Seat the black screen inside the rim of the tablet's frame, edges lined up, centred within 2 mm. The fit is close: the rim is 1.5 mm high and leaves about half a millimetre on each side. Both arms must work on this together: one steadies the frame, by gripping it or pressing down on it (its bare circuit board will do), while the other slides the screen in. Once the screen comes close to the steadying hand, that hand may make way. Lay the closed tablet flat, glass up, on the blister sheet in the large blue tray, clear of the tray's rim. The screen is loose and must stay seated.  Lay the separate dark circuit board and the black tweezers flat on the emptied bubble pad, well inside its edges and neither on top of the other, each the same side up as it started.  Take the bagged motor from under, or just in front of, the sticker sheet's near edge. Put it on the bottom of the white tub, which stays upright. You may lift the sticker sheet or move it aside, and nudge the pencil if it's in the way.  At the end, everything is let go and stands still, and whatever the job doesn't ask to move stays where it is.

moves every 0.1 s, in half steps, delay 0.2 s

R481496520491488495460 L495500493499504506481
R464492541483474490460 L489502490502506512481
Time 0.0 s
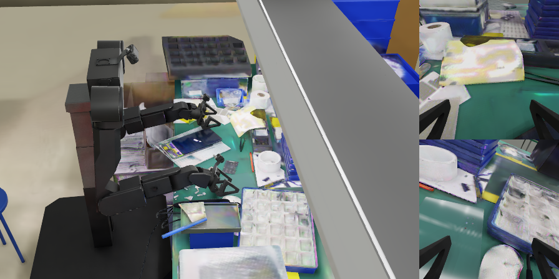C534 R527791601592539511523472407099e411783565 L513788719592536516517501401099e392786710

R447494549479468491460 L488496488503508510491
R445496547477470491467 L488494486503508510500
R448488551479470489483 L485496490502508512500
R446488553479470489495 L486496488502510512500
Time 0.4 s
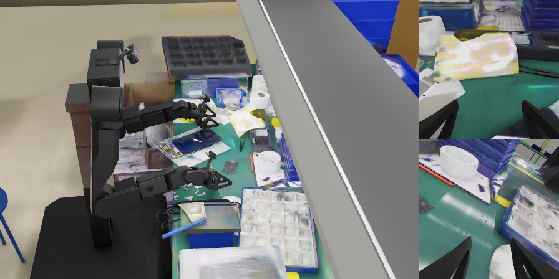C534 R519790609591535522536457417035e409781560 L511789716589545512512502401079e392786711

R446490551479468489500 L485496490502510512500
R446492553479468489500 L487496490502508512500
R448492549479470489500 L488496488503508510500
R446492553481468489500 L490494486503508510500
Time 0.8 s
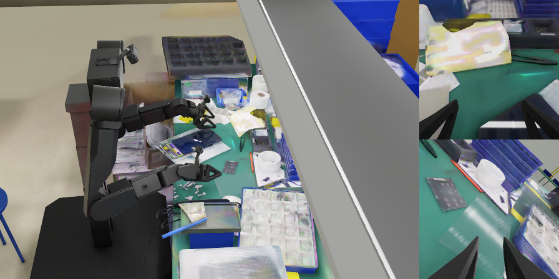C534 R510789618588532536548441435029e407778553 L508790713584554506506503400079e392785713

R446492551479468489500 L490494488505508511500
R446494551479468491500 L490494488503510510500
R446492553481468489500 L490492488503510510500
R448490553482468487500 L493490493505508511500
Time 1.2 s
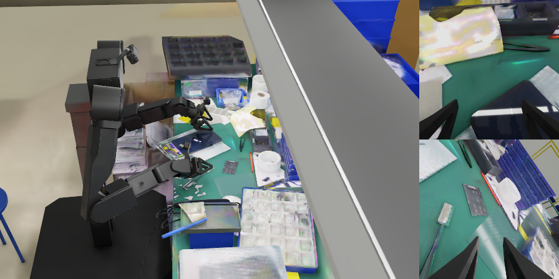C534 R500788628581534549556429457029e409775548 L504791708578563501499503400079e393785715

R452490554481468489500 L495488489503508510500
R454490554481468489500 L496488487503510508500
R464484553482470485500 L493490489503510508500
R462484555482468485500 L493490491503508510500
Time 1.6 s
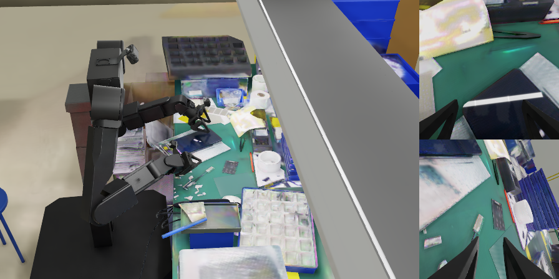C534 R489789638570538560558421482029e413773545 L502792705571570497492503400079e394785716

R460488557482468485500 L495490489503508510500
R462488553482468485500 L498488488503508508500
R460490555484468488500 L495490489503508510500
R462490553484468486500 L493490489501510510500
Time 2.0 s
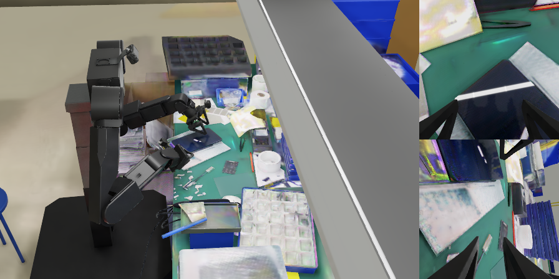C534 R481790648559543568553416507029e421773545 L499792702563577493487503401079e396785718

R460492555482468487500 L495490491503510508500
R459490559482468487500 L493492493505508511500
R480482542495480489500 L499492496501504504500e516490531
R480482540497482492500 L503490496502504502500e515488535
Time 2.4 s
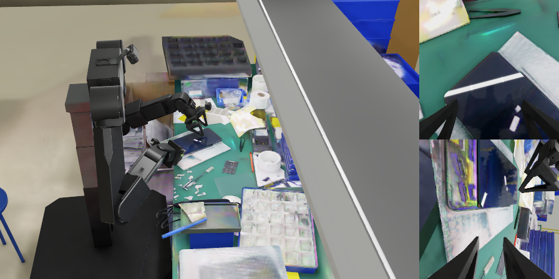C534 R472792656547552571543416533029e430774548 L496792699554584490480501402079e399784719

R475496533487480492500 L496494501505508507500
R476486543493480491500 L501490496501506504500
R489480533501488492500 L502492500
R489490523497490493500 L502494500502502502500e512488530
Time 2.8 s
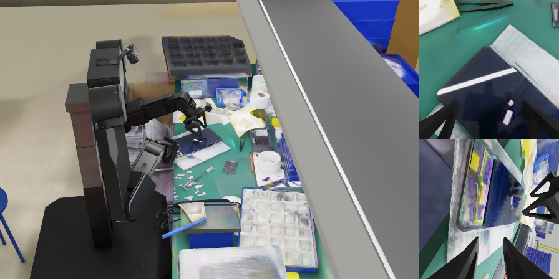C534 R468791662541554573535417543029e436775553 L495792697550586488477499403079e401783723

R489494521495490493500 L500494500502504502500e515486536
R490486529499488494500 L501492504506506501500
R493486523499490496500 L502494502
R493488519499492496500 L502492500502502500500
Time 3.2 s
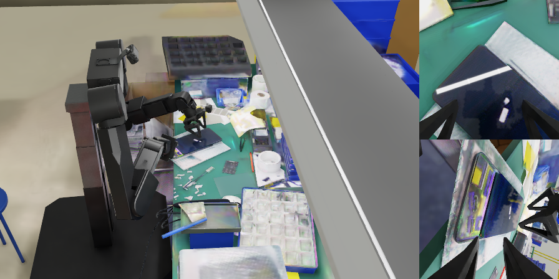C534 R465792665538557573530418548029e440775556 L494792696547587487474499403079e403782726

R491488521499490496500 L502492500502502502500e517484535
R491490523499490494500 L504492501e520480541
R497488520499492494500 L503492508506504499500
R496490514 L501494504
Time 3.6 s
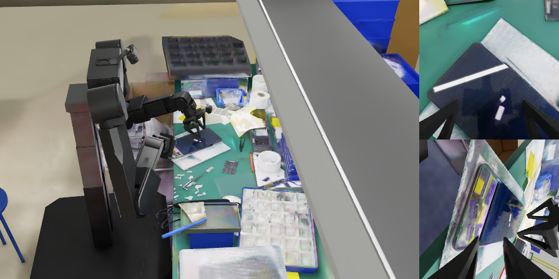C534 R463792668535558573526419552029e443776559 L493792694545588486473499404079e404781729

R501488510 L504494503
R501490508 L505494505
R501490508 L505494505
R501490508 L505494505
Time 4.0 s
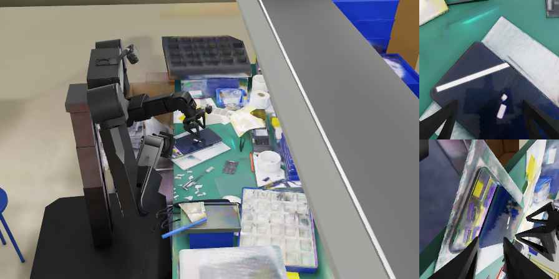C534 R463792668534559573525420554029e444776560 L493792695545588487473499404079e405780731

R499492506 L503496505
R499494504 L501498504
hold
hold
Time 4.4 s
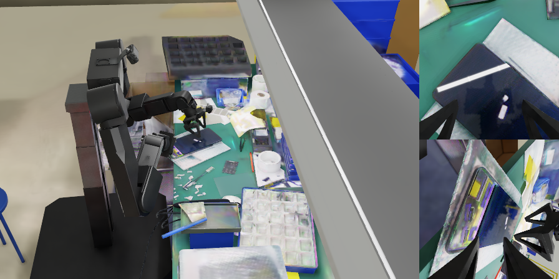C534 R463791669534559573524419553029e445776561 L494792695545588487473500404079e405779732

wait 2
R496514501 L502514498
R492526501 L504528499
R493540495 L500538500
R495544491495502503500 L496540501501498506500e497492518
R495540489493502503500 L494536501501498506500e501490522
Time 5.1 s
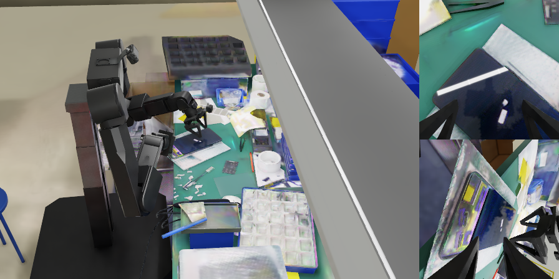C534 R463791671534555576522417550029e445776561 L496793695548587486472500404079e405779733

R494540485492502503500 L491534505503502507500
R492538487493502503500 L495528503
R492534487495502503500 L496526501
R492538485493502503500 L494526501
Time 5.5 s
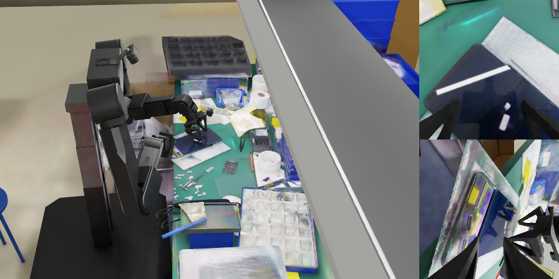C534 R463794672535555576522416550029e445776561 L496796695547587486472500404079e405778735

R492538485493502503500 L494530501e500492516
R492536487493500503500 L494526501e501490518
R492530485493500503500 L491524507503500507500
R494524485493502503500 L497514506
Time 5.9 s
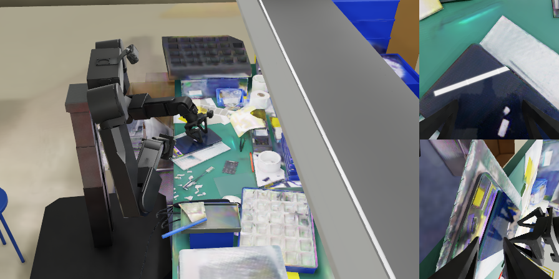C534 R463796672535555576523417550029e444776560 L495799694546587486471499404079e405777736

R496520487 L499512506
R493518489 L499512506
R495518489 L499512504
R497516490 L499512506
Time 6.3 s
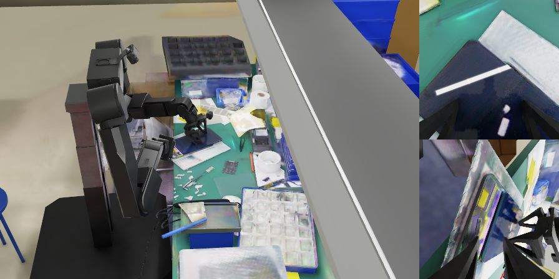C534 R462797671534556576523417551029e444776560 L495799694547587486472499404079e405777737

R501512492 L497512504
R499508494 L497512504
R499508496 L498510502
R499508496 L498510502
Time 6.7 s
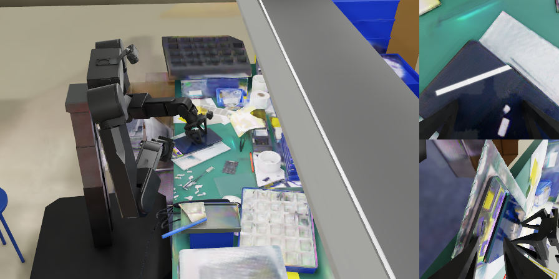C534 R462798671534557575524418551029e443776560 L495799694547587486472499404079e405776737

R499506496 L496510501
R499506496 L496510501
R499506496 L496510501
R499506496 L497508504
R499506496 L497508504
R501506496 L498508502
R501504496 L498508502
R501506496 L498510502
R501504496 L498510502
R501504496 L498508502
R500504498 L498508502
R500504498 L498508502
R500504498 L498508502
R500504498 L498508502
R500508498 L494510499
R500510498 L492512497
R503510496 L489512494
R503510496 L481512491
R503510496 L475512488e488494510
R503510496 L468512483502502502500e486494512
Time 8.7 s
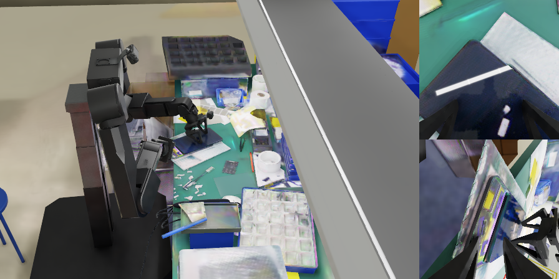C534 R462798671534556575524417551029e443776559 L496799694547587486473500404079e405776738

R502510498 L461512476501508504500
R502510498 L459512474499506504500
R502510498 L457510474499506504500
R502510498 L459512474499504504500
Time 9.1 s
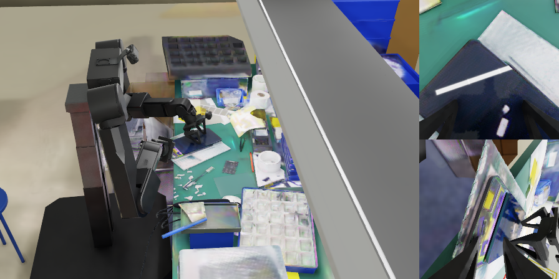C534 R462798671534556575524417551029e443776559 L493799693548587487474500404080e404776738

R502510498 L463510475499504504500
R502510498 L465510477499504506500e491496509
R502510498 L467510477499504504500e492494511
R502510498 L467510477501508504500
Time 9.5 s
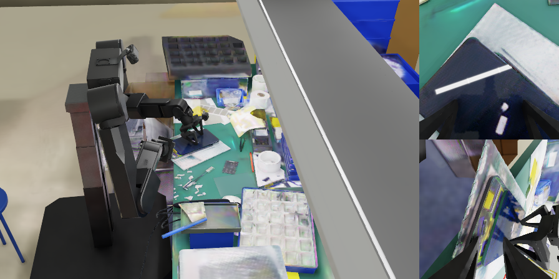C534 R462798671534556575524417551029e443776559 L490799691548587487475500403080e403776738

R502510498 L472510482499504504500
R502510498 L474510484499504504500
R502510498 L476510484499504504500
R502510498 L478510487499504504500
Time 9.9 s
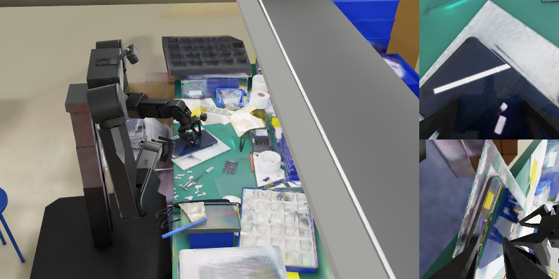C534 R462798671534556575524417551029e443776559 L489799690548587487473500404080e402775739

R502510498 L478510487499504504500
R502510498 L478510487499504504500
R502510498 L483510492
R502510498 L485510492
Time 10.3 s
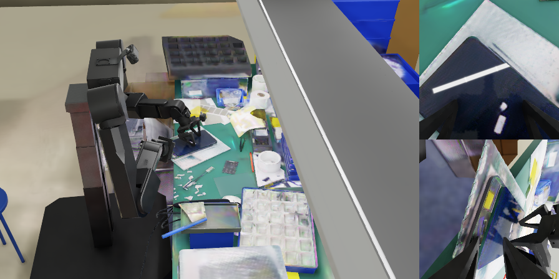C534 R462798671534556575524417551029e443776559 L488799689548587486473500404080e402776739

R502510498 L487510494
R502510498 L487510494
R502510498 L487510494
R502510498 L489510494
R502510498 L489510494
R502510498 L488510496
R502510498 L489510494
R502510498 L488510496
R502510498 L489510494
R502510498 L488510496
R493482503505498497500 L490510497
R487454508513496496500 L492510499
R476430513519494495500 L492510499
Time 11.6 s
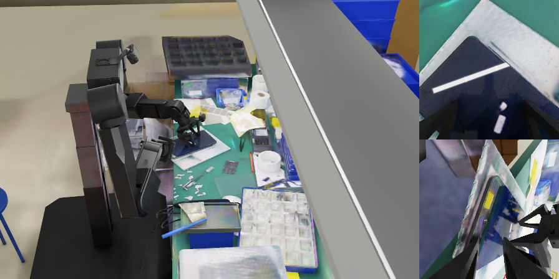C534 R462798670534556575524417551029e443776559 L487799689548587486472500404080e402776739

R470410524523492495500 L492510499
R458418524521492495500 L492510499e506492513
R451438515517496494500 L492510499e508490515
R458472508510498499500 L492510499501504506500
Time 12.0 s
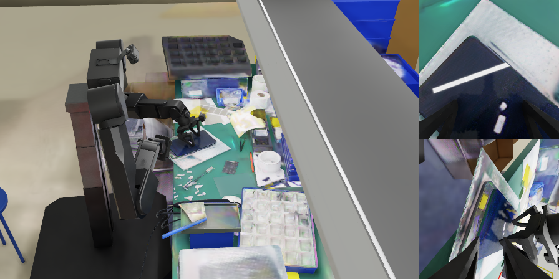C534 R458792670534552578521415548029e441775557 L487799689549586486473500404080e402775740

R477492505504498503500 L494508499
R503498507502502500500 L494508499
R509500509502502500500 L494508499
R509502509500502500500 L494508499
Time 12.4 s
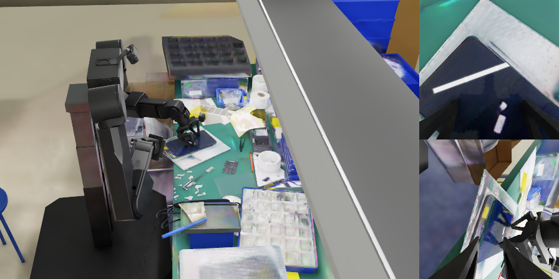C534 R452794668533554577522416549029e439776556 L487800689548587486472500404080e403774741

R506488513 L494508499e510490516
R506484515506500499500 L494508499e512488518
R506482517508500499500 L494510499
R508486515506500499500 L494510499
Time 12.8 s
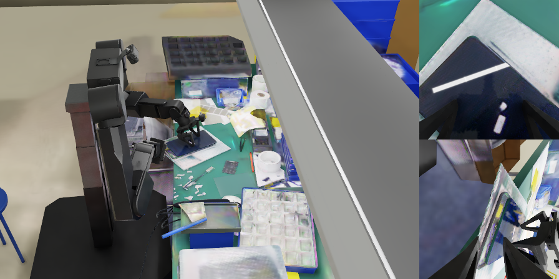C534 R453798667534558574523418553029e439776556 L487800689548587486472500404080e404774742

R506486515 L494510499
R508484515506500499500 L494508499
R508486513504500499500 L494508499
R506480515506500499500 L494508499e512490516
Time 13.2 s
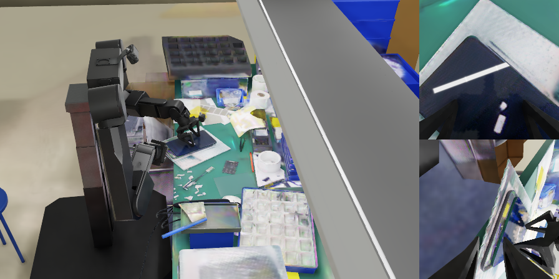C534 R454801666534559573524420554029e439776556 L487800688548587486472500404080e404773743

R505474519508500499500 L494508499e512488516
R505468521510500497500 L494510499
R505468521510500497500 L494508497
R505468521510500497500 L494508499
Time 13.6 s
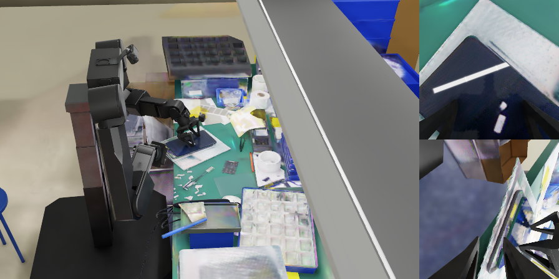C534 R454803666533561572525421556029e439776556 L487800689547587486472500404080e405772744

R505468521510500497500 L494510499
R506474515508500497500 L494508499
R504476515506500499500 L494508499
R503482510 L494508499
R503488507 L494510499
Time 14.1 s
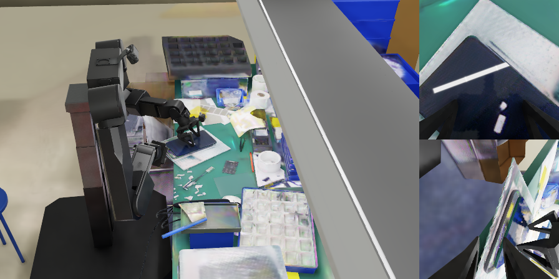C534 R454801667533560573525420554029e439776556 L487800689547587486472500404080e405772744

R504496501 L494510497
R504498501 L494508499
R504498501 L494508499
R504498501 L494508497
L494508499
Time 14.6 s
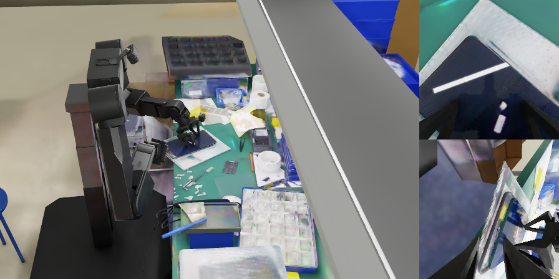C534 R454800668534558574525419553029e439776557 L487800688548587486472500404080e405772744

L494508499
L494510497
R500498500 L485508492
R500496500 L476508486
R500496500 L468510481
L463510477
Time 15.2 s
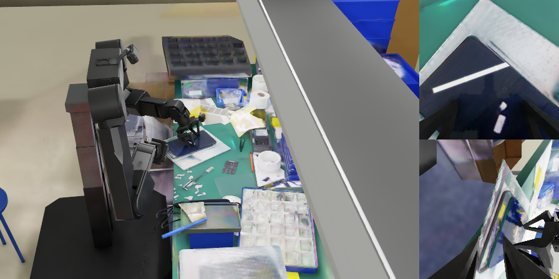C534 R454799668534558574524419553029e439776557 L486799688547587486472500404080e405772744

L463510477
L463510477
L471510478e496500501
L471510476e498498502
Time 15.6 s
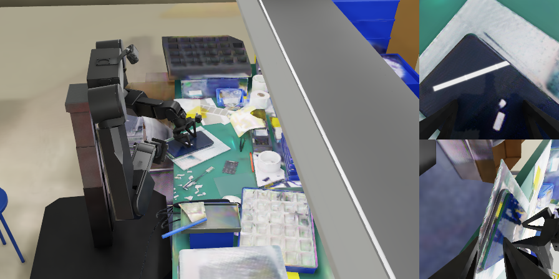C534 R454799668534558574524419553029e439776557 L482800687548587487473501404080e403773744

L473510478499504504500
L474510482
L478508485
L474508484499504504500
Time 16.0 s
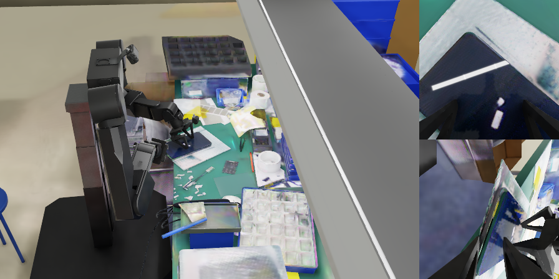C534 R454799668534558574524419553029e439776557 L480800684548587487473501404081e402773744

L476508484
L476508484e497498504
L476508482e499498504
L480506483499506504500
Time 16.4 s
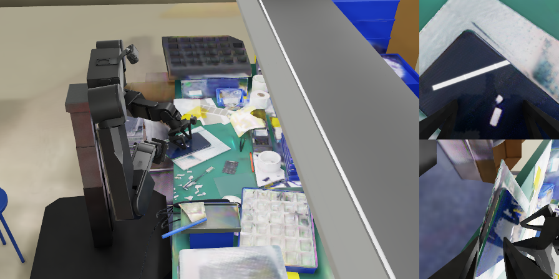C534 R454799668534558574524419553029e439776557 L478800684548587488475500403080e401773743

L486506488499506504500
L487506490499504504500
L487506490499504504500
L487506490499504504500
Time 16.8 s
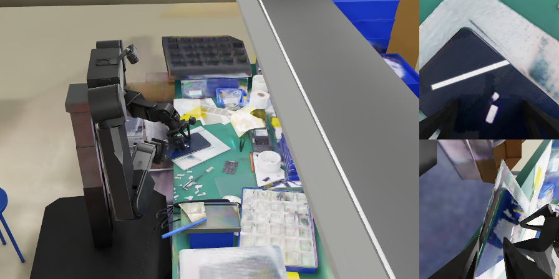C534 R454799668534559574524419553029e439776556 L477800683548587487474500403080e402773744

L487506490499504504500
L487506490499504504500
L487506490499504504500
L487506490499504504500
L487506490499504504500
L487506490499504504500
L487506490499504504500
L487506490499504504500
R491500493 L487506490499504504500
R482500485 L487506490499504504500
R477502480507502495500 L487506490499504504500
R473502480515504492500 L487506490499504504500
R466516481519506493500 L487506490
R460532482522506491500 L489506490
R458550480520508491500 L489506490
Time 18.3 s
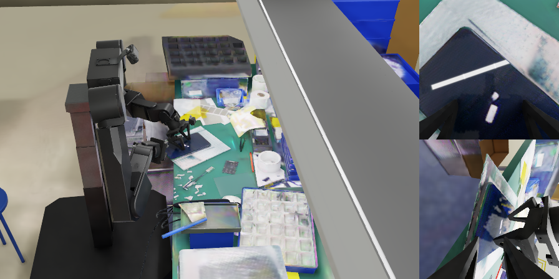C534 R455793667543541580518409538030e435775553 L477800682548587487474500404080e402773743

R465554477518508490500 L489506492
R468550481 L489506490
R472550482505504497500 L489506492
R478530485522508489500 L489506492
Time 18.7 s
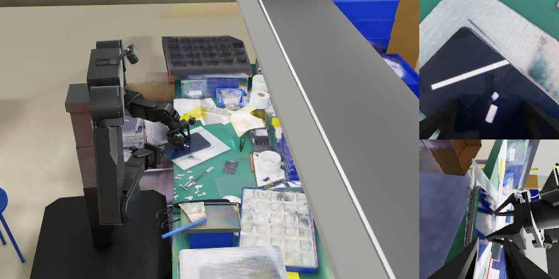C534 R452797666551524583511403521030e428775550 L477800682548587487474500404080e402773743

R470552484520510491500 L489506492
R472558484518510490500 L489506490
R477546493508504497500 L489506492
R481540493495500503500 L489506490
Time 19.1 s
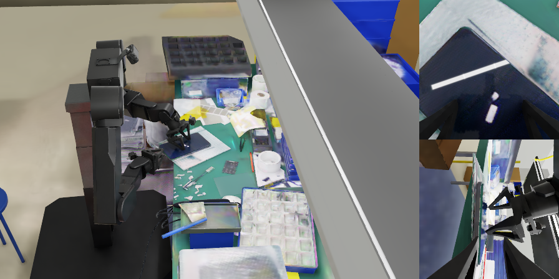C534 R451798664558498581498400498030e425776550 L477800682548587487474500404080e402773743

R483520493495498503500 L489506490
R483512493 L489506492
R483512493 L489506490
R483512493 L489506492
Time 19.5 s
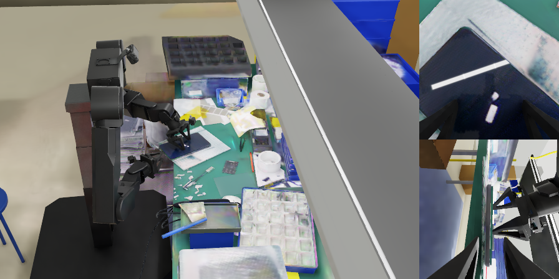C534 R450801664559498581498400499030e423777552 L477800682548587487474500404080e402773743

R484510496 L489506492
R490508497 L489506490
R496504497 L489506490
R496502497 L489506490
L489506492
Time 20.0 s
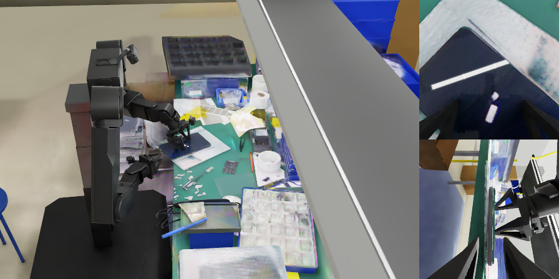C534 R449802664559499581499400500030e422777552 L477800682548587487474500404080e402773743

L489506492
L489506492
L489506492
L489506492
L489506492
L489506492
R505500505 L489510492
R510500512 L489512490497504504500
R516498514 L487514492497504506500
R522498517 L487518492497504506500
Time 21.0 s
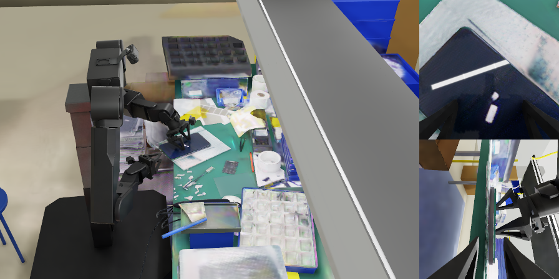C534 R449802664558500581500400500030e422777552 L477800682548587487473500404080e401773744

R523498522 L480516487497502506500
R529494522 L470518484497502506500
R526492514 L461518478499502508500e488502498
R521494509 L453518475499504510500e488502496
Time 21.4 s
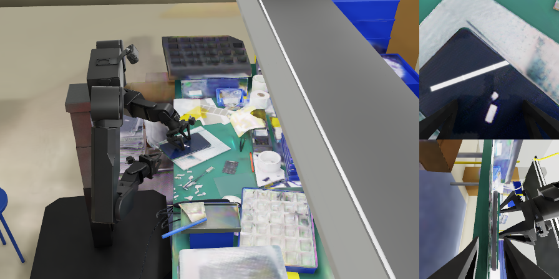C534 R449803666558501582501400501030e422778553 L477800682550586486473500404080e401773744

R517494507 L463518477499506508500
R517494507 L464518481499504508500
R517494507 L462518480499502508500
R517494507 L460518480499502508500
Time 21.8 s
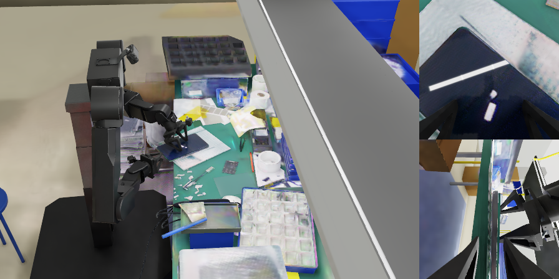C534 R450803666558501581501400501030e423778554 L473800680549586486473500404080e400773743

R515496506 L468518481499504510500
R508498503 L470518482499504510500
L469518479497502508500
L465518477497502508500
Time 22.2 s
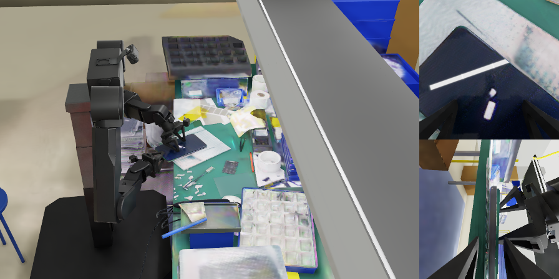C534 R452802667558500581500400500030e424778554 L471800679549586486473500404080e398773743

L463518475499504510500e495504495
L471518478499504510500e501502496
L476518482499506510500
L483518490499504508500
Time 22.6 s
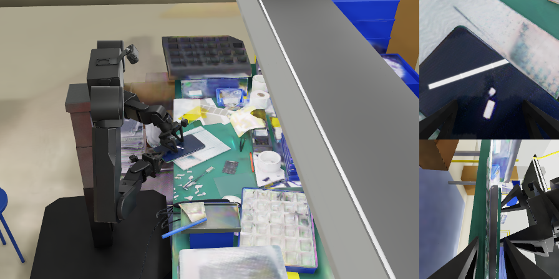C534 R452803667558500581500400500030e424778555 L468800677549586486474499404081e397774742

L483518490499504508500
L483518490499504508500
L483518490499504508500
L484518488499504508500
L484518488499504508500
L483518490499504508500
L483518490499504508500
L484516488499504508500
L484516488499504508500
L484518488499504508500
R500496502500500500470 L489506492499504508500
R500492500500500500470 L496494497499504508500
R500492500500500500486 L506478503499502508500
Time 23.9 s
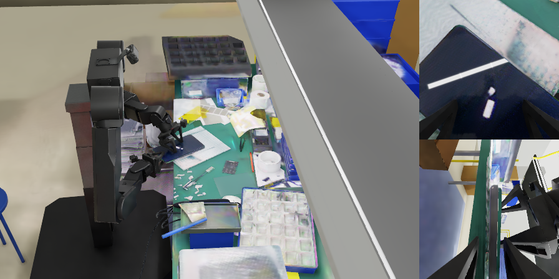C534 R452802667558500581500400500014e424778555 L468800677549586486473499404081e398774742

R500498500500500502491 L515466506
R500500498498500502491 L521466505
R500500498498502500491 L527462508497500492500
L529458510497500492500e534486519
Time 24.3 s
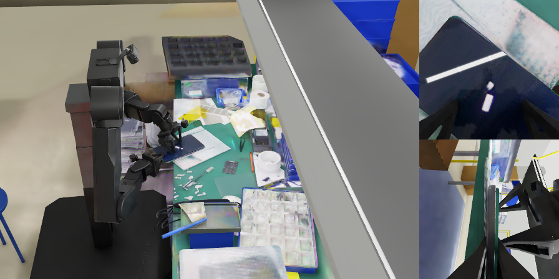C534 R452802667558501581500400500010e424778555 L467799677541590486472498404081e401773743

L533454511497500490500e537484523
L529456508499502490500
L520462503497502493500
L520462503497502492500
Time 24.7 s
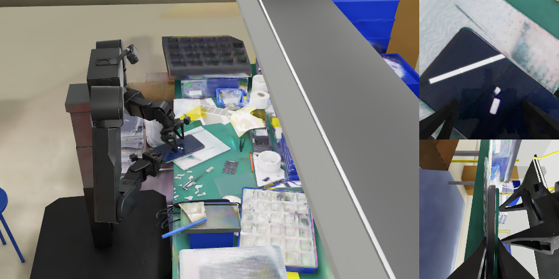C534 R452802667558501581500400501010e424778555 L469796680542590486473498404081e404772745

L523460505497502490500
L523462505497500492500e532482519
L520468505497500492500e528484516
L518472503499504490500
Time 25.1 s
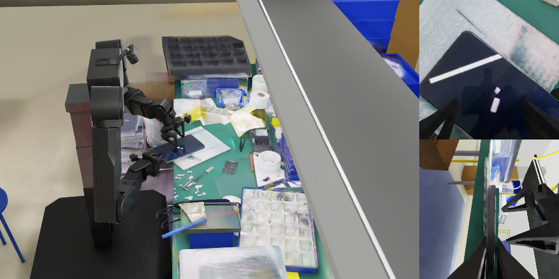C534 R452802667558501581500400501010e424778555 L470794680541590486473497404081e406771746

L510478497497502493500
L508478497497502493500
L508478497497502493500
L510478497497502493500
L510482499
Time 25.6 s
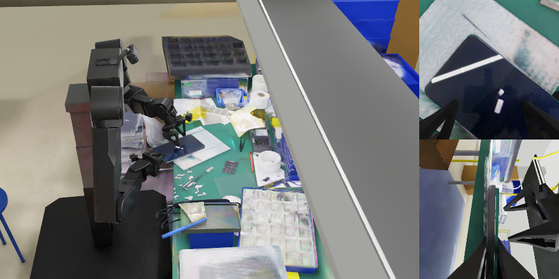C534 R452802667559501581500400501010e424778555 L471793680542589486472498404081e409770748

L508488501
L504494501
L502496502
hold
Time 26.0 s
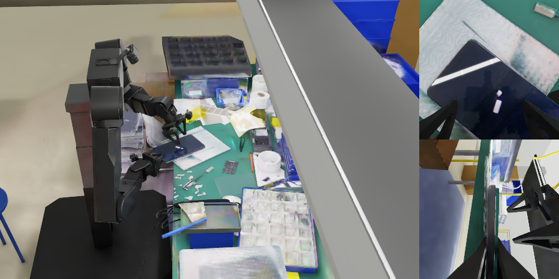C534 R452802667559501581500400501010e424778555 L472791680544589485472497404081e410769748

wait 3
R496476499 L532464503504512503460
R492452497 L562430505509526505460
R502418486506506501491 L597402516511526493469
R512390475510512501491 L587416514510526499490e646380555
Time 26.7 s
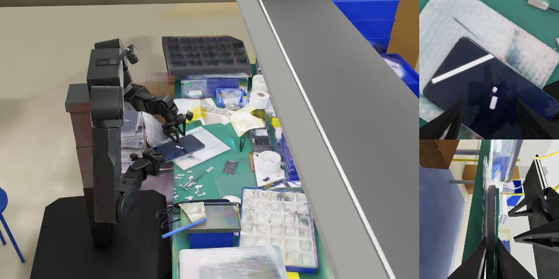C534 R452800667559504581500400504010e423777553 L476785679538591482461498408044e419763751

R526384473514518502491 L570452518516526502500e609388546
R533396470516522500491 L568476520518524501500
R523428477512518500491 L541502512511516508500
R528452472510522503491 L547512513511516506500
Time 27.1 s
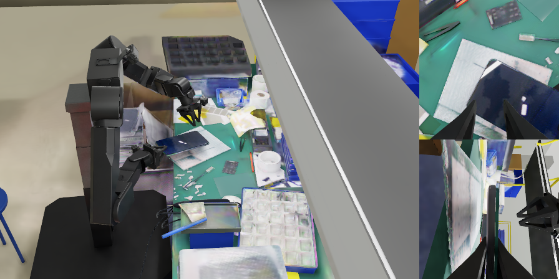C534 R458786661570503572501400503010e421775549 L491770680534592479441504419034e441746758

R542466462507530505491 L553514510511526508500e549430513
R532472474508520501491 L546512515510512503500e544430514
R532468476510520499491 L552512530516512502500
R541468467510530503491 L550520515513526508500
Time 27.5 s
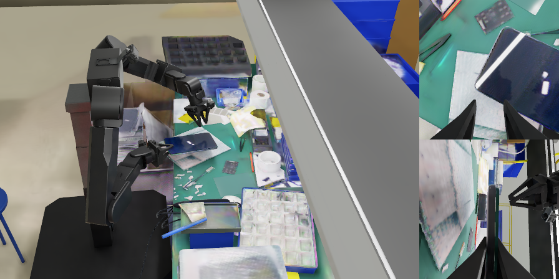C534 R466782653581504558503400502010e418775548 L498770681528594480429506430034e449737759

R534470477510522501491 L543520512509514507500e535454495
R531466478510522499491 L551510509508512503500e544446490
R543470468510530503491 L548516507513528506500
R533470479510522501491 L547516513511512506500
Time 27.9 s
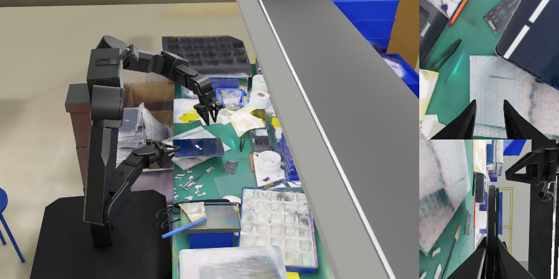C534 R473780646590505542505400501010e415776549 L505772682521596481417507445034e455727760

R533468479510520499491 L548518505509512507500
R543470466508530501491 L548524501511528508500e551454467
R536470475508522499491 L548520505510514503500e544454472
R533468479510520497491 L551518513512514504500
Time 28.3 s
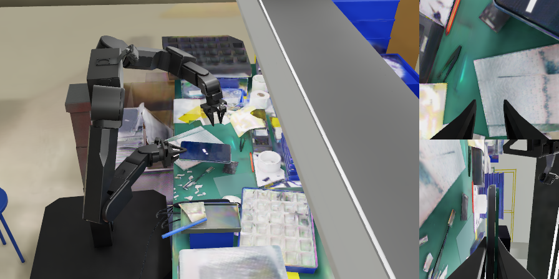C534 R482779638597507522508400498010e414777552 L513775683514598483408506462034e462720756

R545472466510530501491 L548530507511526508500
R538472477508522499491 L542530502509514507500
R539468479508520497491 L550526505510514503500
R553468467507528497491 L551536507511524506500e546478444
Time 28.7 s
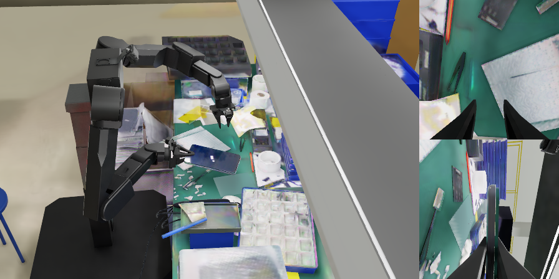C534 R488777632599509505510401495010e413779556 L521778684509599488403506476034e470714750

R552466477509524495491 L547532509512514504500e540482449
R553470479507522495491 L549530511514514502500
R557482470506528499491 L549540511512524504500
R552480475505522497491 L547536511512514502500
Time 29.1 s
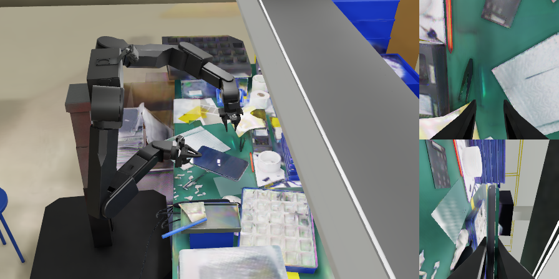C534 R496775626599511488510401492010e414782562 L527783684504599490400503494034e477711740

R556476478505522495491 L546532505512514504500
R561484468506528499491 L549538511514524504500
R556484476506522499491 L549532509512512504500
R558480476505522497491 L526514502506500503500
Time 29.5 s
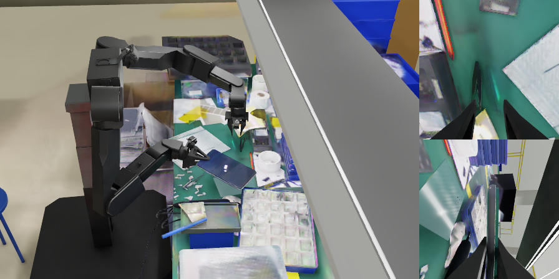C534 R505775618594513468510401489010e418784568 L535790686500600497401501513034e482711730

R561486470504526499491 L512506512506496499500
R562484477505524497491 L506504513506498499500
R562484477505522497491e534506555 L503504508
R565490473504526499491e536506562 L503504507
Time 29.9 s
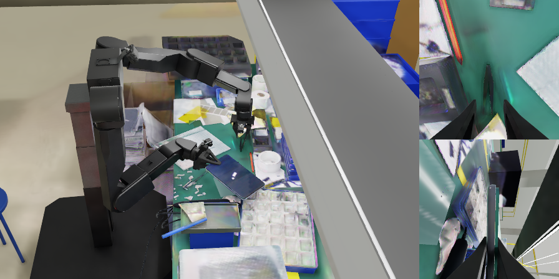C534 R515775611587514452508401486010e424785576 L538792684499600497401499514034e486710722

R561490472504526499491 L503504507
R566484475503522496491 L503504505
R569486469502526498491 L501502504
R566488473502524498491e555492550
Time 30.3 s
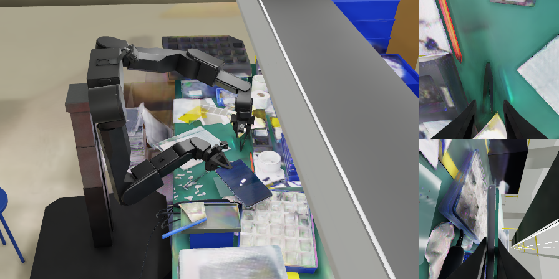C534 R526776604576516438507402483010e431786585 L538792685499600499401499513034e486710722

R568488479503522496491e557488553
R566494475504526499491 L499500496
R566490475502524500491
R568486473502524500491
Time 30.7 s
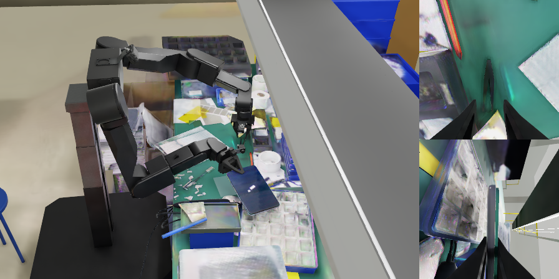C534 R537777597562518424506402481010e441784592 L538792686499600499401499513034e486710722

R570488474502526498491
R568488477500522498491
R568490475500522500491e576458533
R566494475500524502491e578452535
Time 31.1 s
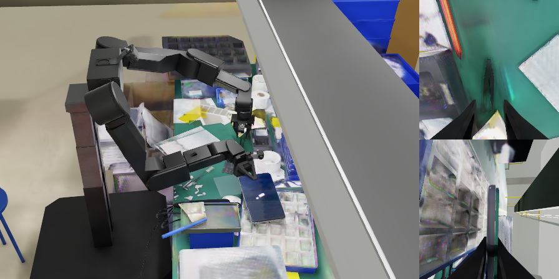C534 R548777590547520414503402479010e455778597 L538792686499600499401499513034e486710722

R565496481504522503491
R553500485500514500491
R538508485500508500491
R528512488498506502491
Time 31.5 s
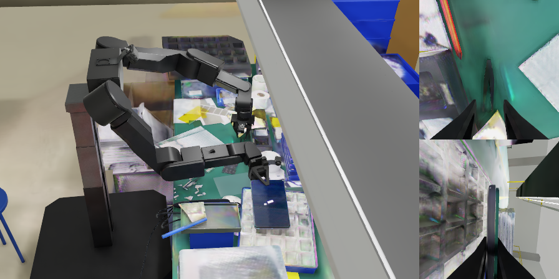C534 R558779585532522408500403477010e467771601 L538792686499600499401499513034e486710722

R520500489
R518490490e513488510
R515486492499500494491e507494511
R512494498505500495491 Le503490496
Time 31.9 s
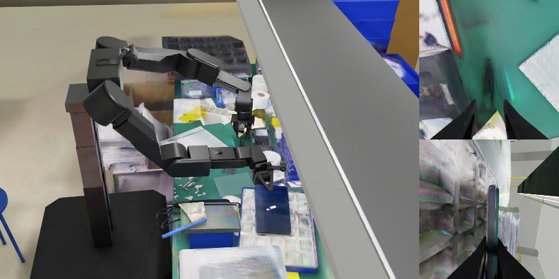C534 R559783582528520406503402480010e471768601 L538792686499600499401499513034e486710722

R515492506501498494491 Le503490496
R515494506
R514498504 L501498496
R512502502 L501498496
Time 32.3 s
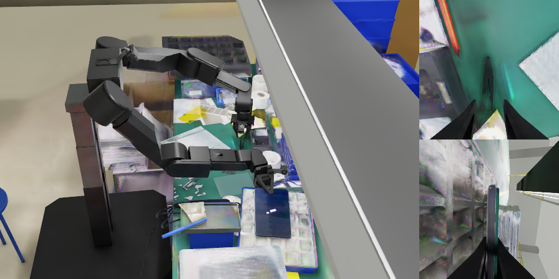C534 R560785580527521406500402478010e471768601 L538793687499600501401499513034e486710722

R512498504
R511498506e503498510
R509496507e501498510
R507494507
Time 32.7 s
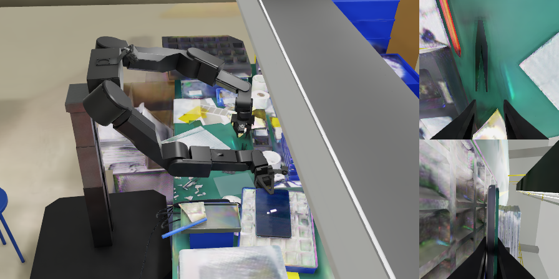C534 R560786579528520406500402479010e472767601 L539792687499600500401499513034e486709722

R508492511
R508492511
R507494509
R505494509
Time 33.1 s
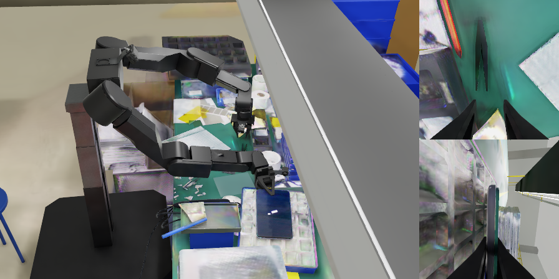C534 R561786579528520406500402479010e472767602 L538792686499600500401499513034e486709722

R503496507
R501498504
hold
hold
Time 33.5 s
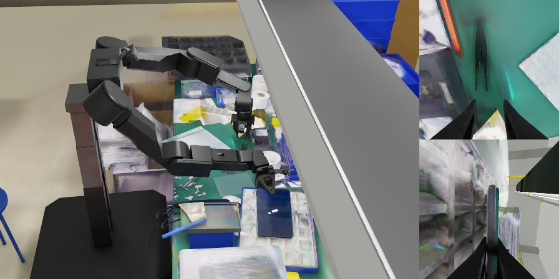C534 R561785580528521406500402478010e472767602 L538792686499600500401499513034e486709720

L503508478
L506512460500502500500
L505516450
L502514472
L503514492502500500500
L503516492
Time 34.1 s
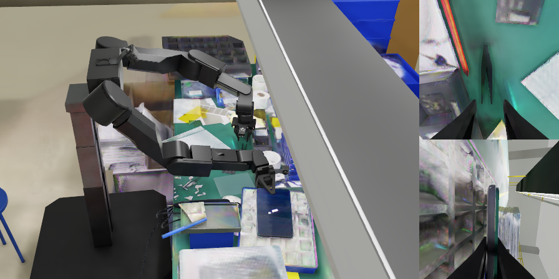C534 R561785580528521406499402478010e472767602 L539792677500600498401500516034e488709716

L501518492
L498518484
L496520485
L497522493
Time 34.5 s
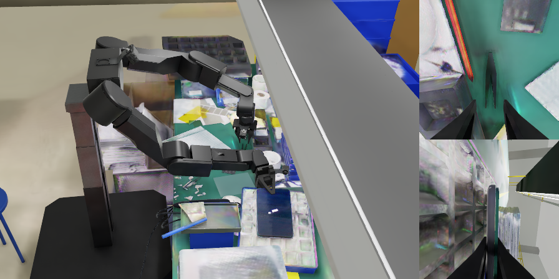C534 R561785580528521406499402478010e472767602 L541792675500600498401501516034e488710713

L495522493
L495522493
L495520495
L496518501
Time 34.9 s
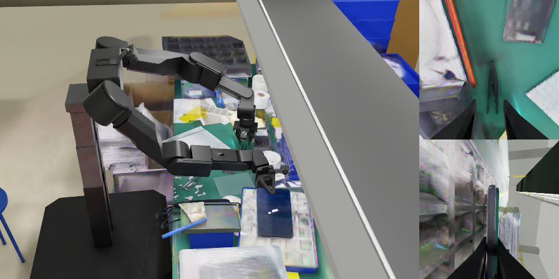C534 R561785580528521406499402478010e472767602 L541793672500600498401501516034e489710710

L495516505
L495516507
L493516505
L493516505
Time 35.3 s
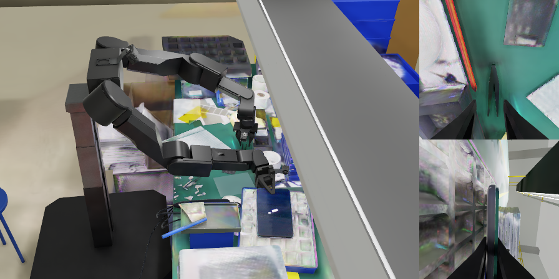C534 R561785580528521406499402478010e472767602 L541794671500600498401501516034e489711709

L495514505
L498506502
L500502500
hold
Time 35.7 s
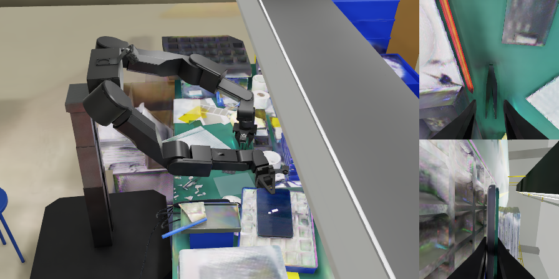C534 R561785580528521406499402478010e472767602 L540795672500600499401500515034e489711709

hold
hold
hold
R502500498516498504539 L500508502
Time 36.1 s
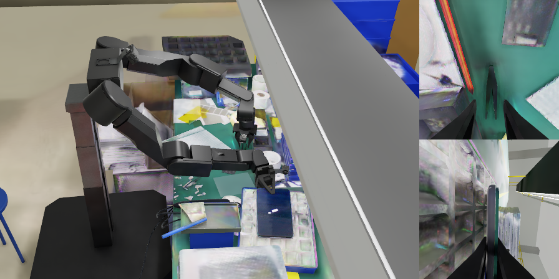C534 R561785580528521406499402478010e472767603 L540796672500600499401500516034e489712709

R505500497531498507539 L500514502
R501484492532502501529 L500516500
R500484484532504503509 L500516500
R501484482532504503500 L500512500
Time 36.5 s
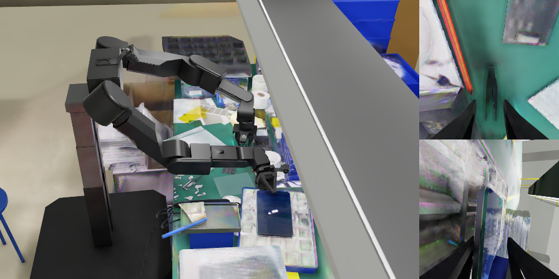C534 R562787582528539412506408461047e471767604 L540798672499600499401500516034e489712708

R507480483532502501500 L500510500
R510478487523502497500 L502508502
R508484489513504496500 L502508500
R504504499506502499500 L500508500
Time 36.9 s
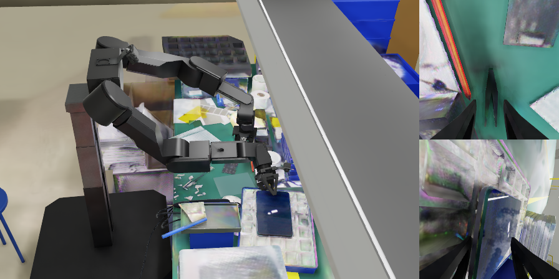C534 R562787581526559423509419442048e471767606 L540800672499600499401500515034e489713707

R502514502 L498510500
R503514510 L500510500
R502512516 L500510500
R503502523 L500510500
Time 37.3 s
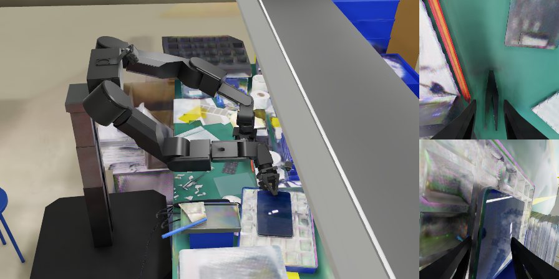C534 R562790583526561425508422439048e471767607 L540801672499600499401500515034e489714706

R505494523 L500510502
R507474523 L500510502
R503466523 L502508502
R504468513 L502506500
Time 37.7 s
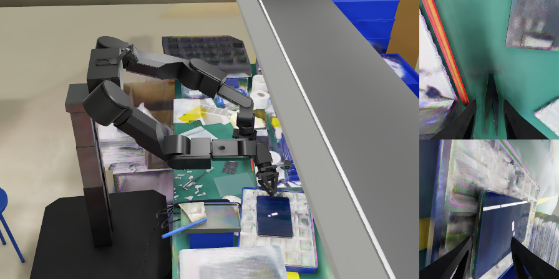C534 R562790588526562426508422438048e472766610 L540803672499600499401500515034e489715705

R504466503
R503466496 L500502500
R504466499 L500504502
R504470501
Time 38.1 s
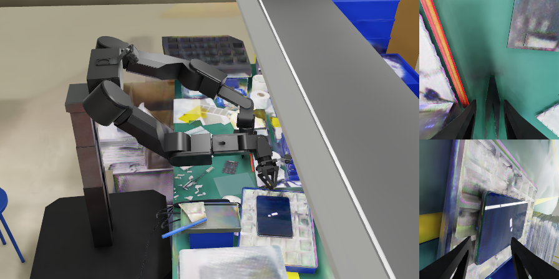C534 R562786592525562426509422438048e472765612 L540804672499600499401500515034e489715704

R502474500
R503476496 L500502498
R503476496e507496493
R502474498 L500504498
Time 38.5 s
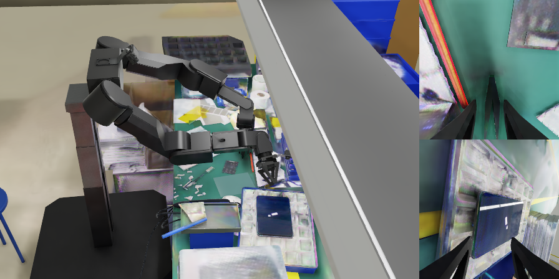C534 R563782593526562426509422437048e473764613 L540804672499600499401500515034e489715704

R503480492
R502486486
R502490488
R502492488
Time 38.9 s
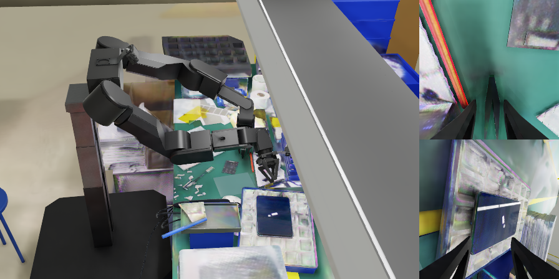C534 R563780594526562426509422438048e473764613 L540804672499600499401499515034e489715703

R502492488
R503492492
R503494494
R501498494
R499500494
R499502494
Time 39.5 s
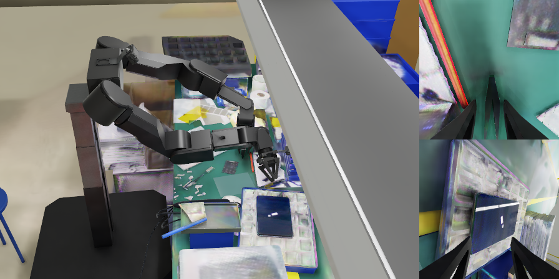C534 R563779594527562426509422438048e474763613 L540804672499600499401499515034e489715703

R499502496
hold
hold
hold
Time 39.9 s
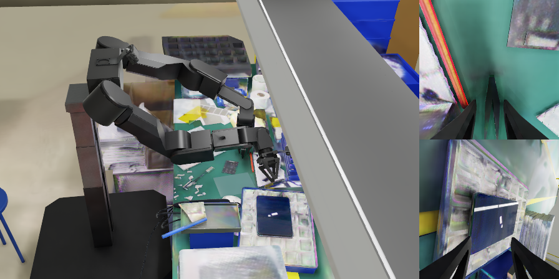C534 R563779594526561426509422438048e474763613 L540804672499600499401499515034e489715703

L500504498500502500466
L500504498500502500466
L496504499502502500482
L496504501500500500484
L494504499500500502484
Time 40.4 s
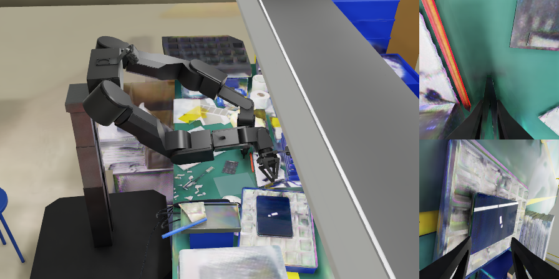C534 R563779594526561426509422438048e474763613 L541804672500600499401500516017e489715703

L496504501500500502484
L496504501
L496504501
L498502502
L498502502
L498502502
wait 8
R501500506510488501522 L496492501
R502500514520476503522 L496482501
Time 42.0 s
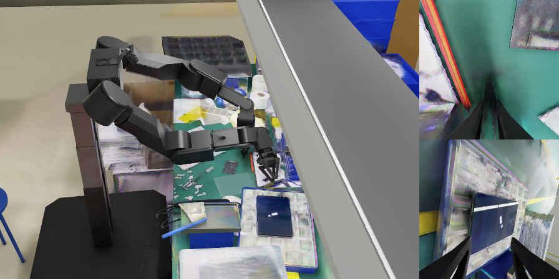C534 R563779594526561426509422438048e473764613 L541804672500600499401500516017e489715703

R496496512524476499511 L490466499
R492502511526476502500 L488452500
R492504511526476502500 L479444503495502495490
R495500509526476502500 L472440500495502493490
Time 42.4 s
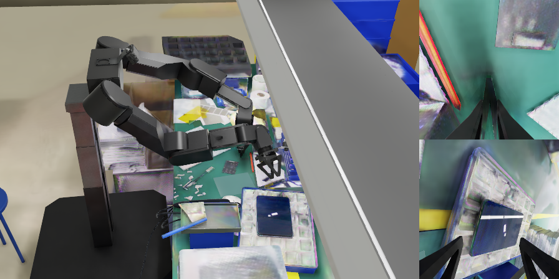C534 R564778598538572442525432431069e472765613 L536802674497600502401496516017e488715709

R495500507524478501500 L456452500493504493490
R494502499520484501500e495510477 L443466500493504495490
R494504497516486502500e496508473 L439474499494504497490
R495506493512484504500 L436482499494504497490
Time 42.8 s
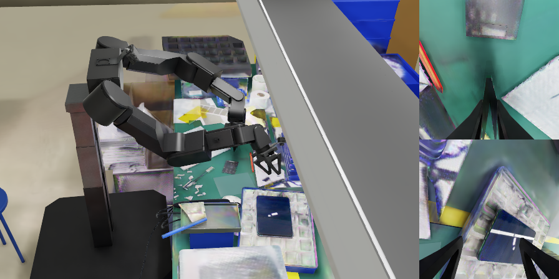C534 R565778603546582465539446426069e471766611 L527797677498600502401498514017e484715724

R495506507518482503500 L436480499494504497490
R495504507518484503500 L435480505494504497490
R498498502516486500500 L434480507494502497490e463512557
R502496500518484501500 L432480506494502497490e462510555
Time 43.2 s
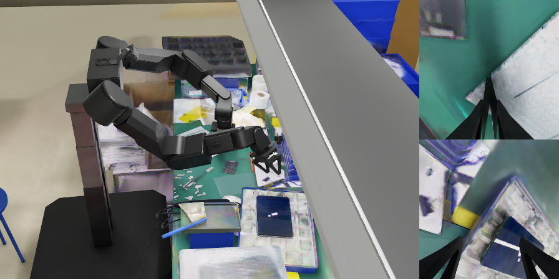C534 R564779605547586479552454428069e471767608 L513798679498600501401498516017e478718736

R502496502518484501500 L435480501492502497490
R503492505518484501500 L439480505497502495490
R502490512520480501500 L436482507
R503492510518484501500 L447486506
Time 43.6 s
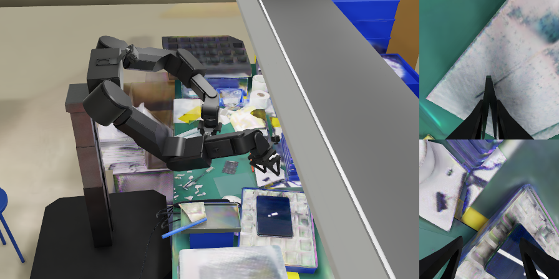C534 R562780606547588495562463431069e471767607 L499798681498600501401498515017e471721745

R493500517520484503500 L475498503
R484504530524476503500 L502510500499502494490e502492500
R472508542526474504500e492508499 L510518499e507494493
R464512551528474504500e486512502 L516518504
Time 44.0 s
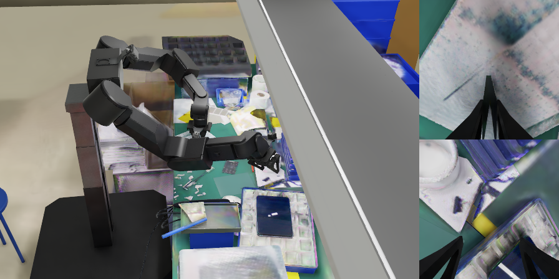C534 R560780611545588515574473438069e472767606 L490800682497600499401497516017e467723750

R455526548520476505500 L524502499499498494490
R444542551519480509500 L525496497499496494490
R450534551519484507500e465526503 L525496497499496494490
R452528556517484507500e463528493 L525496497499496494490
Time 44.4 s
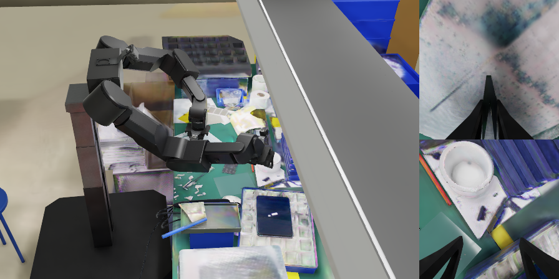C534 R553781619539585535584482449069e469769607 L489803683497600500402497518017e467723749

R445536547509480505500 L525496497499496494490
R443534546513482506500 L525496497499496494490
R460530525503488505500e469524449 L524496499501496496490
R461530519502488502500 L524496499501496496490
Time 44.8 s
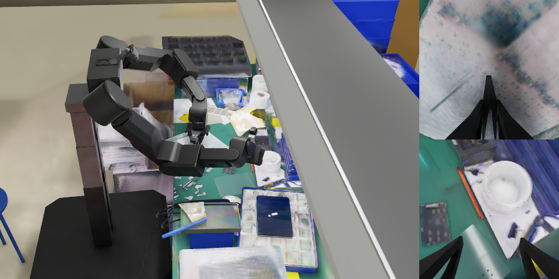C534 R544784632531579552590493457069e463773605 L489803683497600500402497518017e467723749

R456516540514486502500 L524496499501494494490
R447522549514484502500e465520475 L524496499501494494490
R456524540510488503500e473516464 L522496499499494496490
R462522523502488502500 L522496499499496496490
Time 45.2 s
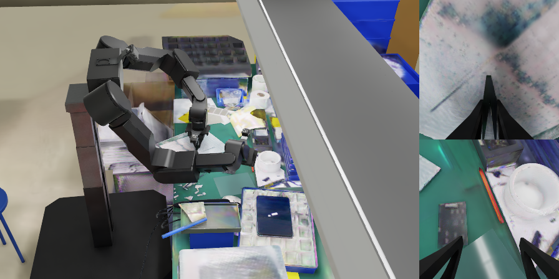C534 R536788639526576560594496465069e458777599 L489803683497600500402497519017e467723749

R474512514508492501500 L522496499501496496490
R472510524510492501500e486506468 L522496499501494494490
R471514522508492503500e488506458 L522496499501494494490
R475518505498492500500 L522496499501496496490
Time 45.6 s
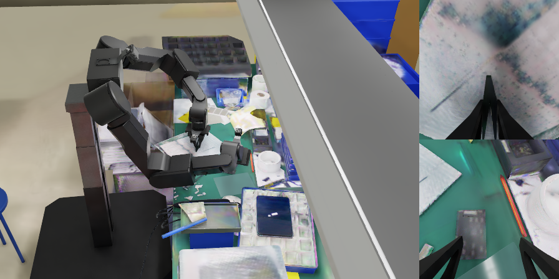C534 R531790645521572566596499471069e455779595 L489803683497600500402497519017e467723749

R483510508504496501500 L522496499501496496490
R484504514506496501500e497500467 L522496499501496496490
R482508514e498498457 L522496499501496496490
R480514499498494502500 L522496499501496496490
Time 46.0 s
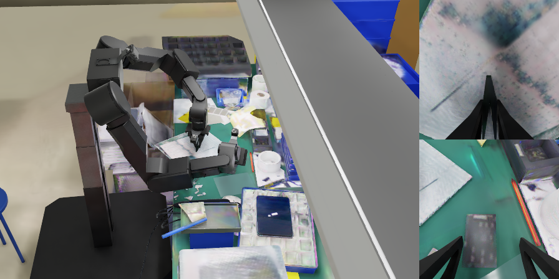C534 R528791648518571568597500475069e454779590 L489803683497600500402498518017e467723749

R483510506 L522496499501496494490
R488506510 L522496499501496496490
R489506507e498500484 L522496499501496496490
R492506503e499498482 L522496499501494496490
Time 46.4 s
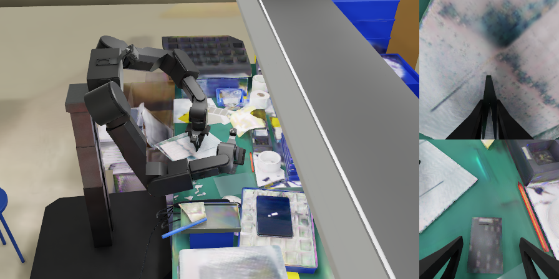C534 R526792647517572568597499477069e454778585 L489803683497600500402497519017e467723749

R493506495 L522496499501494496490
R494502497 L522496499501496496490
R494500499 L522496499499496496490
R496500501 L522496499499494496490
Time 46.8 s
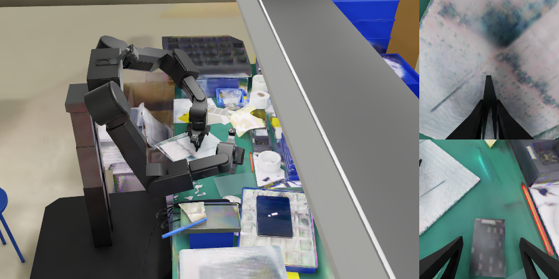C534 R525793648516572568598500478069e454778584 L489803683497600500402497519017e467723749

L522496499501494494490
L522496501501494494490
L520496499501496496490
L520496501
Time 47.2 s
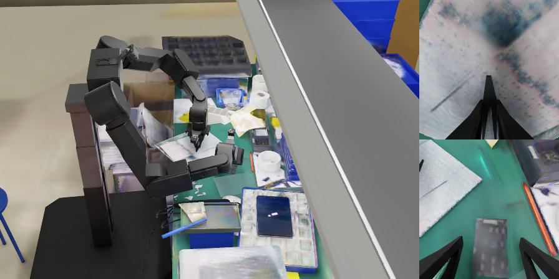C534 R525793648515572568598500478069e454778584 L489803683498600500402498518017e467723749

L520496501501496496490
L520496501501496496490
L520496499501496496490
R500518500 L514492500501496496514
R498534500502502500500 L508490501501496496513
R494542497500504502500 L506460499499496496511
R492544497 L510430499
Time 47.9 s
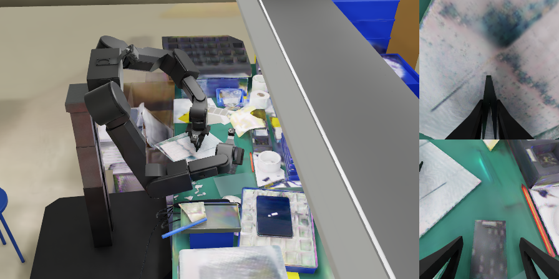C534 R525794649518570569597498477069e453779584 L489803683498600500402498518026e467723749

R496528499 L514426498497500493500
R500522500 L535424511496492487500
R500524500 L538426520492484489500
R498528498 L548442543490474486500e473446545
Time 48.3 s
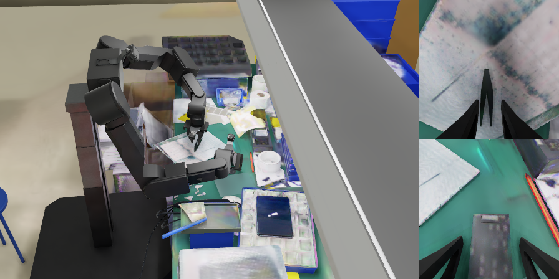C534 R525800648518570569597499476069e451780583 L487796683496600500401496515028e466719752

R498530498 L557460557488468484500e465456549
R496524499 L555472568490466486500
R494516499 L555480566488462486500
R496510499 L561482567488460486500
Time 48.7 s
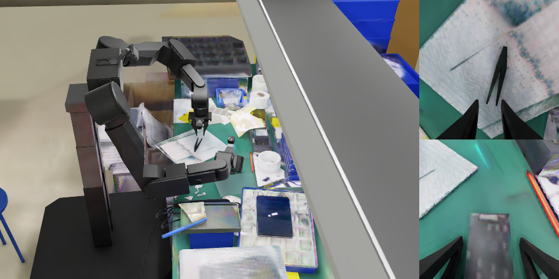C534 R525803648518570569597499475069e451780583 L493791692501600492400501497028e460714759

R498508500 L554488572490462488500
R498508502 L556486573490460486500
R496508501 L556484573488460486500
R498508500 L554484572488462488500
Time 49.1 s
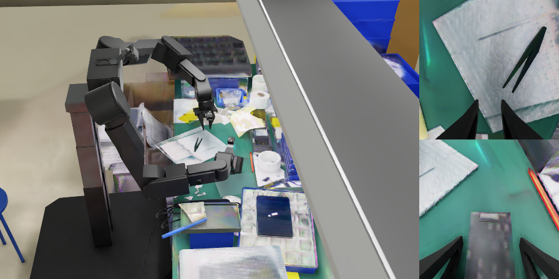C534 R525803648518570569597499475069e451780583 L501791703510598485404506471028e452713766

R498508500 L554484574490460488500
R498506498 L556482575490460488500
R500506500 L552482572488460488500
R500506500 L556482575488460488500e467508516
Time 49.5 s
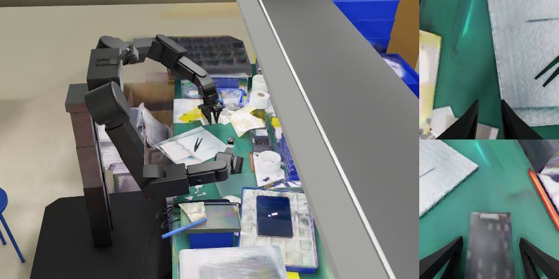C534 R525803648518570569597499475069e451780583 L509791715520596480415507448028e445714771

R500506500 L552482576488462488500e470508514
R500506500 L554482574488460488500
R500506500 L553478580490460488500
R498506500 L552478574490462488500
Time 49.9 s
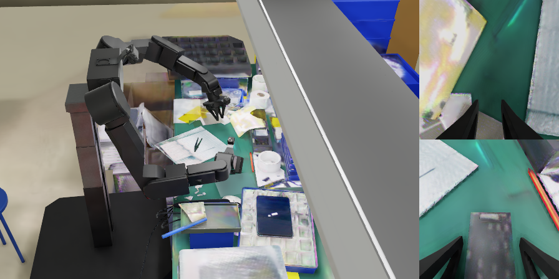C534 R525803648518570570597499475069e451780583 L516792727530593477431505428028e441716773

R498506500 L543480567491468491500
R500506500 L537480554493474491500
R498506500 L529478537497482492500
R500506498 L526478532497486492500
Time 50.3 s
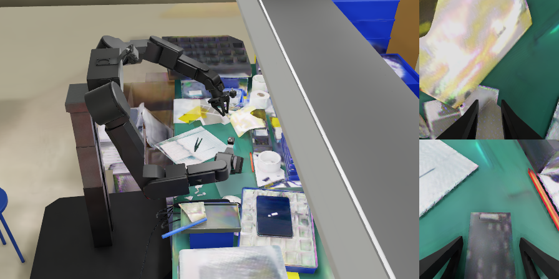C534 R525803648518569570597499475069e451780583 L523792737538590478447502415028e439716774

R498506500 L526478530495486491500
R498504500 L527478534495484493500
R498504500 L526476530497486493500
R500506500 L524476528497488493500
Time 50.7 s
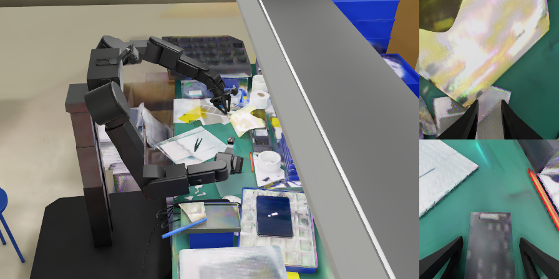C534 R525803648518569570597499475069e451780583 L525793740541589479453500412028e439717774

R500504500 L525476522495488493500
R498506500 L525478524497488493500
R498506500 L523476522497488493500
R498506498 L522476515497492493500
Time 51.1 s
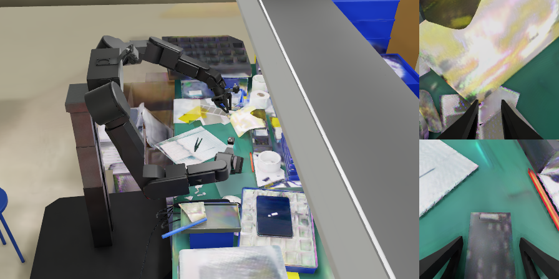C534 R525803648518569570597499475069e451780583 L526793744543588480458499409028e438717774

R498506500 L519476509499496494500
R500504500 L517476508499496494500
R498506500 L518476505499498494500
R498506500 L518476505499498494500
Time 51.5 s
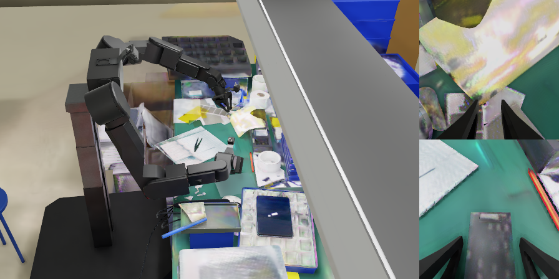C534 R525803648518569570597499475069e451780583 L527793745543588480461499408028e438717774

R500506500 L518476505499498494500
R498506500 L515480506
R498506500 L509486505
R498506500 L508490503
R498506500 L506490501
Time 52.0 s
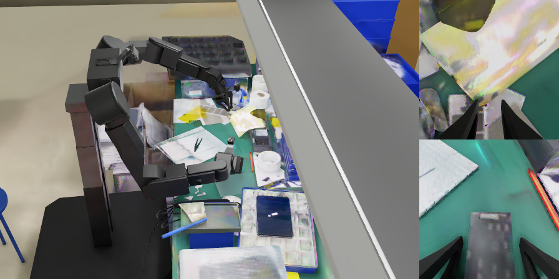C534 R525803648518569570597499475069e451780583 L528792746545587480461499408028e438717774

R500506500 L506490501
R498506500 L504494501
R498506500
R498506500
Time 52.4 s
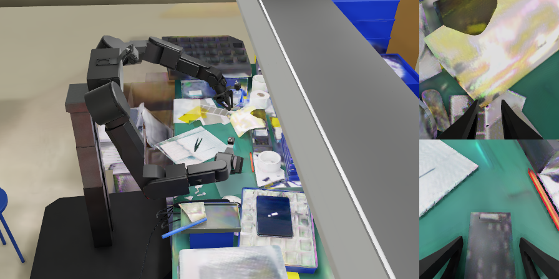C534 R525803648518569570597499475069e451780583 L529790746545587480461499408028e438717774

R498506500
R500506500498500502477
R498506500498500502477
R500506498498502502488
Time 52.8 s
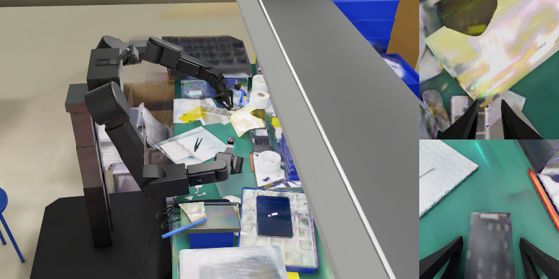C534 R525803649518569570597499476058e451780583 L529790746545587480461499408028e438717774

R500504498498502502492
R501504496498502502492
R501504496498502502492
R500504498
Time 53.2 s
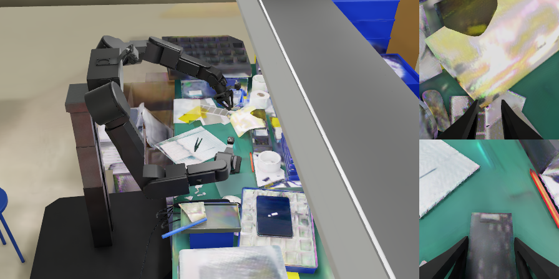C534 R525803649518570570597499476055e451780584 L529790746546587480461499408028e438717774

R500504498
R500504498
R501504496
R501504496
R500504498
R500504498
R500504498
R500504498
R500504498
R501504496
R501504496
R500504498
R504488499499500494490
R508470501500500488490
R510446503503500482490
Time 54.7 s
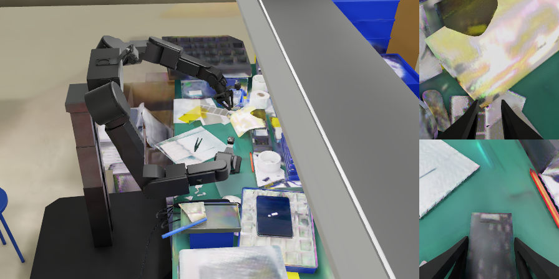C534 R525803649518570569597499476055e451780584 L529790746546587480461499408028e438717774

R511426508505498477490
R504414513506498473490
R498412516506496473490
R470436528505494482490
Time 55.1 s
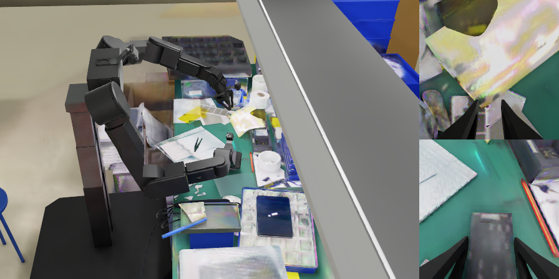C534 R526795648525568569596489476055e450780584 L529790746546587480461499408028e438717774

R445462543505492495490
R428478554506490501490
R430480553504490501490e470512510
R437476547504490499490e477508503
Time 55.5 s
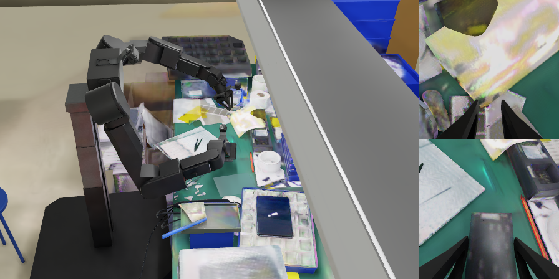C534 R518790654524568569597486480055e446782586 L529790746546587480461499408028e438717774

R433478545500488498490
R455480530502494498490
R452476540506492499490
R446476541504492501490e489502494
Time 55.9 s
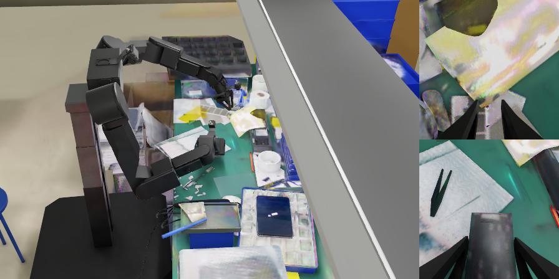C534 R507790661519570569598489484055e441784587 L529790746546587480461499408028e438717774

R430478549506490503490e487504490
R449482531503490496490
R456484524502494498490
R447482531502494500490e493502495
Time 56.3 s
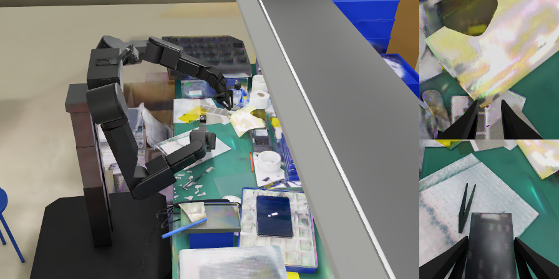C534 R496789669513569571599493489055e438785589 L529790746546587480461499408028e438717774

R431480545504490503490e493502495
R447480533502488498490
R454482526502492498490
R445482534504494501490e494502499
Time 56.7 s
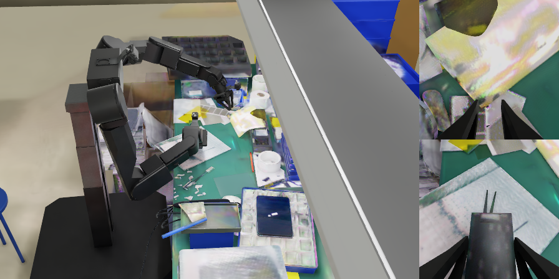C534 R486790675508571570600496493055e436785589 L529790746546587480461499408028e438717774

R427480546506490503490e496502499
R449480529504490499490
R456488524504492501490
R447492533502492502490e497500504
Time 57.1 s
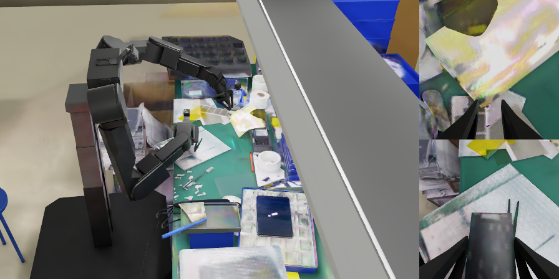C534 R476789681503571570600499497055e435785589 L529790746546587480461499408028e438717774

R451490531504494501490e505498497
R473500516505494497490
R494516501505498497490
R499528494
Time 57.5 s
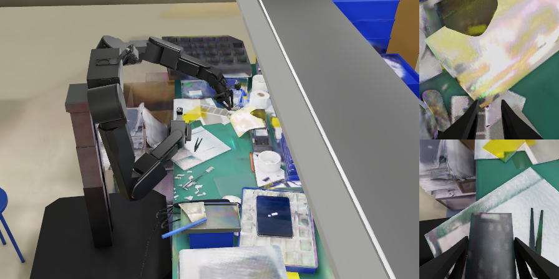C534 R469791686499571570600501500055e434786589 L529790746546587480461499408028e438717774

R497530493
R498520498e507496483
R498506498e510496485
R499506496
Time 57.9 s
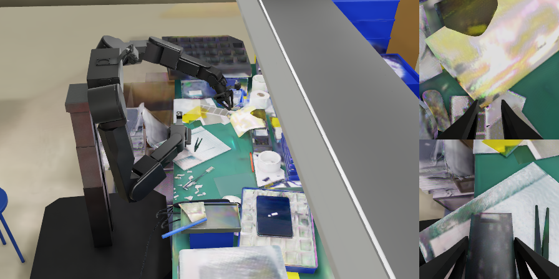C534 R469797686500571571600501499055e434785587 L529790746546587480461499408028e438717774

R504500501
R504502501
R502504500
R502506500
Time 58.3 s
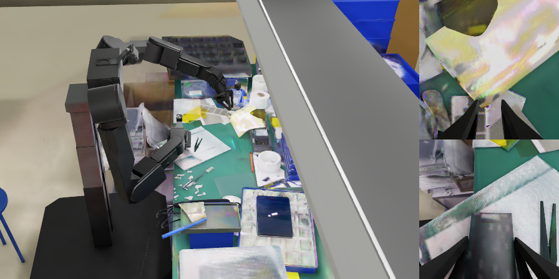C534 R469800686500571570600501499055e434785586 L529790746546587480461499408028e438717774

R500502500
hold
R500492498
R500492500
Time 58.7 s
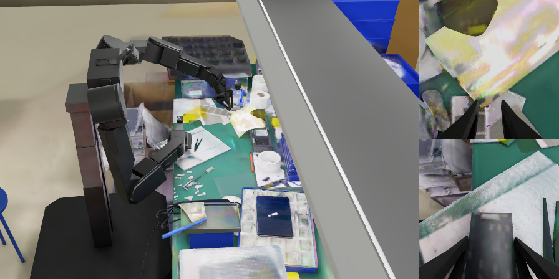C534 R469802686500571570600501499055e434785585 L529790746546587480461499408028e438717774

R500492500
R500492500
R500494500
R500494500
R500494500
R502494500
R502496502
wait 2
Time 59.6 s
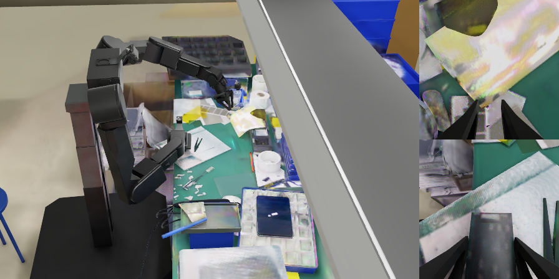C534 R469802685500571570600500500055e434785585 L529790746546587480461499408028e438717774

R500492502502500498516 L500500500500500500479
R500486502503500496516 L500500500500500500479
R499458506509498491511 L500500500500500500492
R499434508514496486500 L500500500500500500506
R499438508512498486500
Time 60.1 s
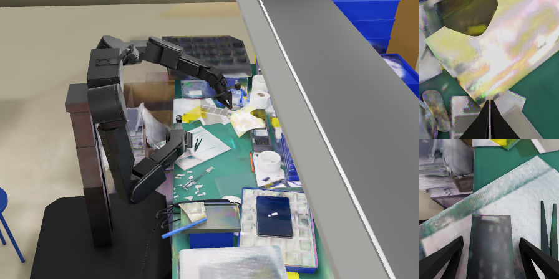C534 R469798686501569572600498500069e434785585 L529790746546587480461499408003e438717774

R513454506509494481500
R525464506506488475500
R548474505501486466500
R558484504497484463500
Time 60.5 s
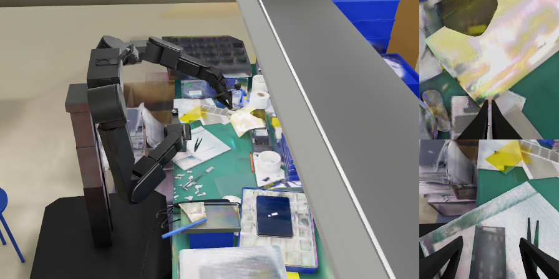C534 R470789687505563577599485506069e438784585 L529790746546587480461499408004e438717774

R554494504495482467500
R558502504493484467500
R558504502493486467500
R556502502495484467500
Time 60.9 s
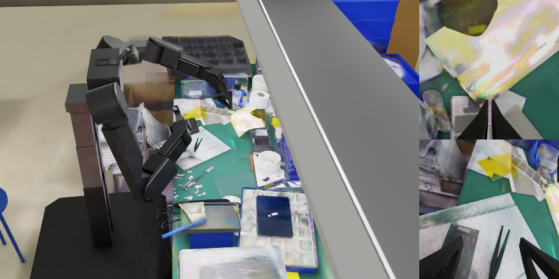C534 R480785689512562578590460518069e450780583 L529790746546587480461499408004e438717774

R556500502495484467500
R559502500493486467500
R556500502493484467500
R556500502492484469500
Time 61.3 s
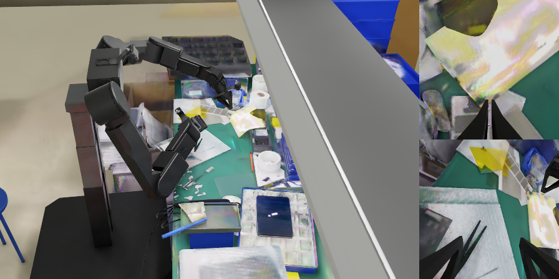C534 R490784690518559579574439529069e462773582 L529790746546587480461499408004e438717774

R558500502493486467500
R558502502493486467500
R554502502493484467500
R561502501493484467500
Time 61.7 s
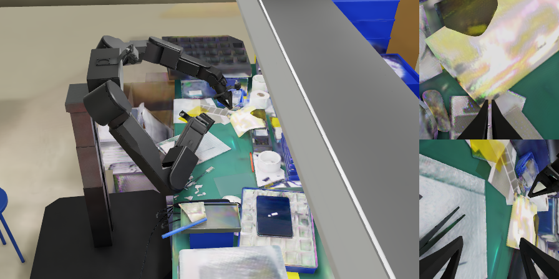C534 R499783691522557579553425539069e473764580 L529790746546587480461499408004e438717774

R559502498493484467500
R561502499493486467500
R559504498493486467500
R561504499493486467500
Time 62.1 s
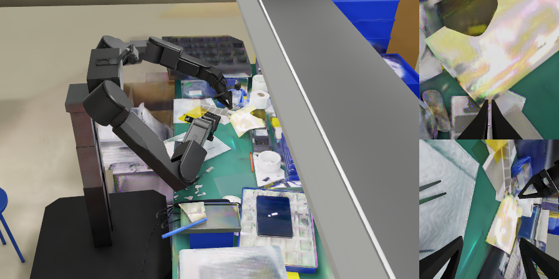C534 R509782693525552581527416546069e482755579 L529790746546587480461499408004e438717774

R564508501493486467500
R572512504493488467500
R575524511494488471500
R576528519495490475500
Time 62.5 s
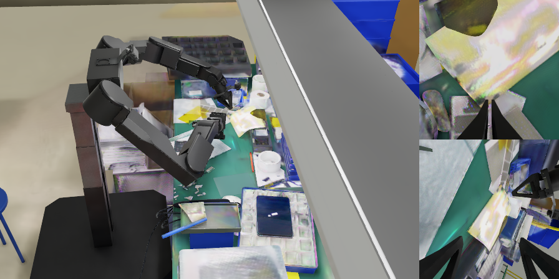C534 R519782694527547584499413549069e489748581 L529790746546587480461499408004e438717774

R568532522495494481500
R555524522494494485500
R548520517496496487500
R545514512498498488500
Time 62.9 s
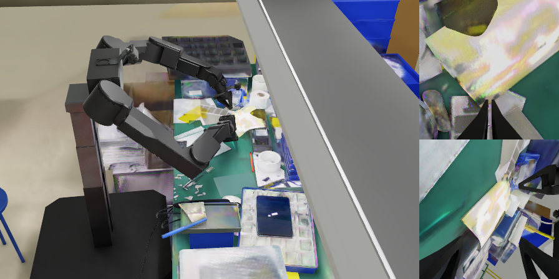C534 R530786698527544585482415550069e492744586 L529790746546587480461499408004e438717774

R537514509497498492500
R529510510497498493500
R527504510497500492500
R523502509499500492500
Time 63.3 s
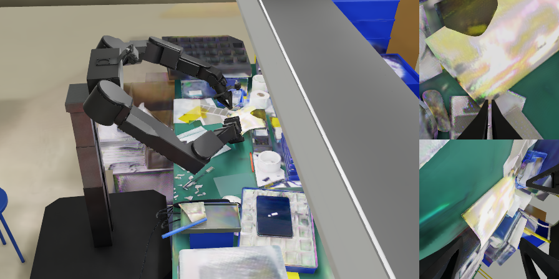C534 R536789700527543586476417550069e493743591 L529790746546587480461499408004e438717774

R521502509499498494500
R523504509497498493500
R523500509499498494500
R517498508
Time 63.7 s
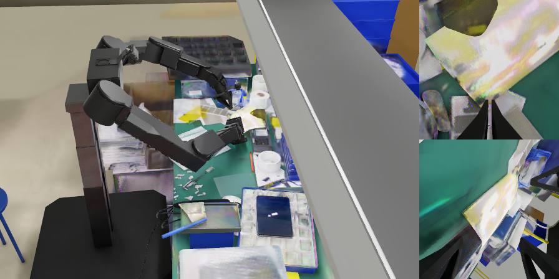C534 R538791701528542586472418549069e493743594 L529790746546587480461499408004e438717774

R512498504
R510496503
R507494505
R508494503
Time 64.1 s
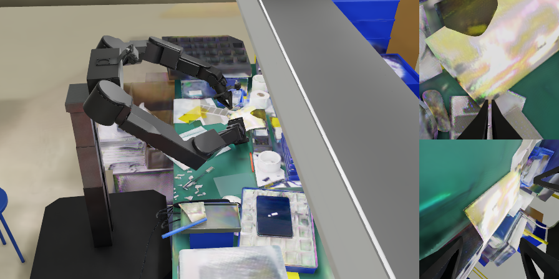C534 R539791702528542586471418549069e493742596 L529790746546587480461499408004e438717774

R505492505
R503494505
R501496504
hold
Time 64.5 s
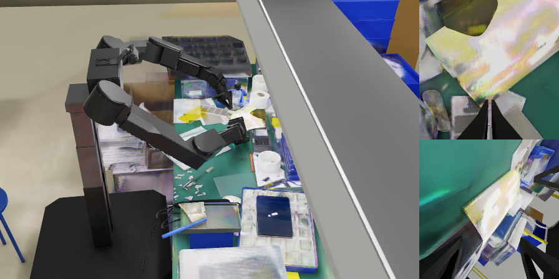C534 R540790702528542586471418549069e494742596 L529790746546587480461499408004e438717774

hold
hold
R501506506496502497500 L500514500
R502512512493502493500 L500526500
R499512520495500493500 L498540500
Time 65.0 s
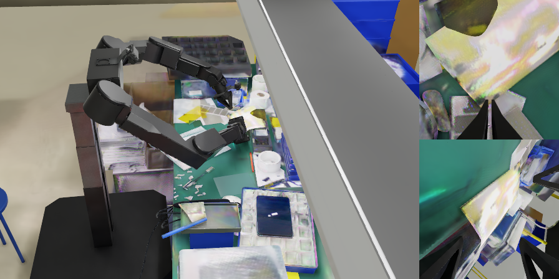C534 R540791702528543586470419550069e494742598 L529790746546586480462499408004e438717774

R501512518495500495500 L497546495
R506512515495502495500 L494552487
R508510515497502495500 L492552485
R505508519 L494542487
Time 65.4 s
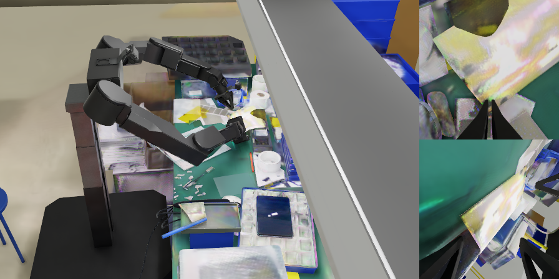C534 R540793706530545584466423554069e494741602 L530794748548586480463499407004e439718773

R507506519 L493540489
R510504518 L492538489
R510502514 L492536487
R509504509 L492532487
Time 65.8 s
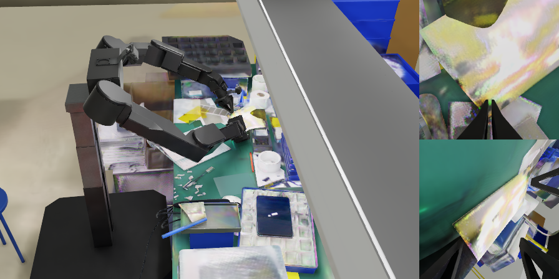C534 R541794710531545584466423554069e493741607 L531798748548586481463499407004e441720772

R507504509 L492526487
R507504511 L492522487
R506502513 L492522485
R505500509 L492522485
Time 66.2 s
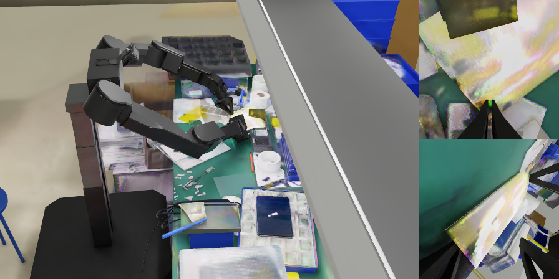C534 R543795712531545584466423554069e493740611 L531800748548586481463499407004e441721771

L490520486
L492518487
L492518487
L492518487
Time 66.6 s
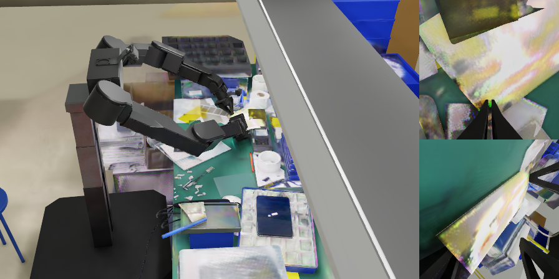C534 R543795713531545584466423554069e493740613 L531800748548586481463500407004e441721771

L492516487
L492516487
L492516487
L492516487
L492516487
L492516487
L492516487
L492516487
R500490498511498495500 L492514487
R501480496521498493500 L492510487
R499486492525500495500 L492510487
R498492488525502497500 L492510485
R500504488526510502500 L492512487
R502504488527514506500 L492512489
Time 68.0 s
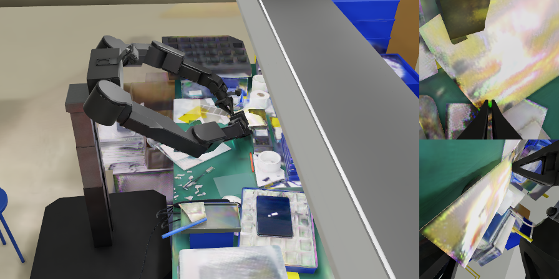C534 R544787714532528591459418539069e492741611 L531800748548586481463500407004e441721771

R499512492515510508500 L492512487
R501512494511508510500 L492512487
R503504496513508508500 L492512487
R500506498513508508500 L493512489
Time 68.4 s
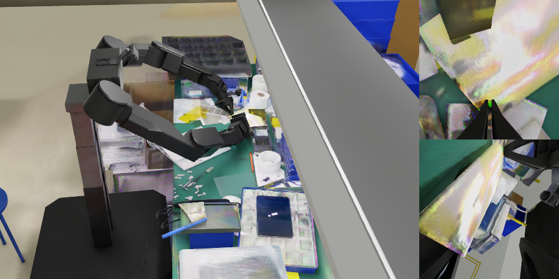C534 R546786712537516591462413531069e490745610 L531800748548586481463500407004e441721771

R497506504510504512500 L492512489
R499504504508504511500 L492512489
R501498504508506511500 L493512489
R497500504507504509500 L493512489
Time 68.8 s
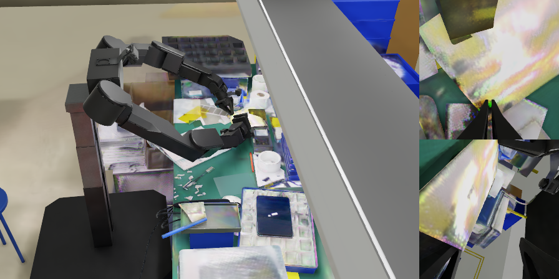C534 R548785711540512591466410527069e490745611 L531800748548586481463500407004e441721771

R493504505 L493512489
R491508505 L492512487
R489508505 L492512487
R489506507 L492512489
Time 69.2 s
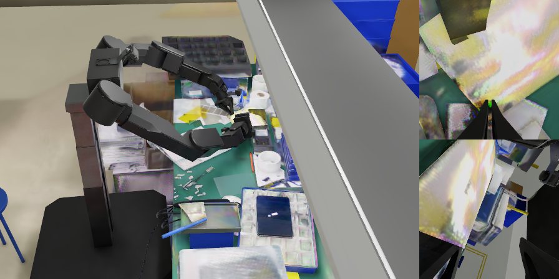C534 R550784711541511590468409526069e490746611 L531800748548586481463500407004e441721771

R489506507 L492512489
R491508505 L492512489
R491508505 L492512489
R493504503 L492512489
R496504501 L493512489
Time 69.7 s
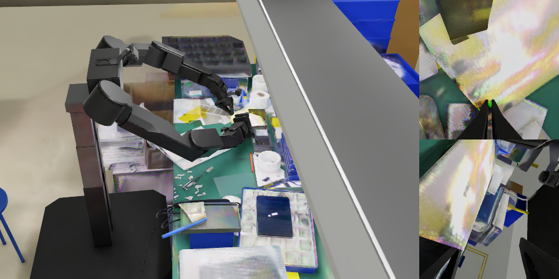C534 R549784712542511590470408525069e489746611 L531800748548586481463500407004e441721771

R496504499 L493512489
R498504500 L493512489
R498504500 L494510487
L492510487
R498502500500500500460 L482494487
R498502502500498500460 L472478484
R500498502500498500460 L457458490
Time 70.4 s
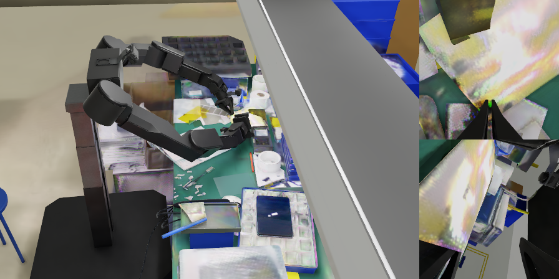C534 R549785711542511590470408525054e489746612 L531800748548586482464500407004e440721772

R504494501498500498467 L455438506
R507494497498502498483 L456428522
R507496495498500498494 L465430519
R507496497500500498494 L472438510
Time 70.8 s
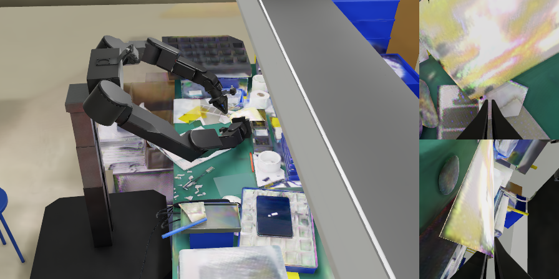C534 R547785713541510591471407524007e489747612 L520794747545587481462500408004e434717776

R507498497500500500494 L489454507
R507502495 L491458507
R507502495 L491458509
R505500497 L490454513
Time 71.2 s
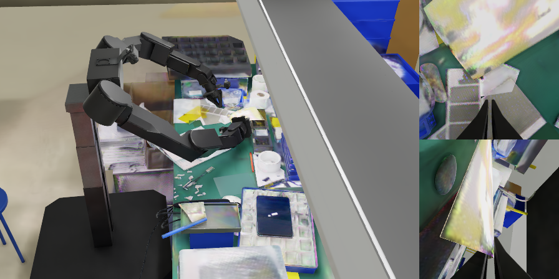C534 R547784713540510591470407523007e489747612 L516789748544587480461499408004e427713779

R505500497 L494458515
R504498499 L497462510
L497462510
L496462512
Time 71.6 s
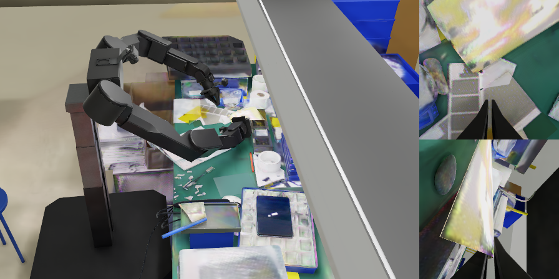C534 R547784713540510591470407523007e489747612 L512786749544587480461499408004e424711780

L496462512
L499466510
L503470507
L505472507
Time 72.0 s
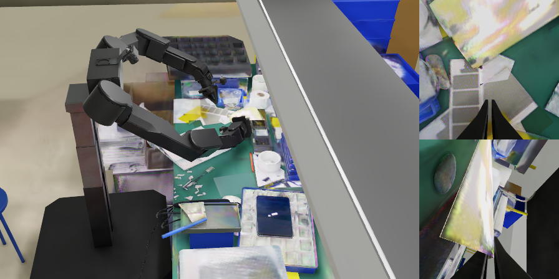C534 R547784713540510591470407523007e489746612 L510785750544588480461499408004e422710781

L505472507
L505474509
L507474509
L507474509
L507478507
L506484503
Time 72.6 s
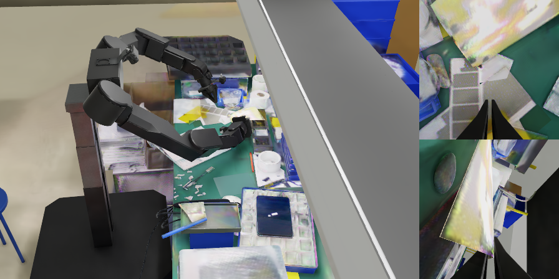C534 R547784713540510591470407523007e489746612 L510783750545587480461499408004e422709781

L504492501
hold
hold
hold
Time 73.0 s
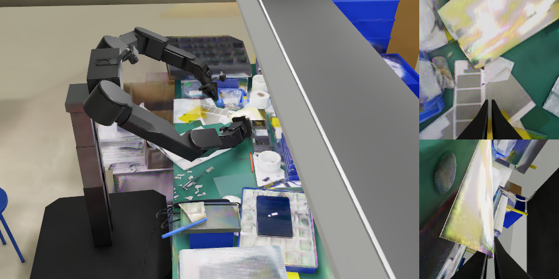C534 R548784713540510591470407523007e489746611 L511781751546587480461499408004e421708781

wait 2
R497472495 L500500500500498500540
R493442491 L500500502500498500540
R482422473503502496494 L498500498500502500540
R468416469507504497494 L498500500500500500527
R441430471510502499494 L500502502500500500515
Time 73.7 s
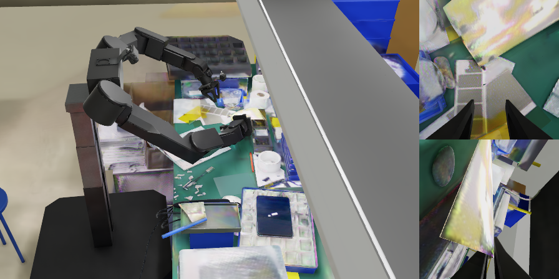C534 R550780708546515588473408529007e490746604 L511781751546586480462499407051e421708781

R432446468512504500494 L500502500500500500505
R427464459512506502494
R441490473507502505494
R443488472507504505494
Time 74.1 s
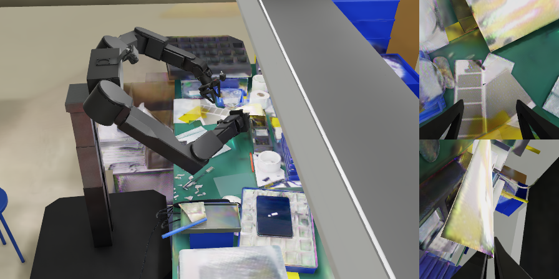C534 R544770698554512584475408529007e491746589 L511781751546586480462499408065e421708781

R447478460507512505494
R428474451509508505494
R444486466508504503495
R446482468508504503495
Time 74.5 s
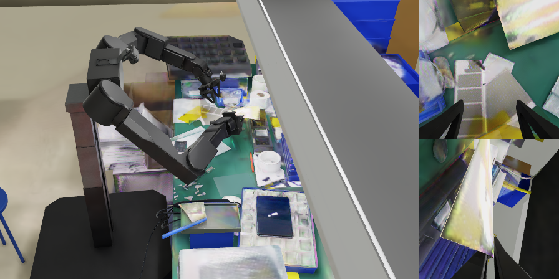C534 R537768689561513578480407530006e487749579 L511781751546586480462499408065e421708781

R446480456507512505495
R433476448509510505495e457530445
R449488464507506505495
R450484467510508503495
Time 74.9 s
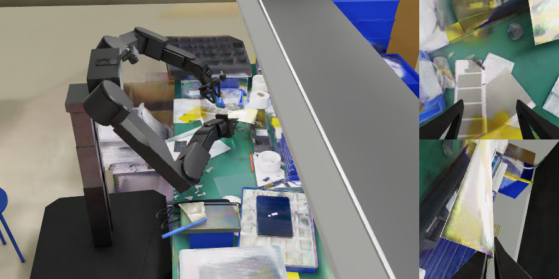C534 R531766679568513572485406531006e483751570 L511781751546586480462499408065e421708781

R450478452508514503495
R439480445507514505495
R440486441509516505495
R439484443511518506495
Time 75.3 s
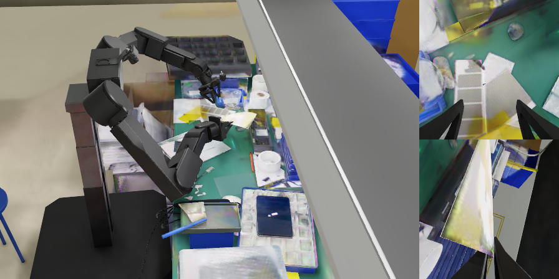C534 R525764669576513564490405531006e476755562 L511781751546586480462499408065e421708781

R446486454509514507495
R451488450509516507495
R456488443509524505495
R459496460507516505495
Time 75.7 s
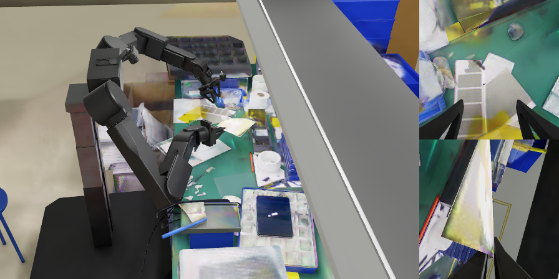C534 R518762657585513551498404528006e469759555 L511781751546586480462499408065e421708781

R459500460509518507495 L512506486501496504500
R466498443509530507495 L525512469503494510500
R458506439511532510495 L536512447501496510500
R458510441511532510495 L544506444499496506500
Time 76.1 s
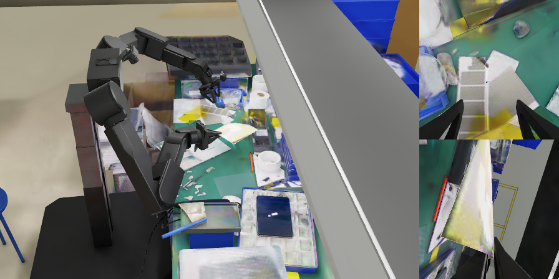C534 R513763646593515533506403525006e461763552 L512783751543589484466500406065e424709780

R462508440511532510495 L537510455501494508500
R462508442510532512495 L536512463503492510500
R464506440511534510495 L538512457501494510500
R464504444513534508495e419542515 L538510457501494508500
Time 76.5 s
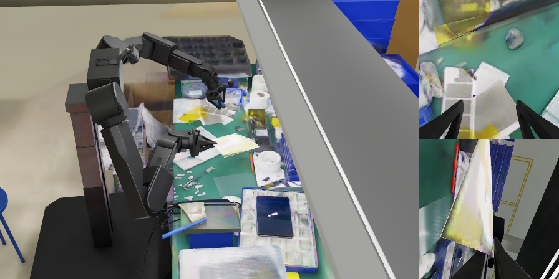C534 R508766631598520508518404519006e450768551 L519785741537592488471499404065e433714776

R465512450513532508495e410546521 L538512461503492510500
R466516453513532508495 L536514461503492510500
R477526462509524505495 L540512459501494508500e552526463
R486534474508518503495e429526518 L538512461503494510500e550526461
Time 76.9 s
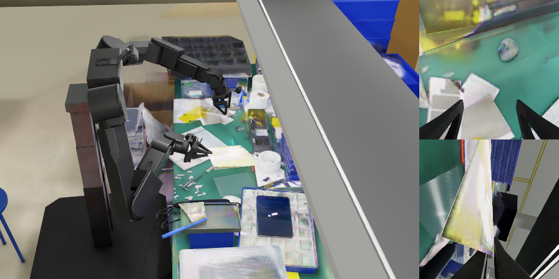C534 R503770620596526485527404509006e437774553 L525788733531595491477499403065e444718770

R490554486503510505495e428526524 L539510467503490508500
R490564499505506507495 L532512472501492506500
R496552497 L527506480503496505500
R494530499 L519498495
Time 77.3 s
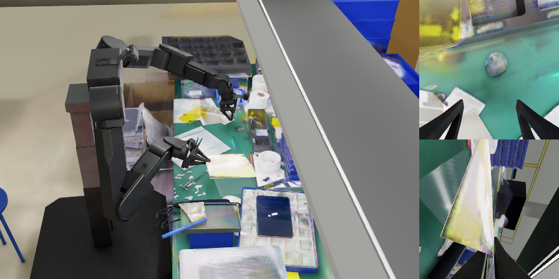C534 R503777617594527479528404503006e427778555 L530791725523597493481497402065e452722764

R490526501e466510511 L517498494502498500500
R492524503e464510515 L515502494502496502500
R490530501503502505495 L516502488
R494522499 L516500486502500502500
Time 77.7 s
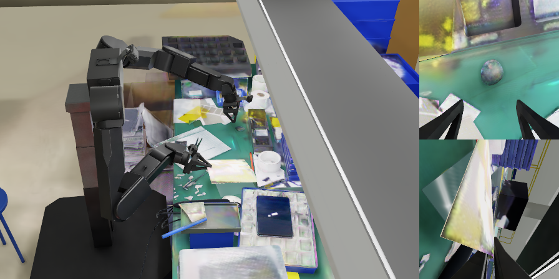C534 R504783617594527479528404504006e425779556 L533792724521598495484498401065e456723761

R494516499 L513500492
R492516499 L515498494502498500500
R492516501 L513498492502496502500
R490518503 L514498490
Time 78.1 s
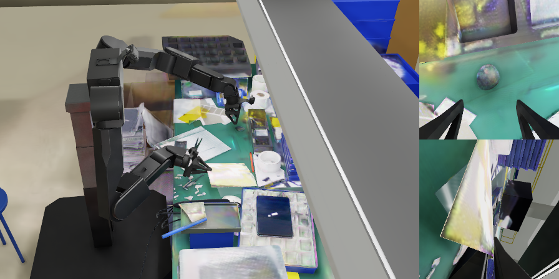C534 R504786617594527478528404504006e423779557 L534793722520598495485498401065e458723758

R490514503 L511498492
R488512502 L506498499
R488510502e481506507 L506498503
R488510502e481506507 L506498501
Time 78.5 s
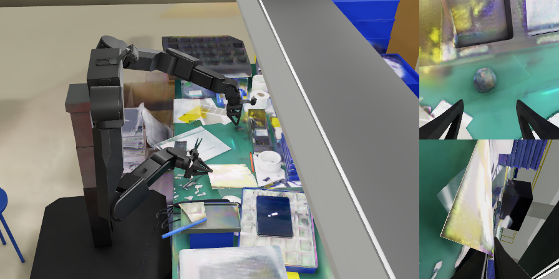C534 R505787616594526478527404503006e423779557 L535793721519598495485498401065e460724757

R486508502 L506496501
R486508502 L504496499
R488506502 L505498497
R492504503
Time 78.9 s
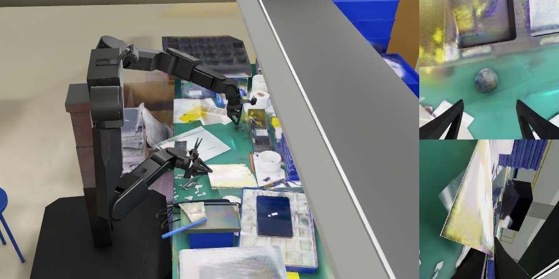C534 R504788616594526478528404503006e422780558 L536793721519598496486498401065e460724757

R494502501
R496502499
hold
hold
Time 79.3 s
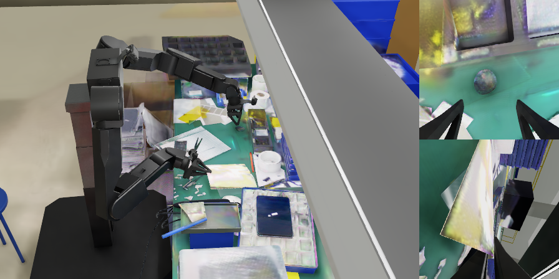C534 R504788616594527478528404503007e421780558 L536793721519598496486498401065e460723757

hold
R500502500500500500540 L502510502503514508500
R500504500500500500540 L502520502506526517500
R500500502500502500540 L509524507505524519500
R501492504500500498540 L509524507504524517500
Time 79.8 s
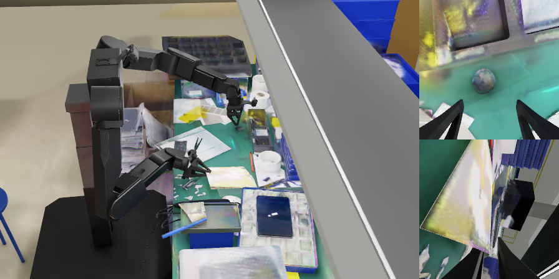C534 R502790616593528478530405504036e420780558 L536795720512599495475499403065e462723755

R487490508503500496527 L507526511502512512500
R473490508503500496511 L505528511503504508500
R462488513 L503530505
R464480515 L504530501
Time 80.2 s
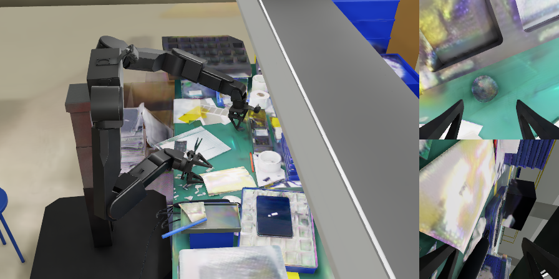C534 R500791617593529477530405504075e418780558 L537799721503600497462498407065e467722750

R467460516 L500520500
R470454514 L496514501
R476450513505498495500e473506516 L494508499
R489464508505498495500e475506519 L494508497
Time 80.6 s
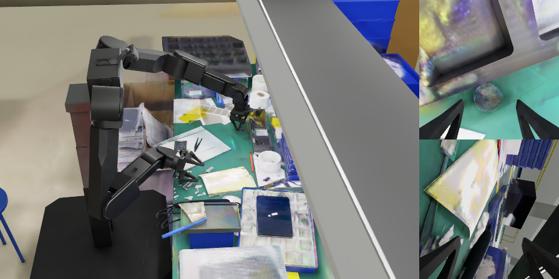C534 R492787618593529477531405504075e414781559 L539801722503600497463499407065e469723747

R489472505507502497500 L494508497
R494468497 L494508497e502492500
R494466501 L494506497e504490499
R492472503 L496502497
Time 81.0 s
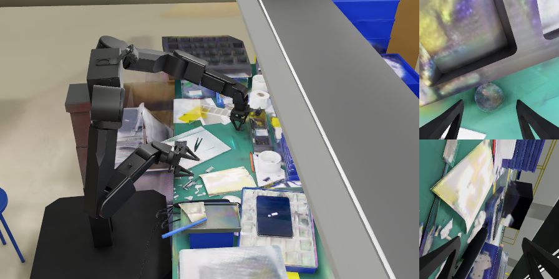C534 R489783620593529479531405504075e410781561 L538803722503600498462499407065e469722747

R493474503e480504515 L504492499
R493476503e477506519 L504494499
R492478503 L502496498
R498474498
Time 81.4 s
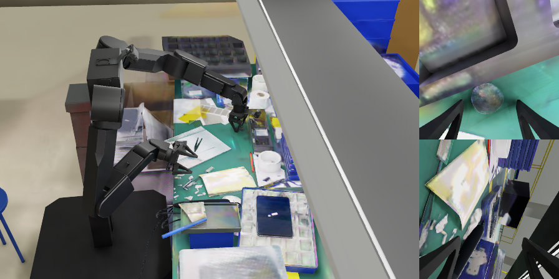C534 R486781621593529479531405504075e408782562 L537803722501600498462499408065e469722747

R502478498
R502482498
R502486498
R502486498
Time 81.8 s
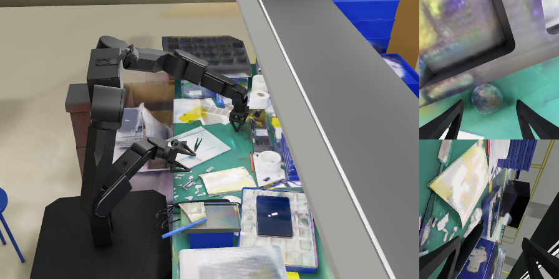C534 R486779621593529479530405504075e406782563 L538803722502600497462498407065e469722747

R502488498
R504488499
R504490499
R502492500
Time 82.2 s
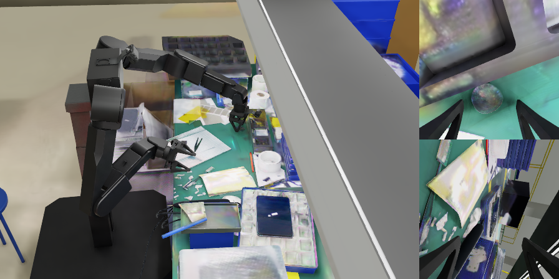C534 R486779621594528479530405503075e406782563 L538803722502600497462498407065e469722747

R502494500
hold
hold
hold
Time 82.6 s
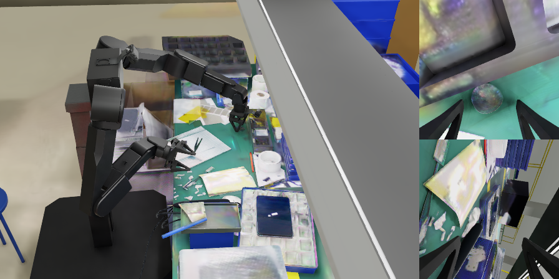C534 R486778621594528479529404503075e406782563 L538803722502600497462498407065e470722747

L500506500
L500512500
L498514500
L496518499
L496524497
L497522495
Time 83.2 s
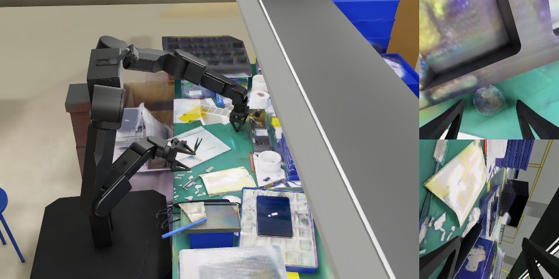C534 R486778621594528479529404503075e406782564 L538803722503600497463499407065e470722747

L494518497
L492516499
L492516499
L492516499
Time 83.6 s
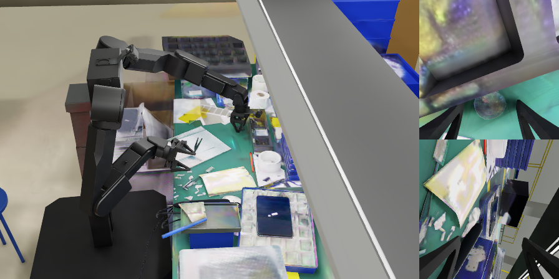C534 R486778621594528479529404503075e406782564 L539804722504600497463499407065e470722746

L492514497
L492514499
L492514497
L492516499
L492516497
L492514497
L492514497
L492516497
L492516497
L492512497500500502495
L492508497500500502495
L490508497500500502492
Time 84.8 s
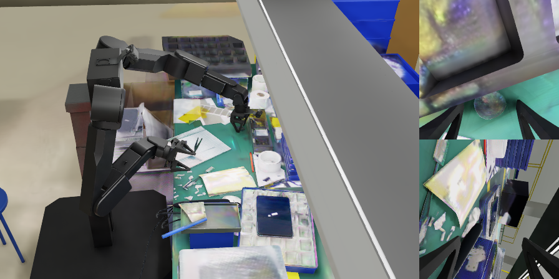C534 R486778621594528479529404503075e406782564 L539804722504600497463499407064e470722746

L492508497500502502492
L492508499500502502492
L492508499500500502492
L492508499500500500492
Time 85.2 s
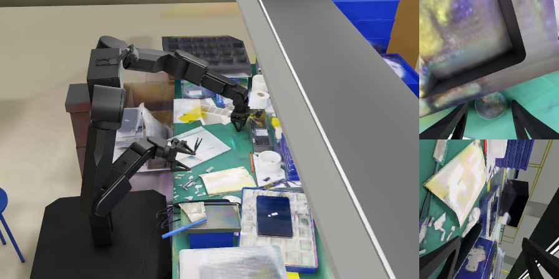C534 R486778621594528479529404503075e406782564 L539804722504600497463499407051e470722746

L492508499500500500492
L493508495500502502492
L493508495500502502492
L494508499500500502493
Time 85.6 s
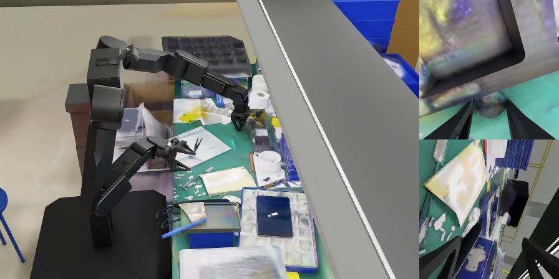C534 R486778621594528479529404503075e406782564 L539804722504600497463499407038e470722746

L494508499500500502494
L494506499500500500495
L494506499500500502506
L492508497
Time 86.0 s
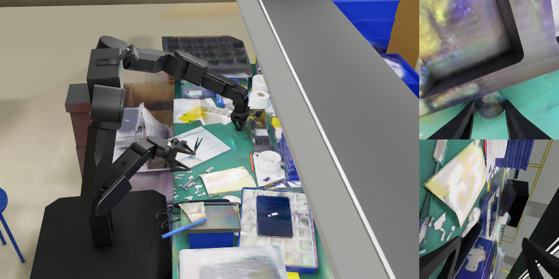C534 R486778621594528479529404503075e406782564 L539804722504600497463498407037e470722746

L496506499
L496506501
L496506501
L496506501
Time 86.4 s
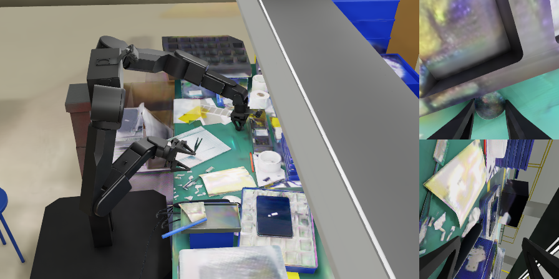C534 R486778621594528479529404503075e406782564 L539804722504600496463498407037e470722746

L496506501
L496502501
L496496501
L496492501
L498486500
L498466500
L500446502
L506428503
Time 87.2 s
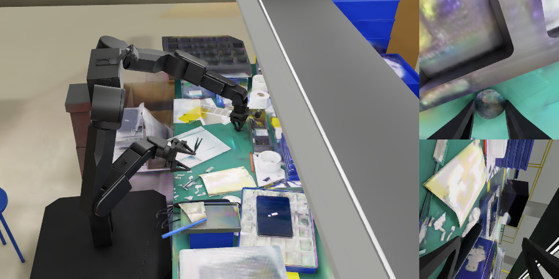C534 R486778621594528479529404503075e406782564 L537804721501600497462498408037e469722748

L512420504499498492500
L532418476498502486500
L544424450494506483500
L542440447494506485500
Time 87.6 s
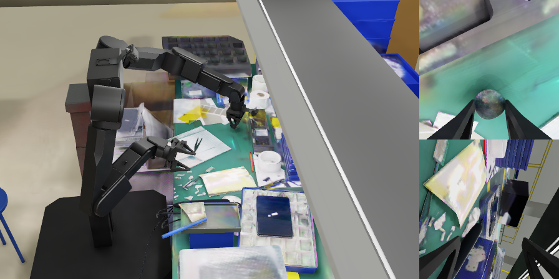C534 R486778621594528479529404503075e406782564 L534797720501600498462498407037e467720750

L544446436494508487500
L546446430494508485500e530472472
L553440425494506483500e533470468
L539448451498506488500
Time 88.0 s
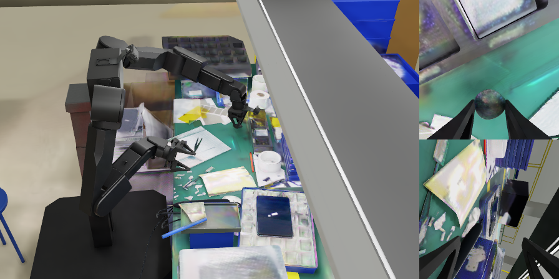C534 R486778621594528479529404503076e406782564 L537793709506600493458496409037e470719748

L537454453496506487500
L542452445496504485500
L546448430494506483500
L542450445496506485500
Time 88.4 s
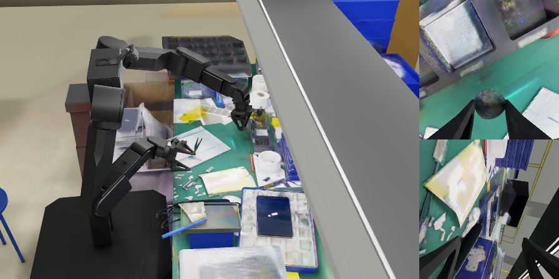C534 R486778621594528479529404503076e406782564 L541790699509599490455496411037e473718744

L543448456498504486500
L550448451498504486500
L554446435496506483500
L557450427494506483500
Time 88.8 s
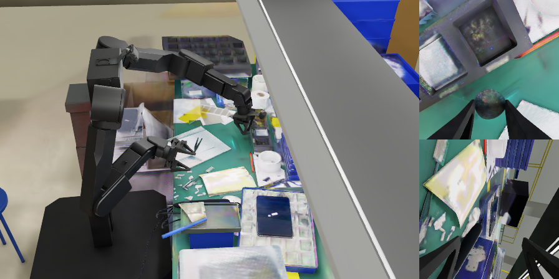C534 R486778621594528479529404503076e406782564 L544788687514598487450495414037e477718737

L555456437494506483500
L557460452496502483500
L557464452498502486500
L560468446498504486500
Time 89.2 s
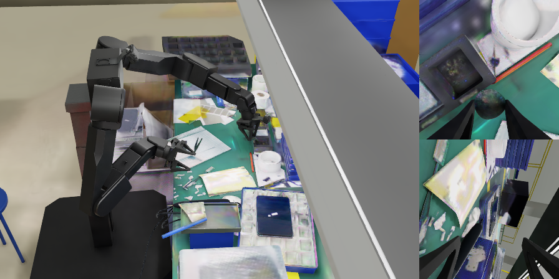C534 R486778621594528479529404503076e406782564 L550786672520596481444495417037e481719728

L557468454498502486500
L557472456498500486500e518492446
L558476462498500486500e516494444
L551480457493498489500
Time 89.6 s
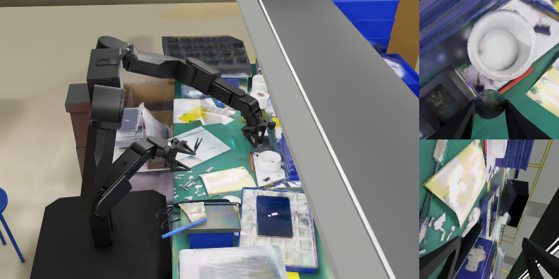C534 R486778621594528479529404503076e406782564 L556786660525594478439498421037e485719718

L535484479499498492500
L532484490501498494500
L534484491501498492500
L534484487501498492500
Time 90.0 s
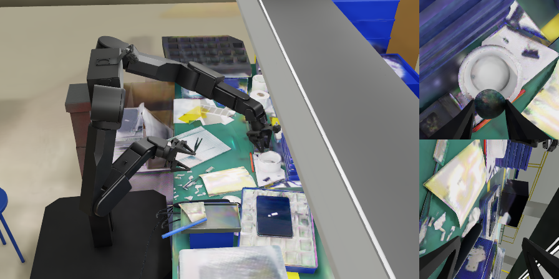C534 R486778621594528479529404503076e406782564 L561786652528592474437497422037e487720709

L529480480499500494500
L530478490501498494500
L531478498501498494500
L530476500501498492500
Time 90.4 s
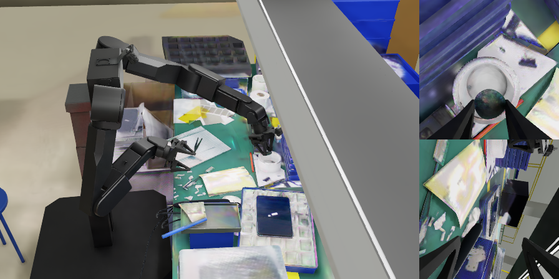C534 R486778621594528479529404503076e406782564 L563788648529591472437497423037e488720704

L529476498503498492500
L527476494501498492500
L525474497501498494500
L522472503
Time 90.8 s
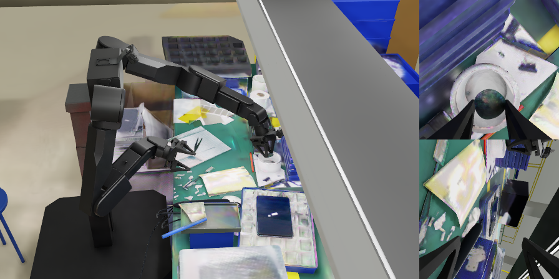C534 R486778621594528479529404503076e406782564 L565789646531591471436497423037e488720701

L523472509503496494500
L521472509503496494500
L520470505503498494500
L521470505501500494500
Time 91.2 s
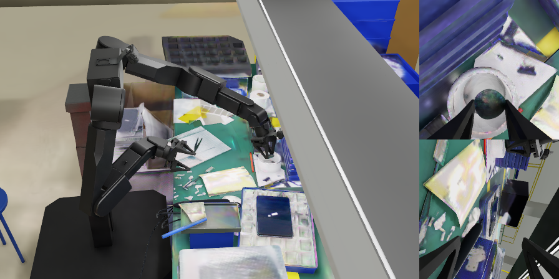C534 R486778621594528479529404503076e406782564 L565789645531591471436497423037e488719699

L518474503
L513482506
L506492501
hold
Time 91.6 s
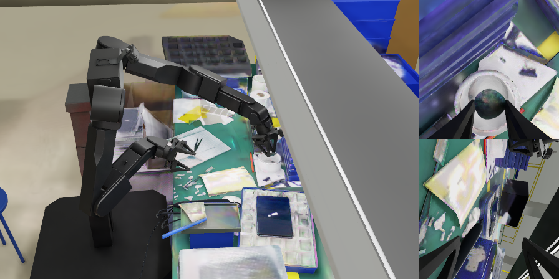C534 R486778621594528479529404503076e406782564 L567786646532590472436499423037e489718699

hold
hold
hold
hold
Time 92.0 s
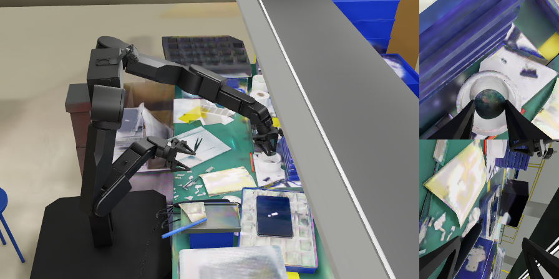C534 R486778621594528479529404503076e406782564 L567786646533590472437499423037e489718699

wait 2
L500508500498500498500
L500518500497500495500
L496528501
L493532505498498498500
L489542505496498497500
L484546502
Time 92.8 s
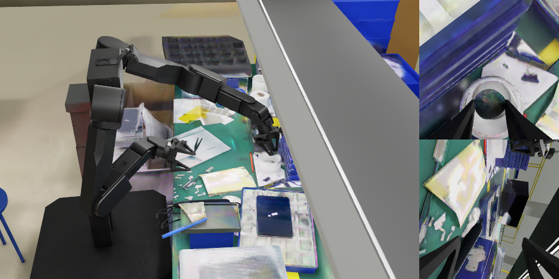C534 R486778621594528479529404503076e406782564 L570785646538588470437501422037e489718699

L485536504
L491528507498500500500
L493530509
L487536506498500502500
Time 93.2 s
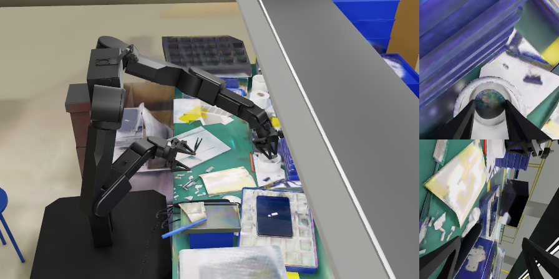C534 R486778621594528479529404503076e406782564 L569789645540586468437500423037e488721698

L487538506
L490536511498498500500
L490536513
L487532508
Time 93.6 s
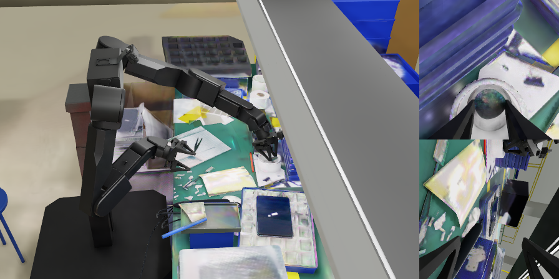C534 R486778621594528479529404503076e406782564 L569792644542584466436500423037e488722698

L489524508
L492518511
L491518509
L491518507
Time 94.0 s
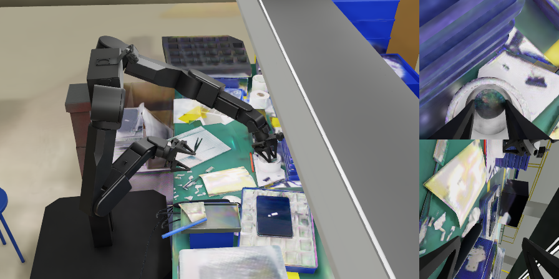C534 R486778621594528479529404503076e406782564 L569793644541584465436500423037e487723698

L491518507
L493516507
L497510508
L499504508
L501502506
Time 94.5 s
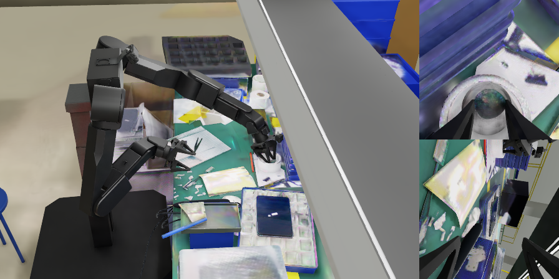C534 R486778621594528479529404503076e406782564 L568795644541585465436499423037e487724698

hold
hold
hold
L498500498500500500514
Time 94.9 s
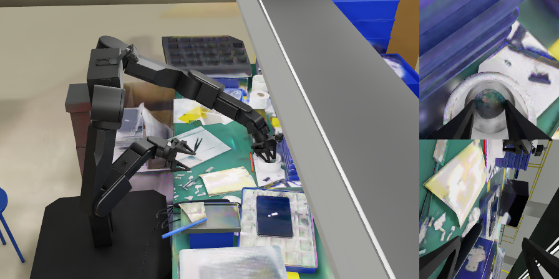C534 R486778621594528479529404503076e406782564 L568795646541585466437499423037e487724699

L500498498500500500508
L501498496
L500496498
L506486501500500498500
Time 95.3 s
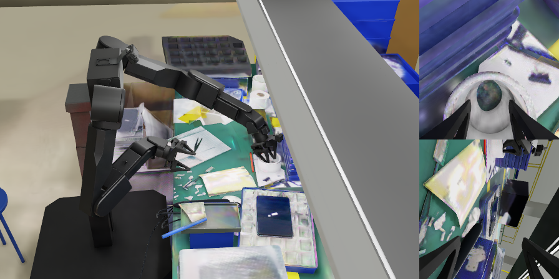C534 R486778621594528479529404503076e406782564 L568796646541585466437499423045e487724699

L512474498499500496500
L518464501499500494500
L518458501501500494500
L520446503501502492500
L518440501499502492500
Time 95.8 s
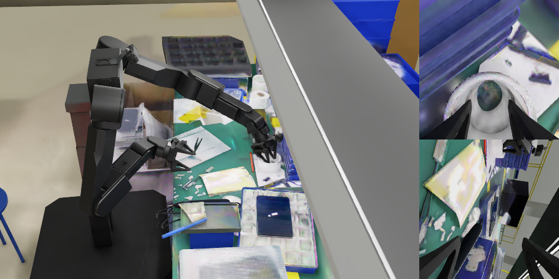C534 R486778621594528479529404503076e406782564 L568794646541585467437500422045e487723700

L506442501499500494500
L494440497
L489434490497504495500
L490428486497504495500
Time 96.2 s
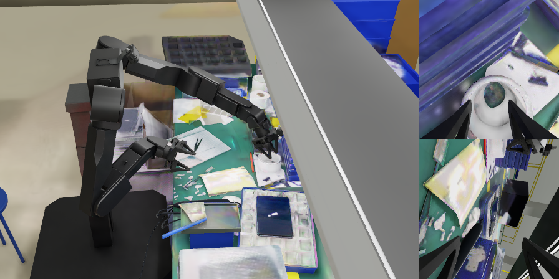C534 R486778621594528479529404503076e406782564 L569788647543584469438502422045e487721704

L498444486497504495500
L502464486495504495500
L505480495
L503482496
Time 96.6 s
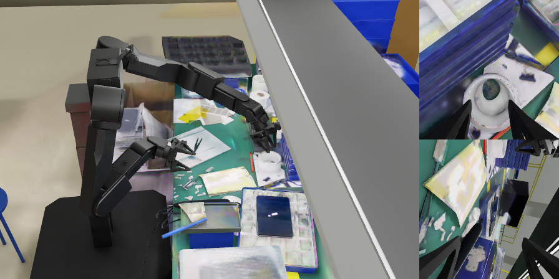C534 R486778621594528479529404503076e406782564 L567781646544584468437504423045e487720709

L504484499
L505484497
L504486499
L504488501
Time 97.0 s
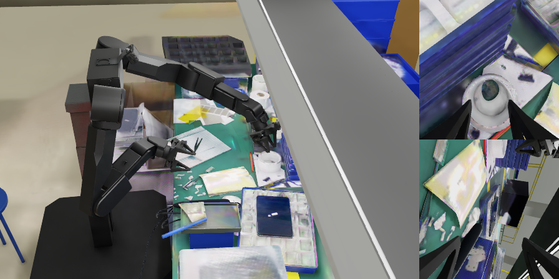C534 R486778621594528479529404503076e406782564 L567780646544584467437503423045e487719709

L502492500
hold
hold
hold
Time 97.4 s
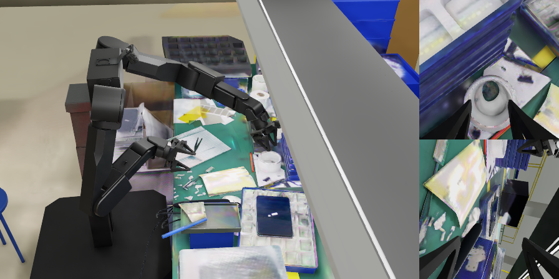C534 R486778621594528479529404503076e406782564 L567779646544583467437503423045e487719709

hold
hold
hold
hold
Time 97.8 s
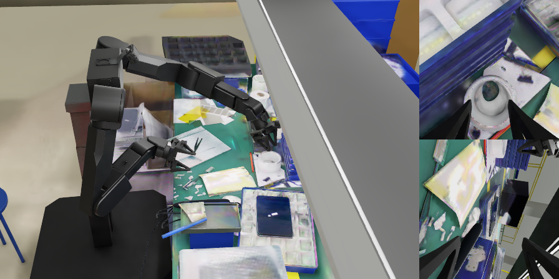C534 R486778621594528479529404503076e406782564 L567779646544583467437503423045e487719709

hold
hold
hold
hold
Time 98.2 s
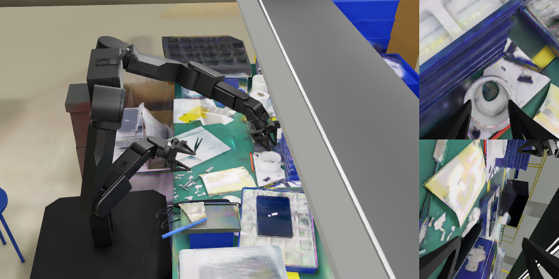C534 R486778621594528479529404503076e406782564 L567779646544583467437503423045e487719709

hold
hold
hold
hold
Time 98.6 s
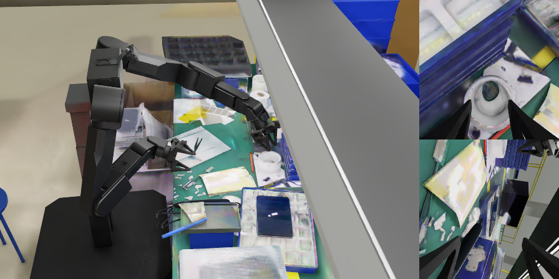C534 R486778621594528479529404503076e406782564 L567779646544583467437503423045e487719709

done
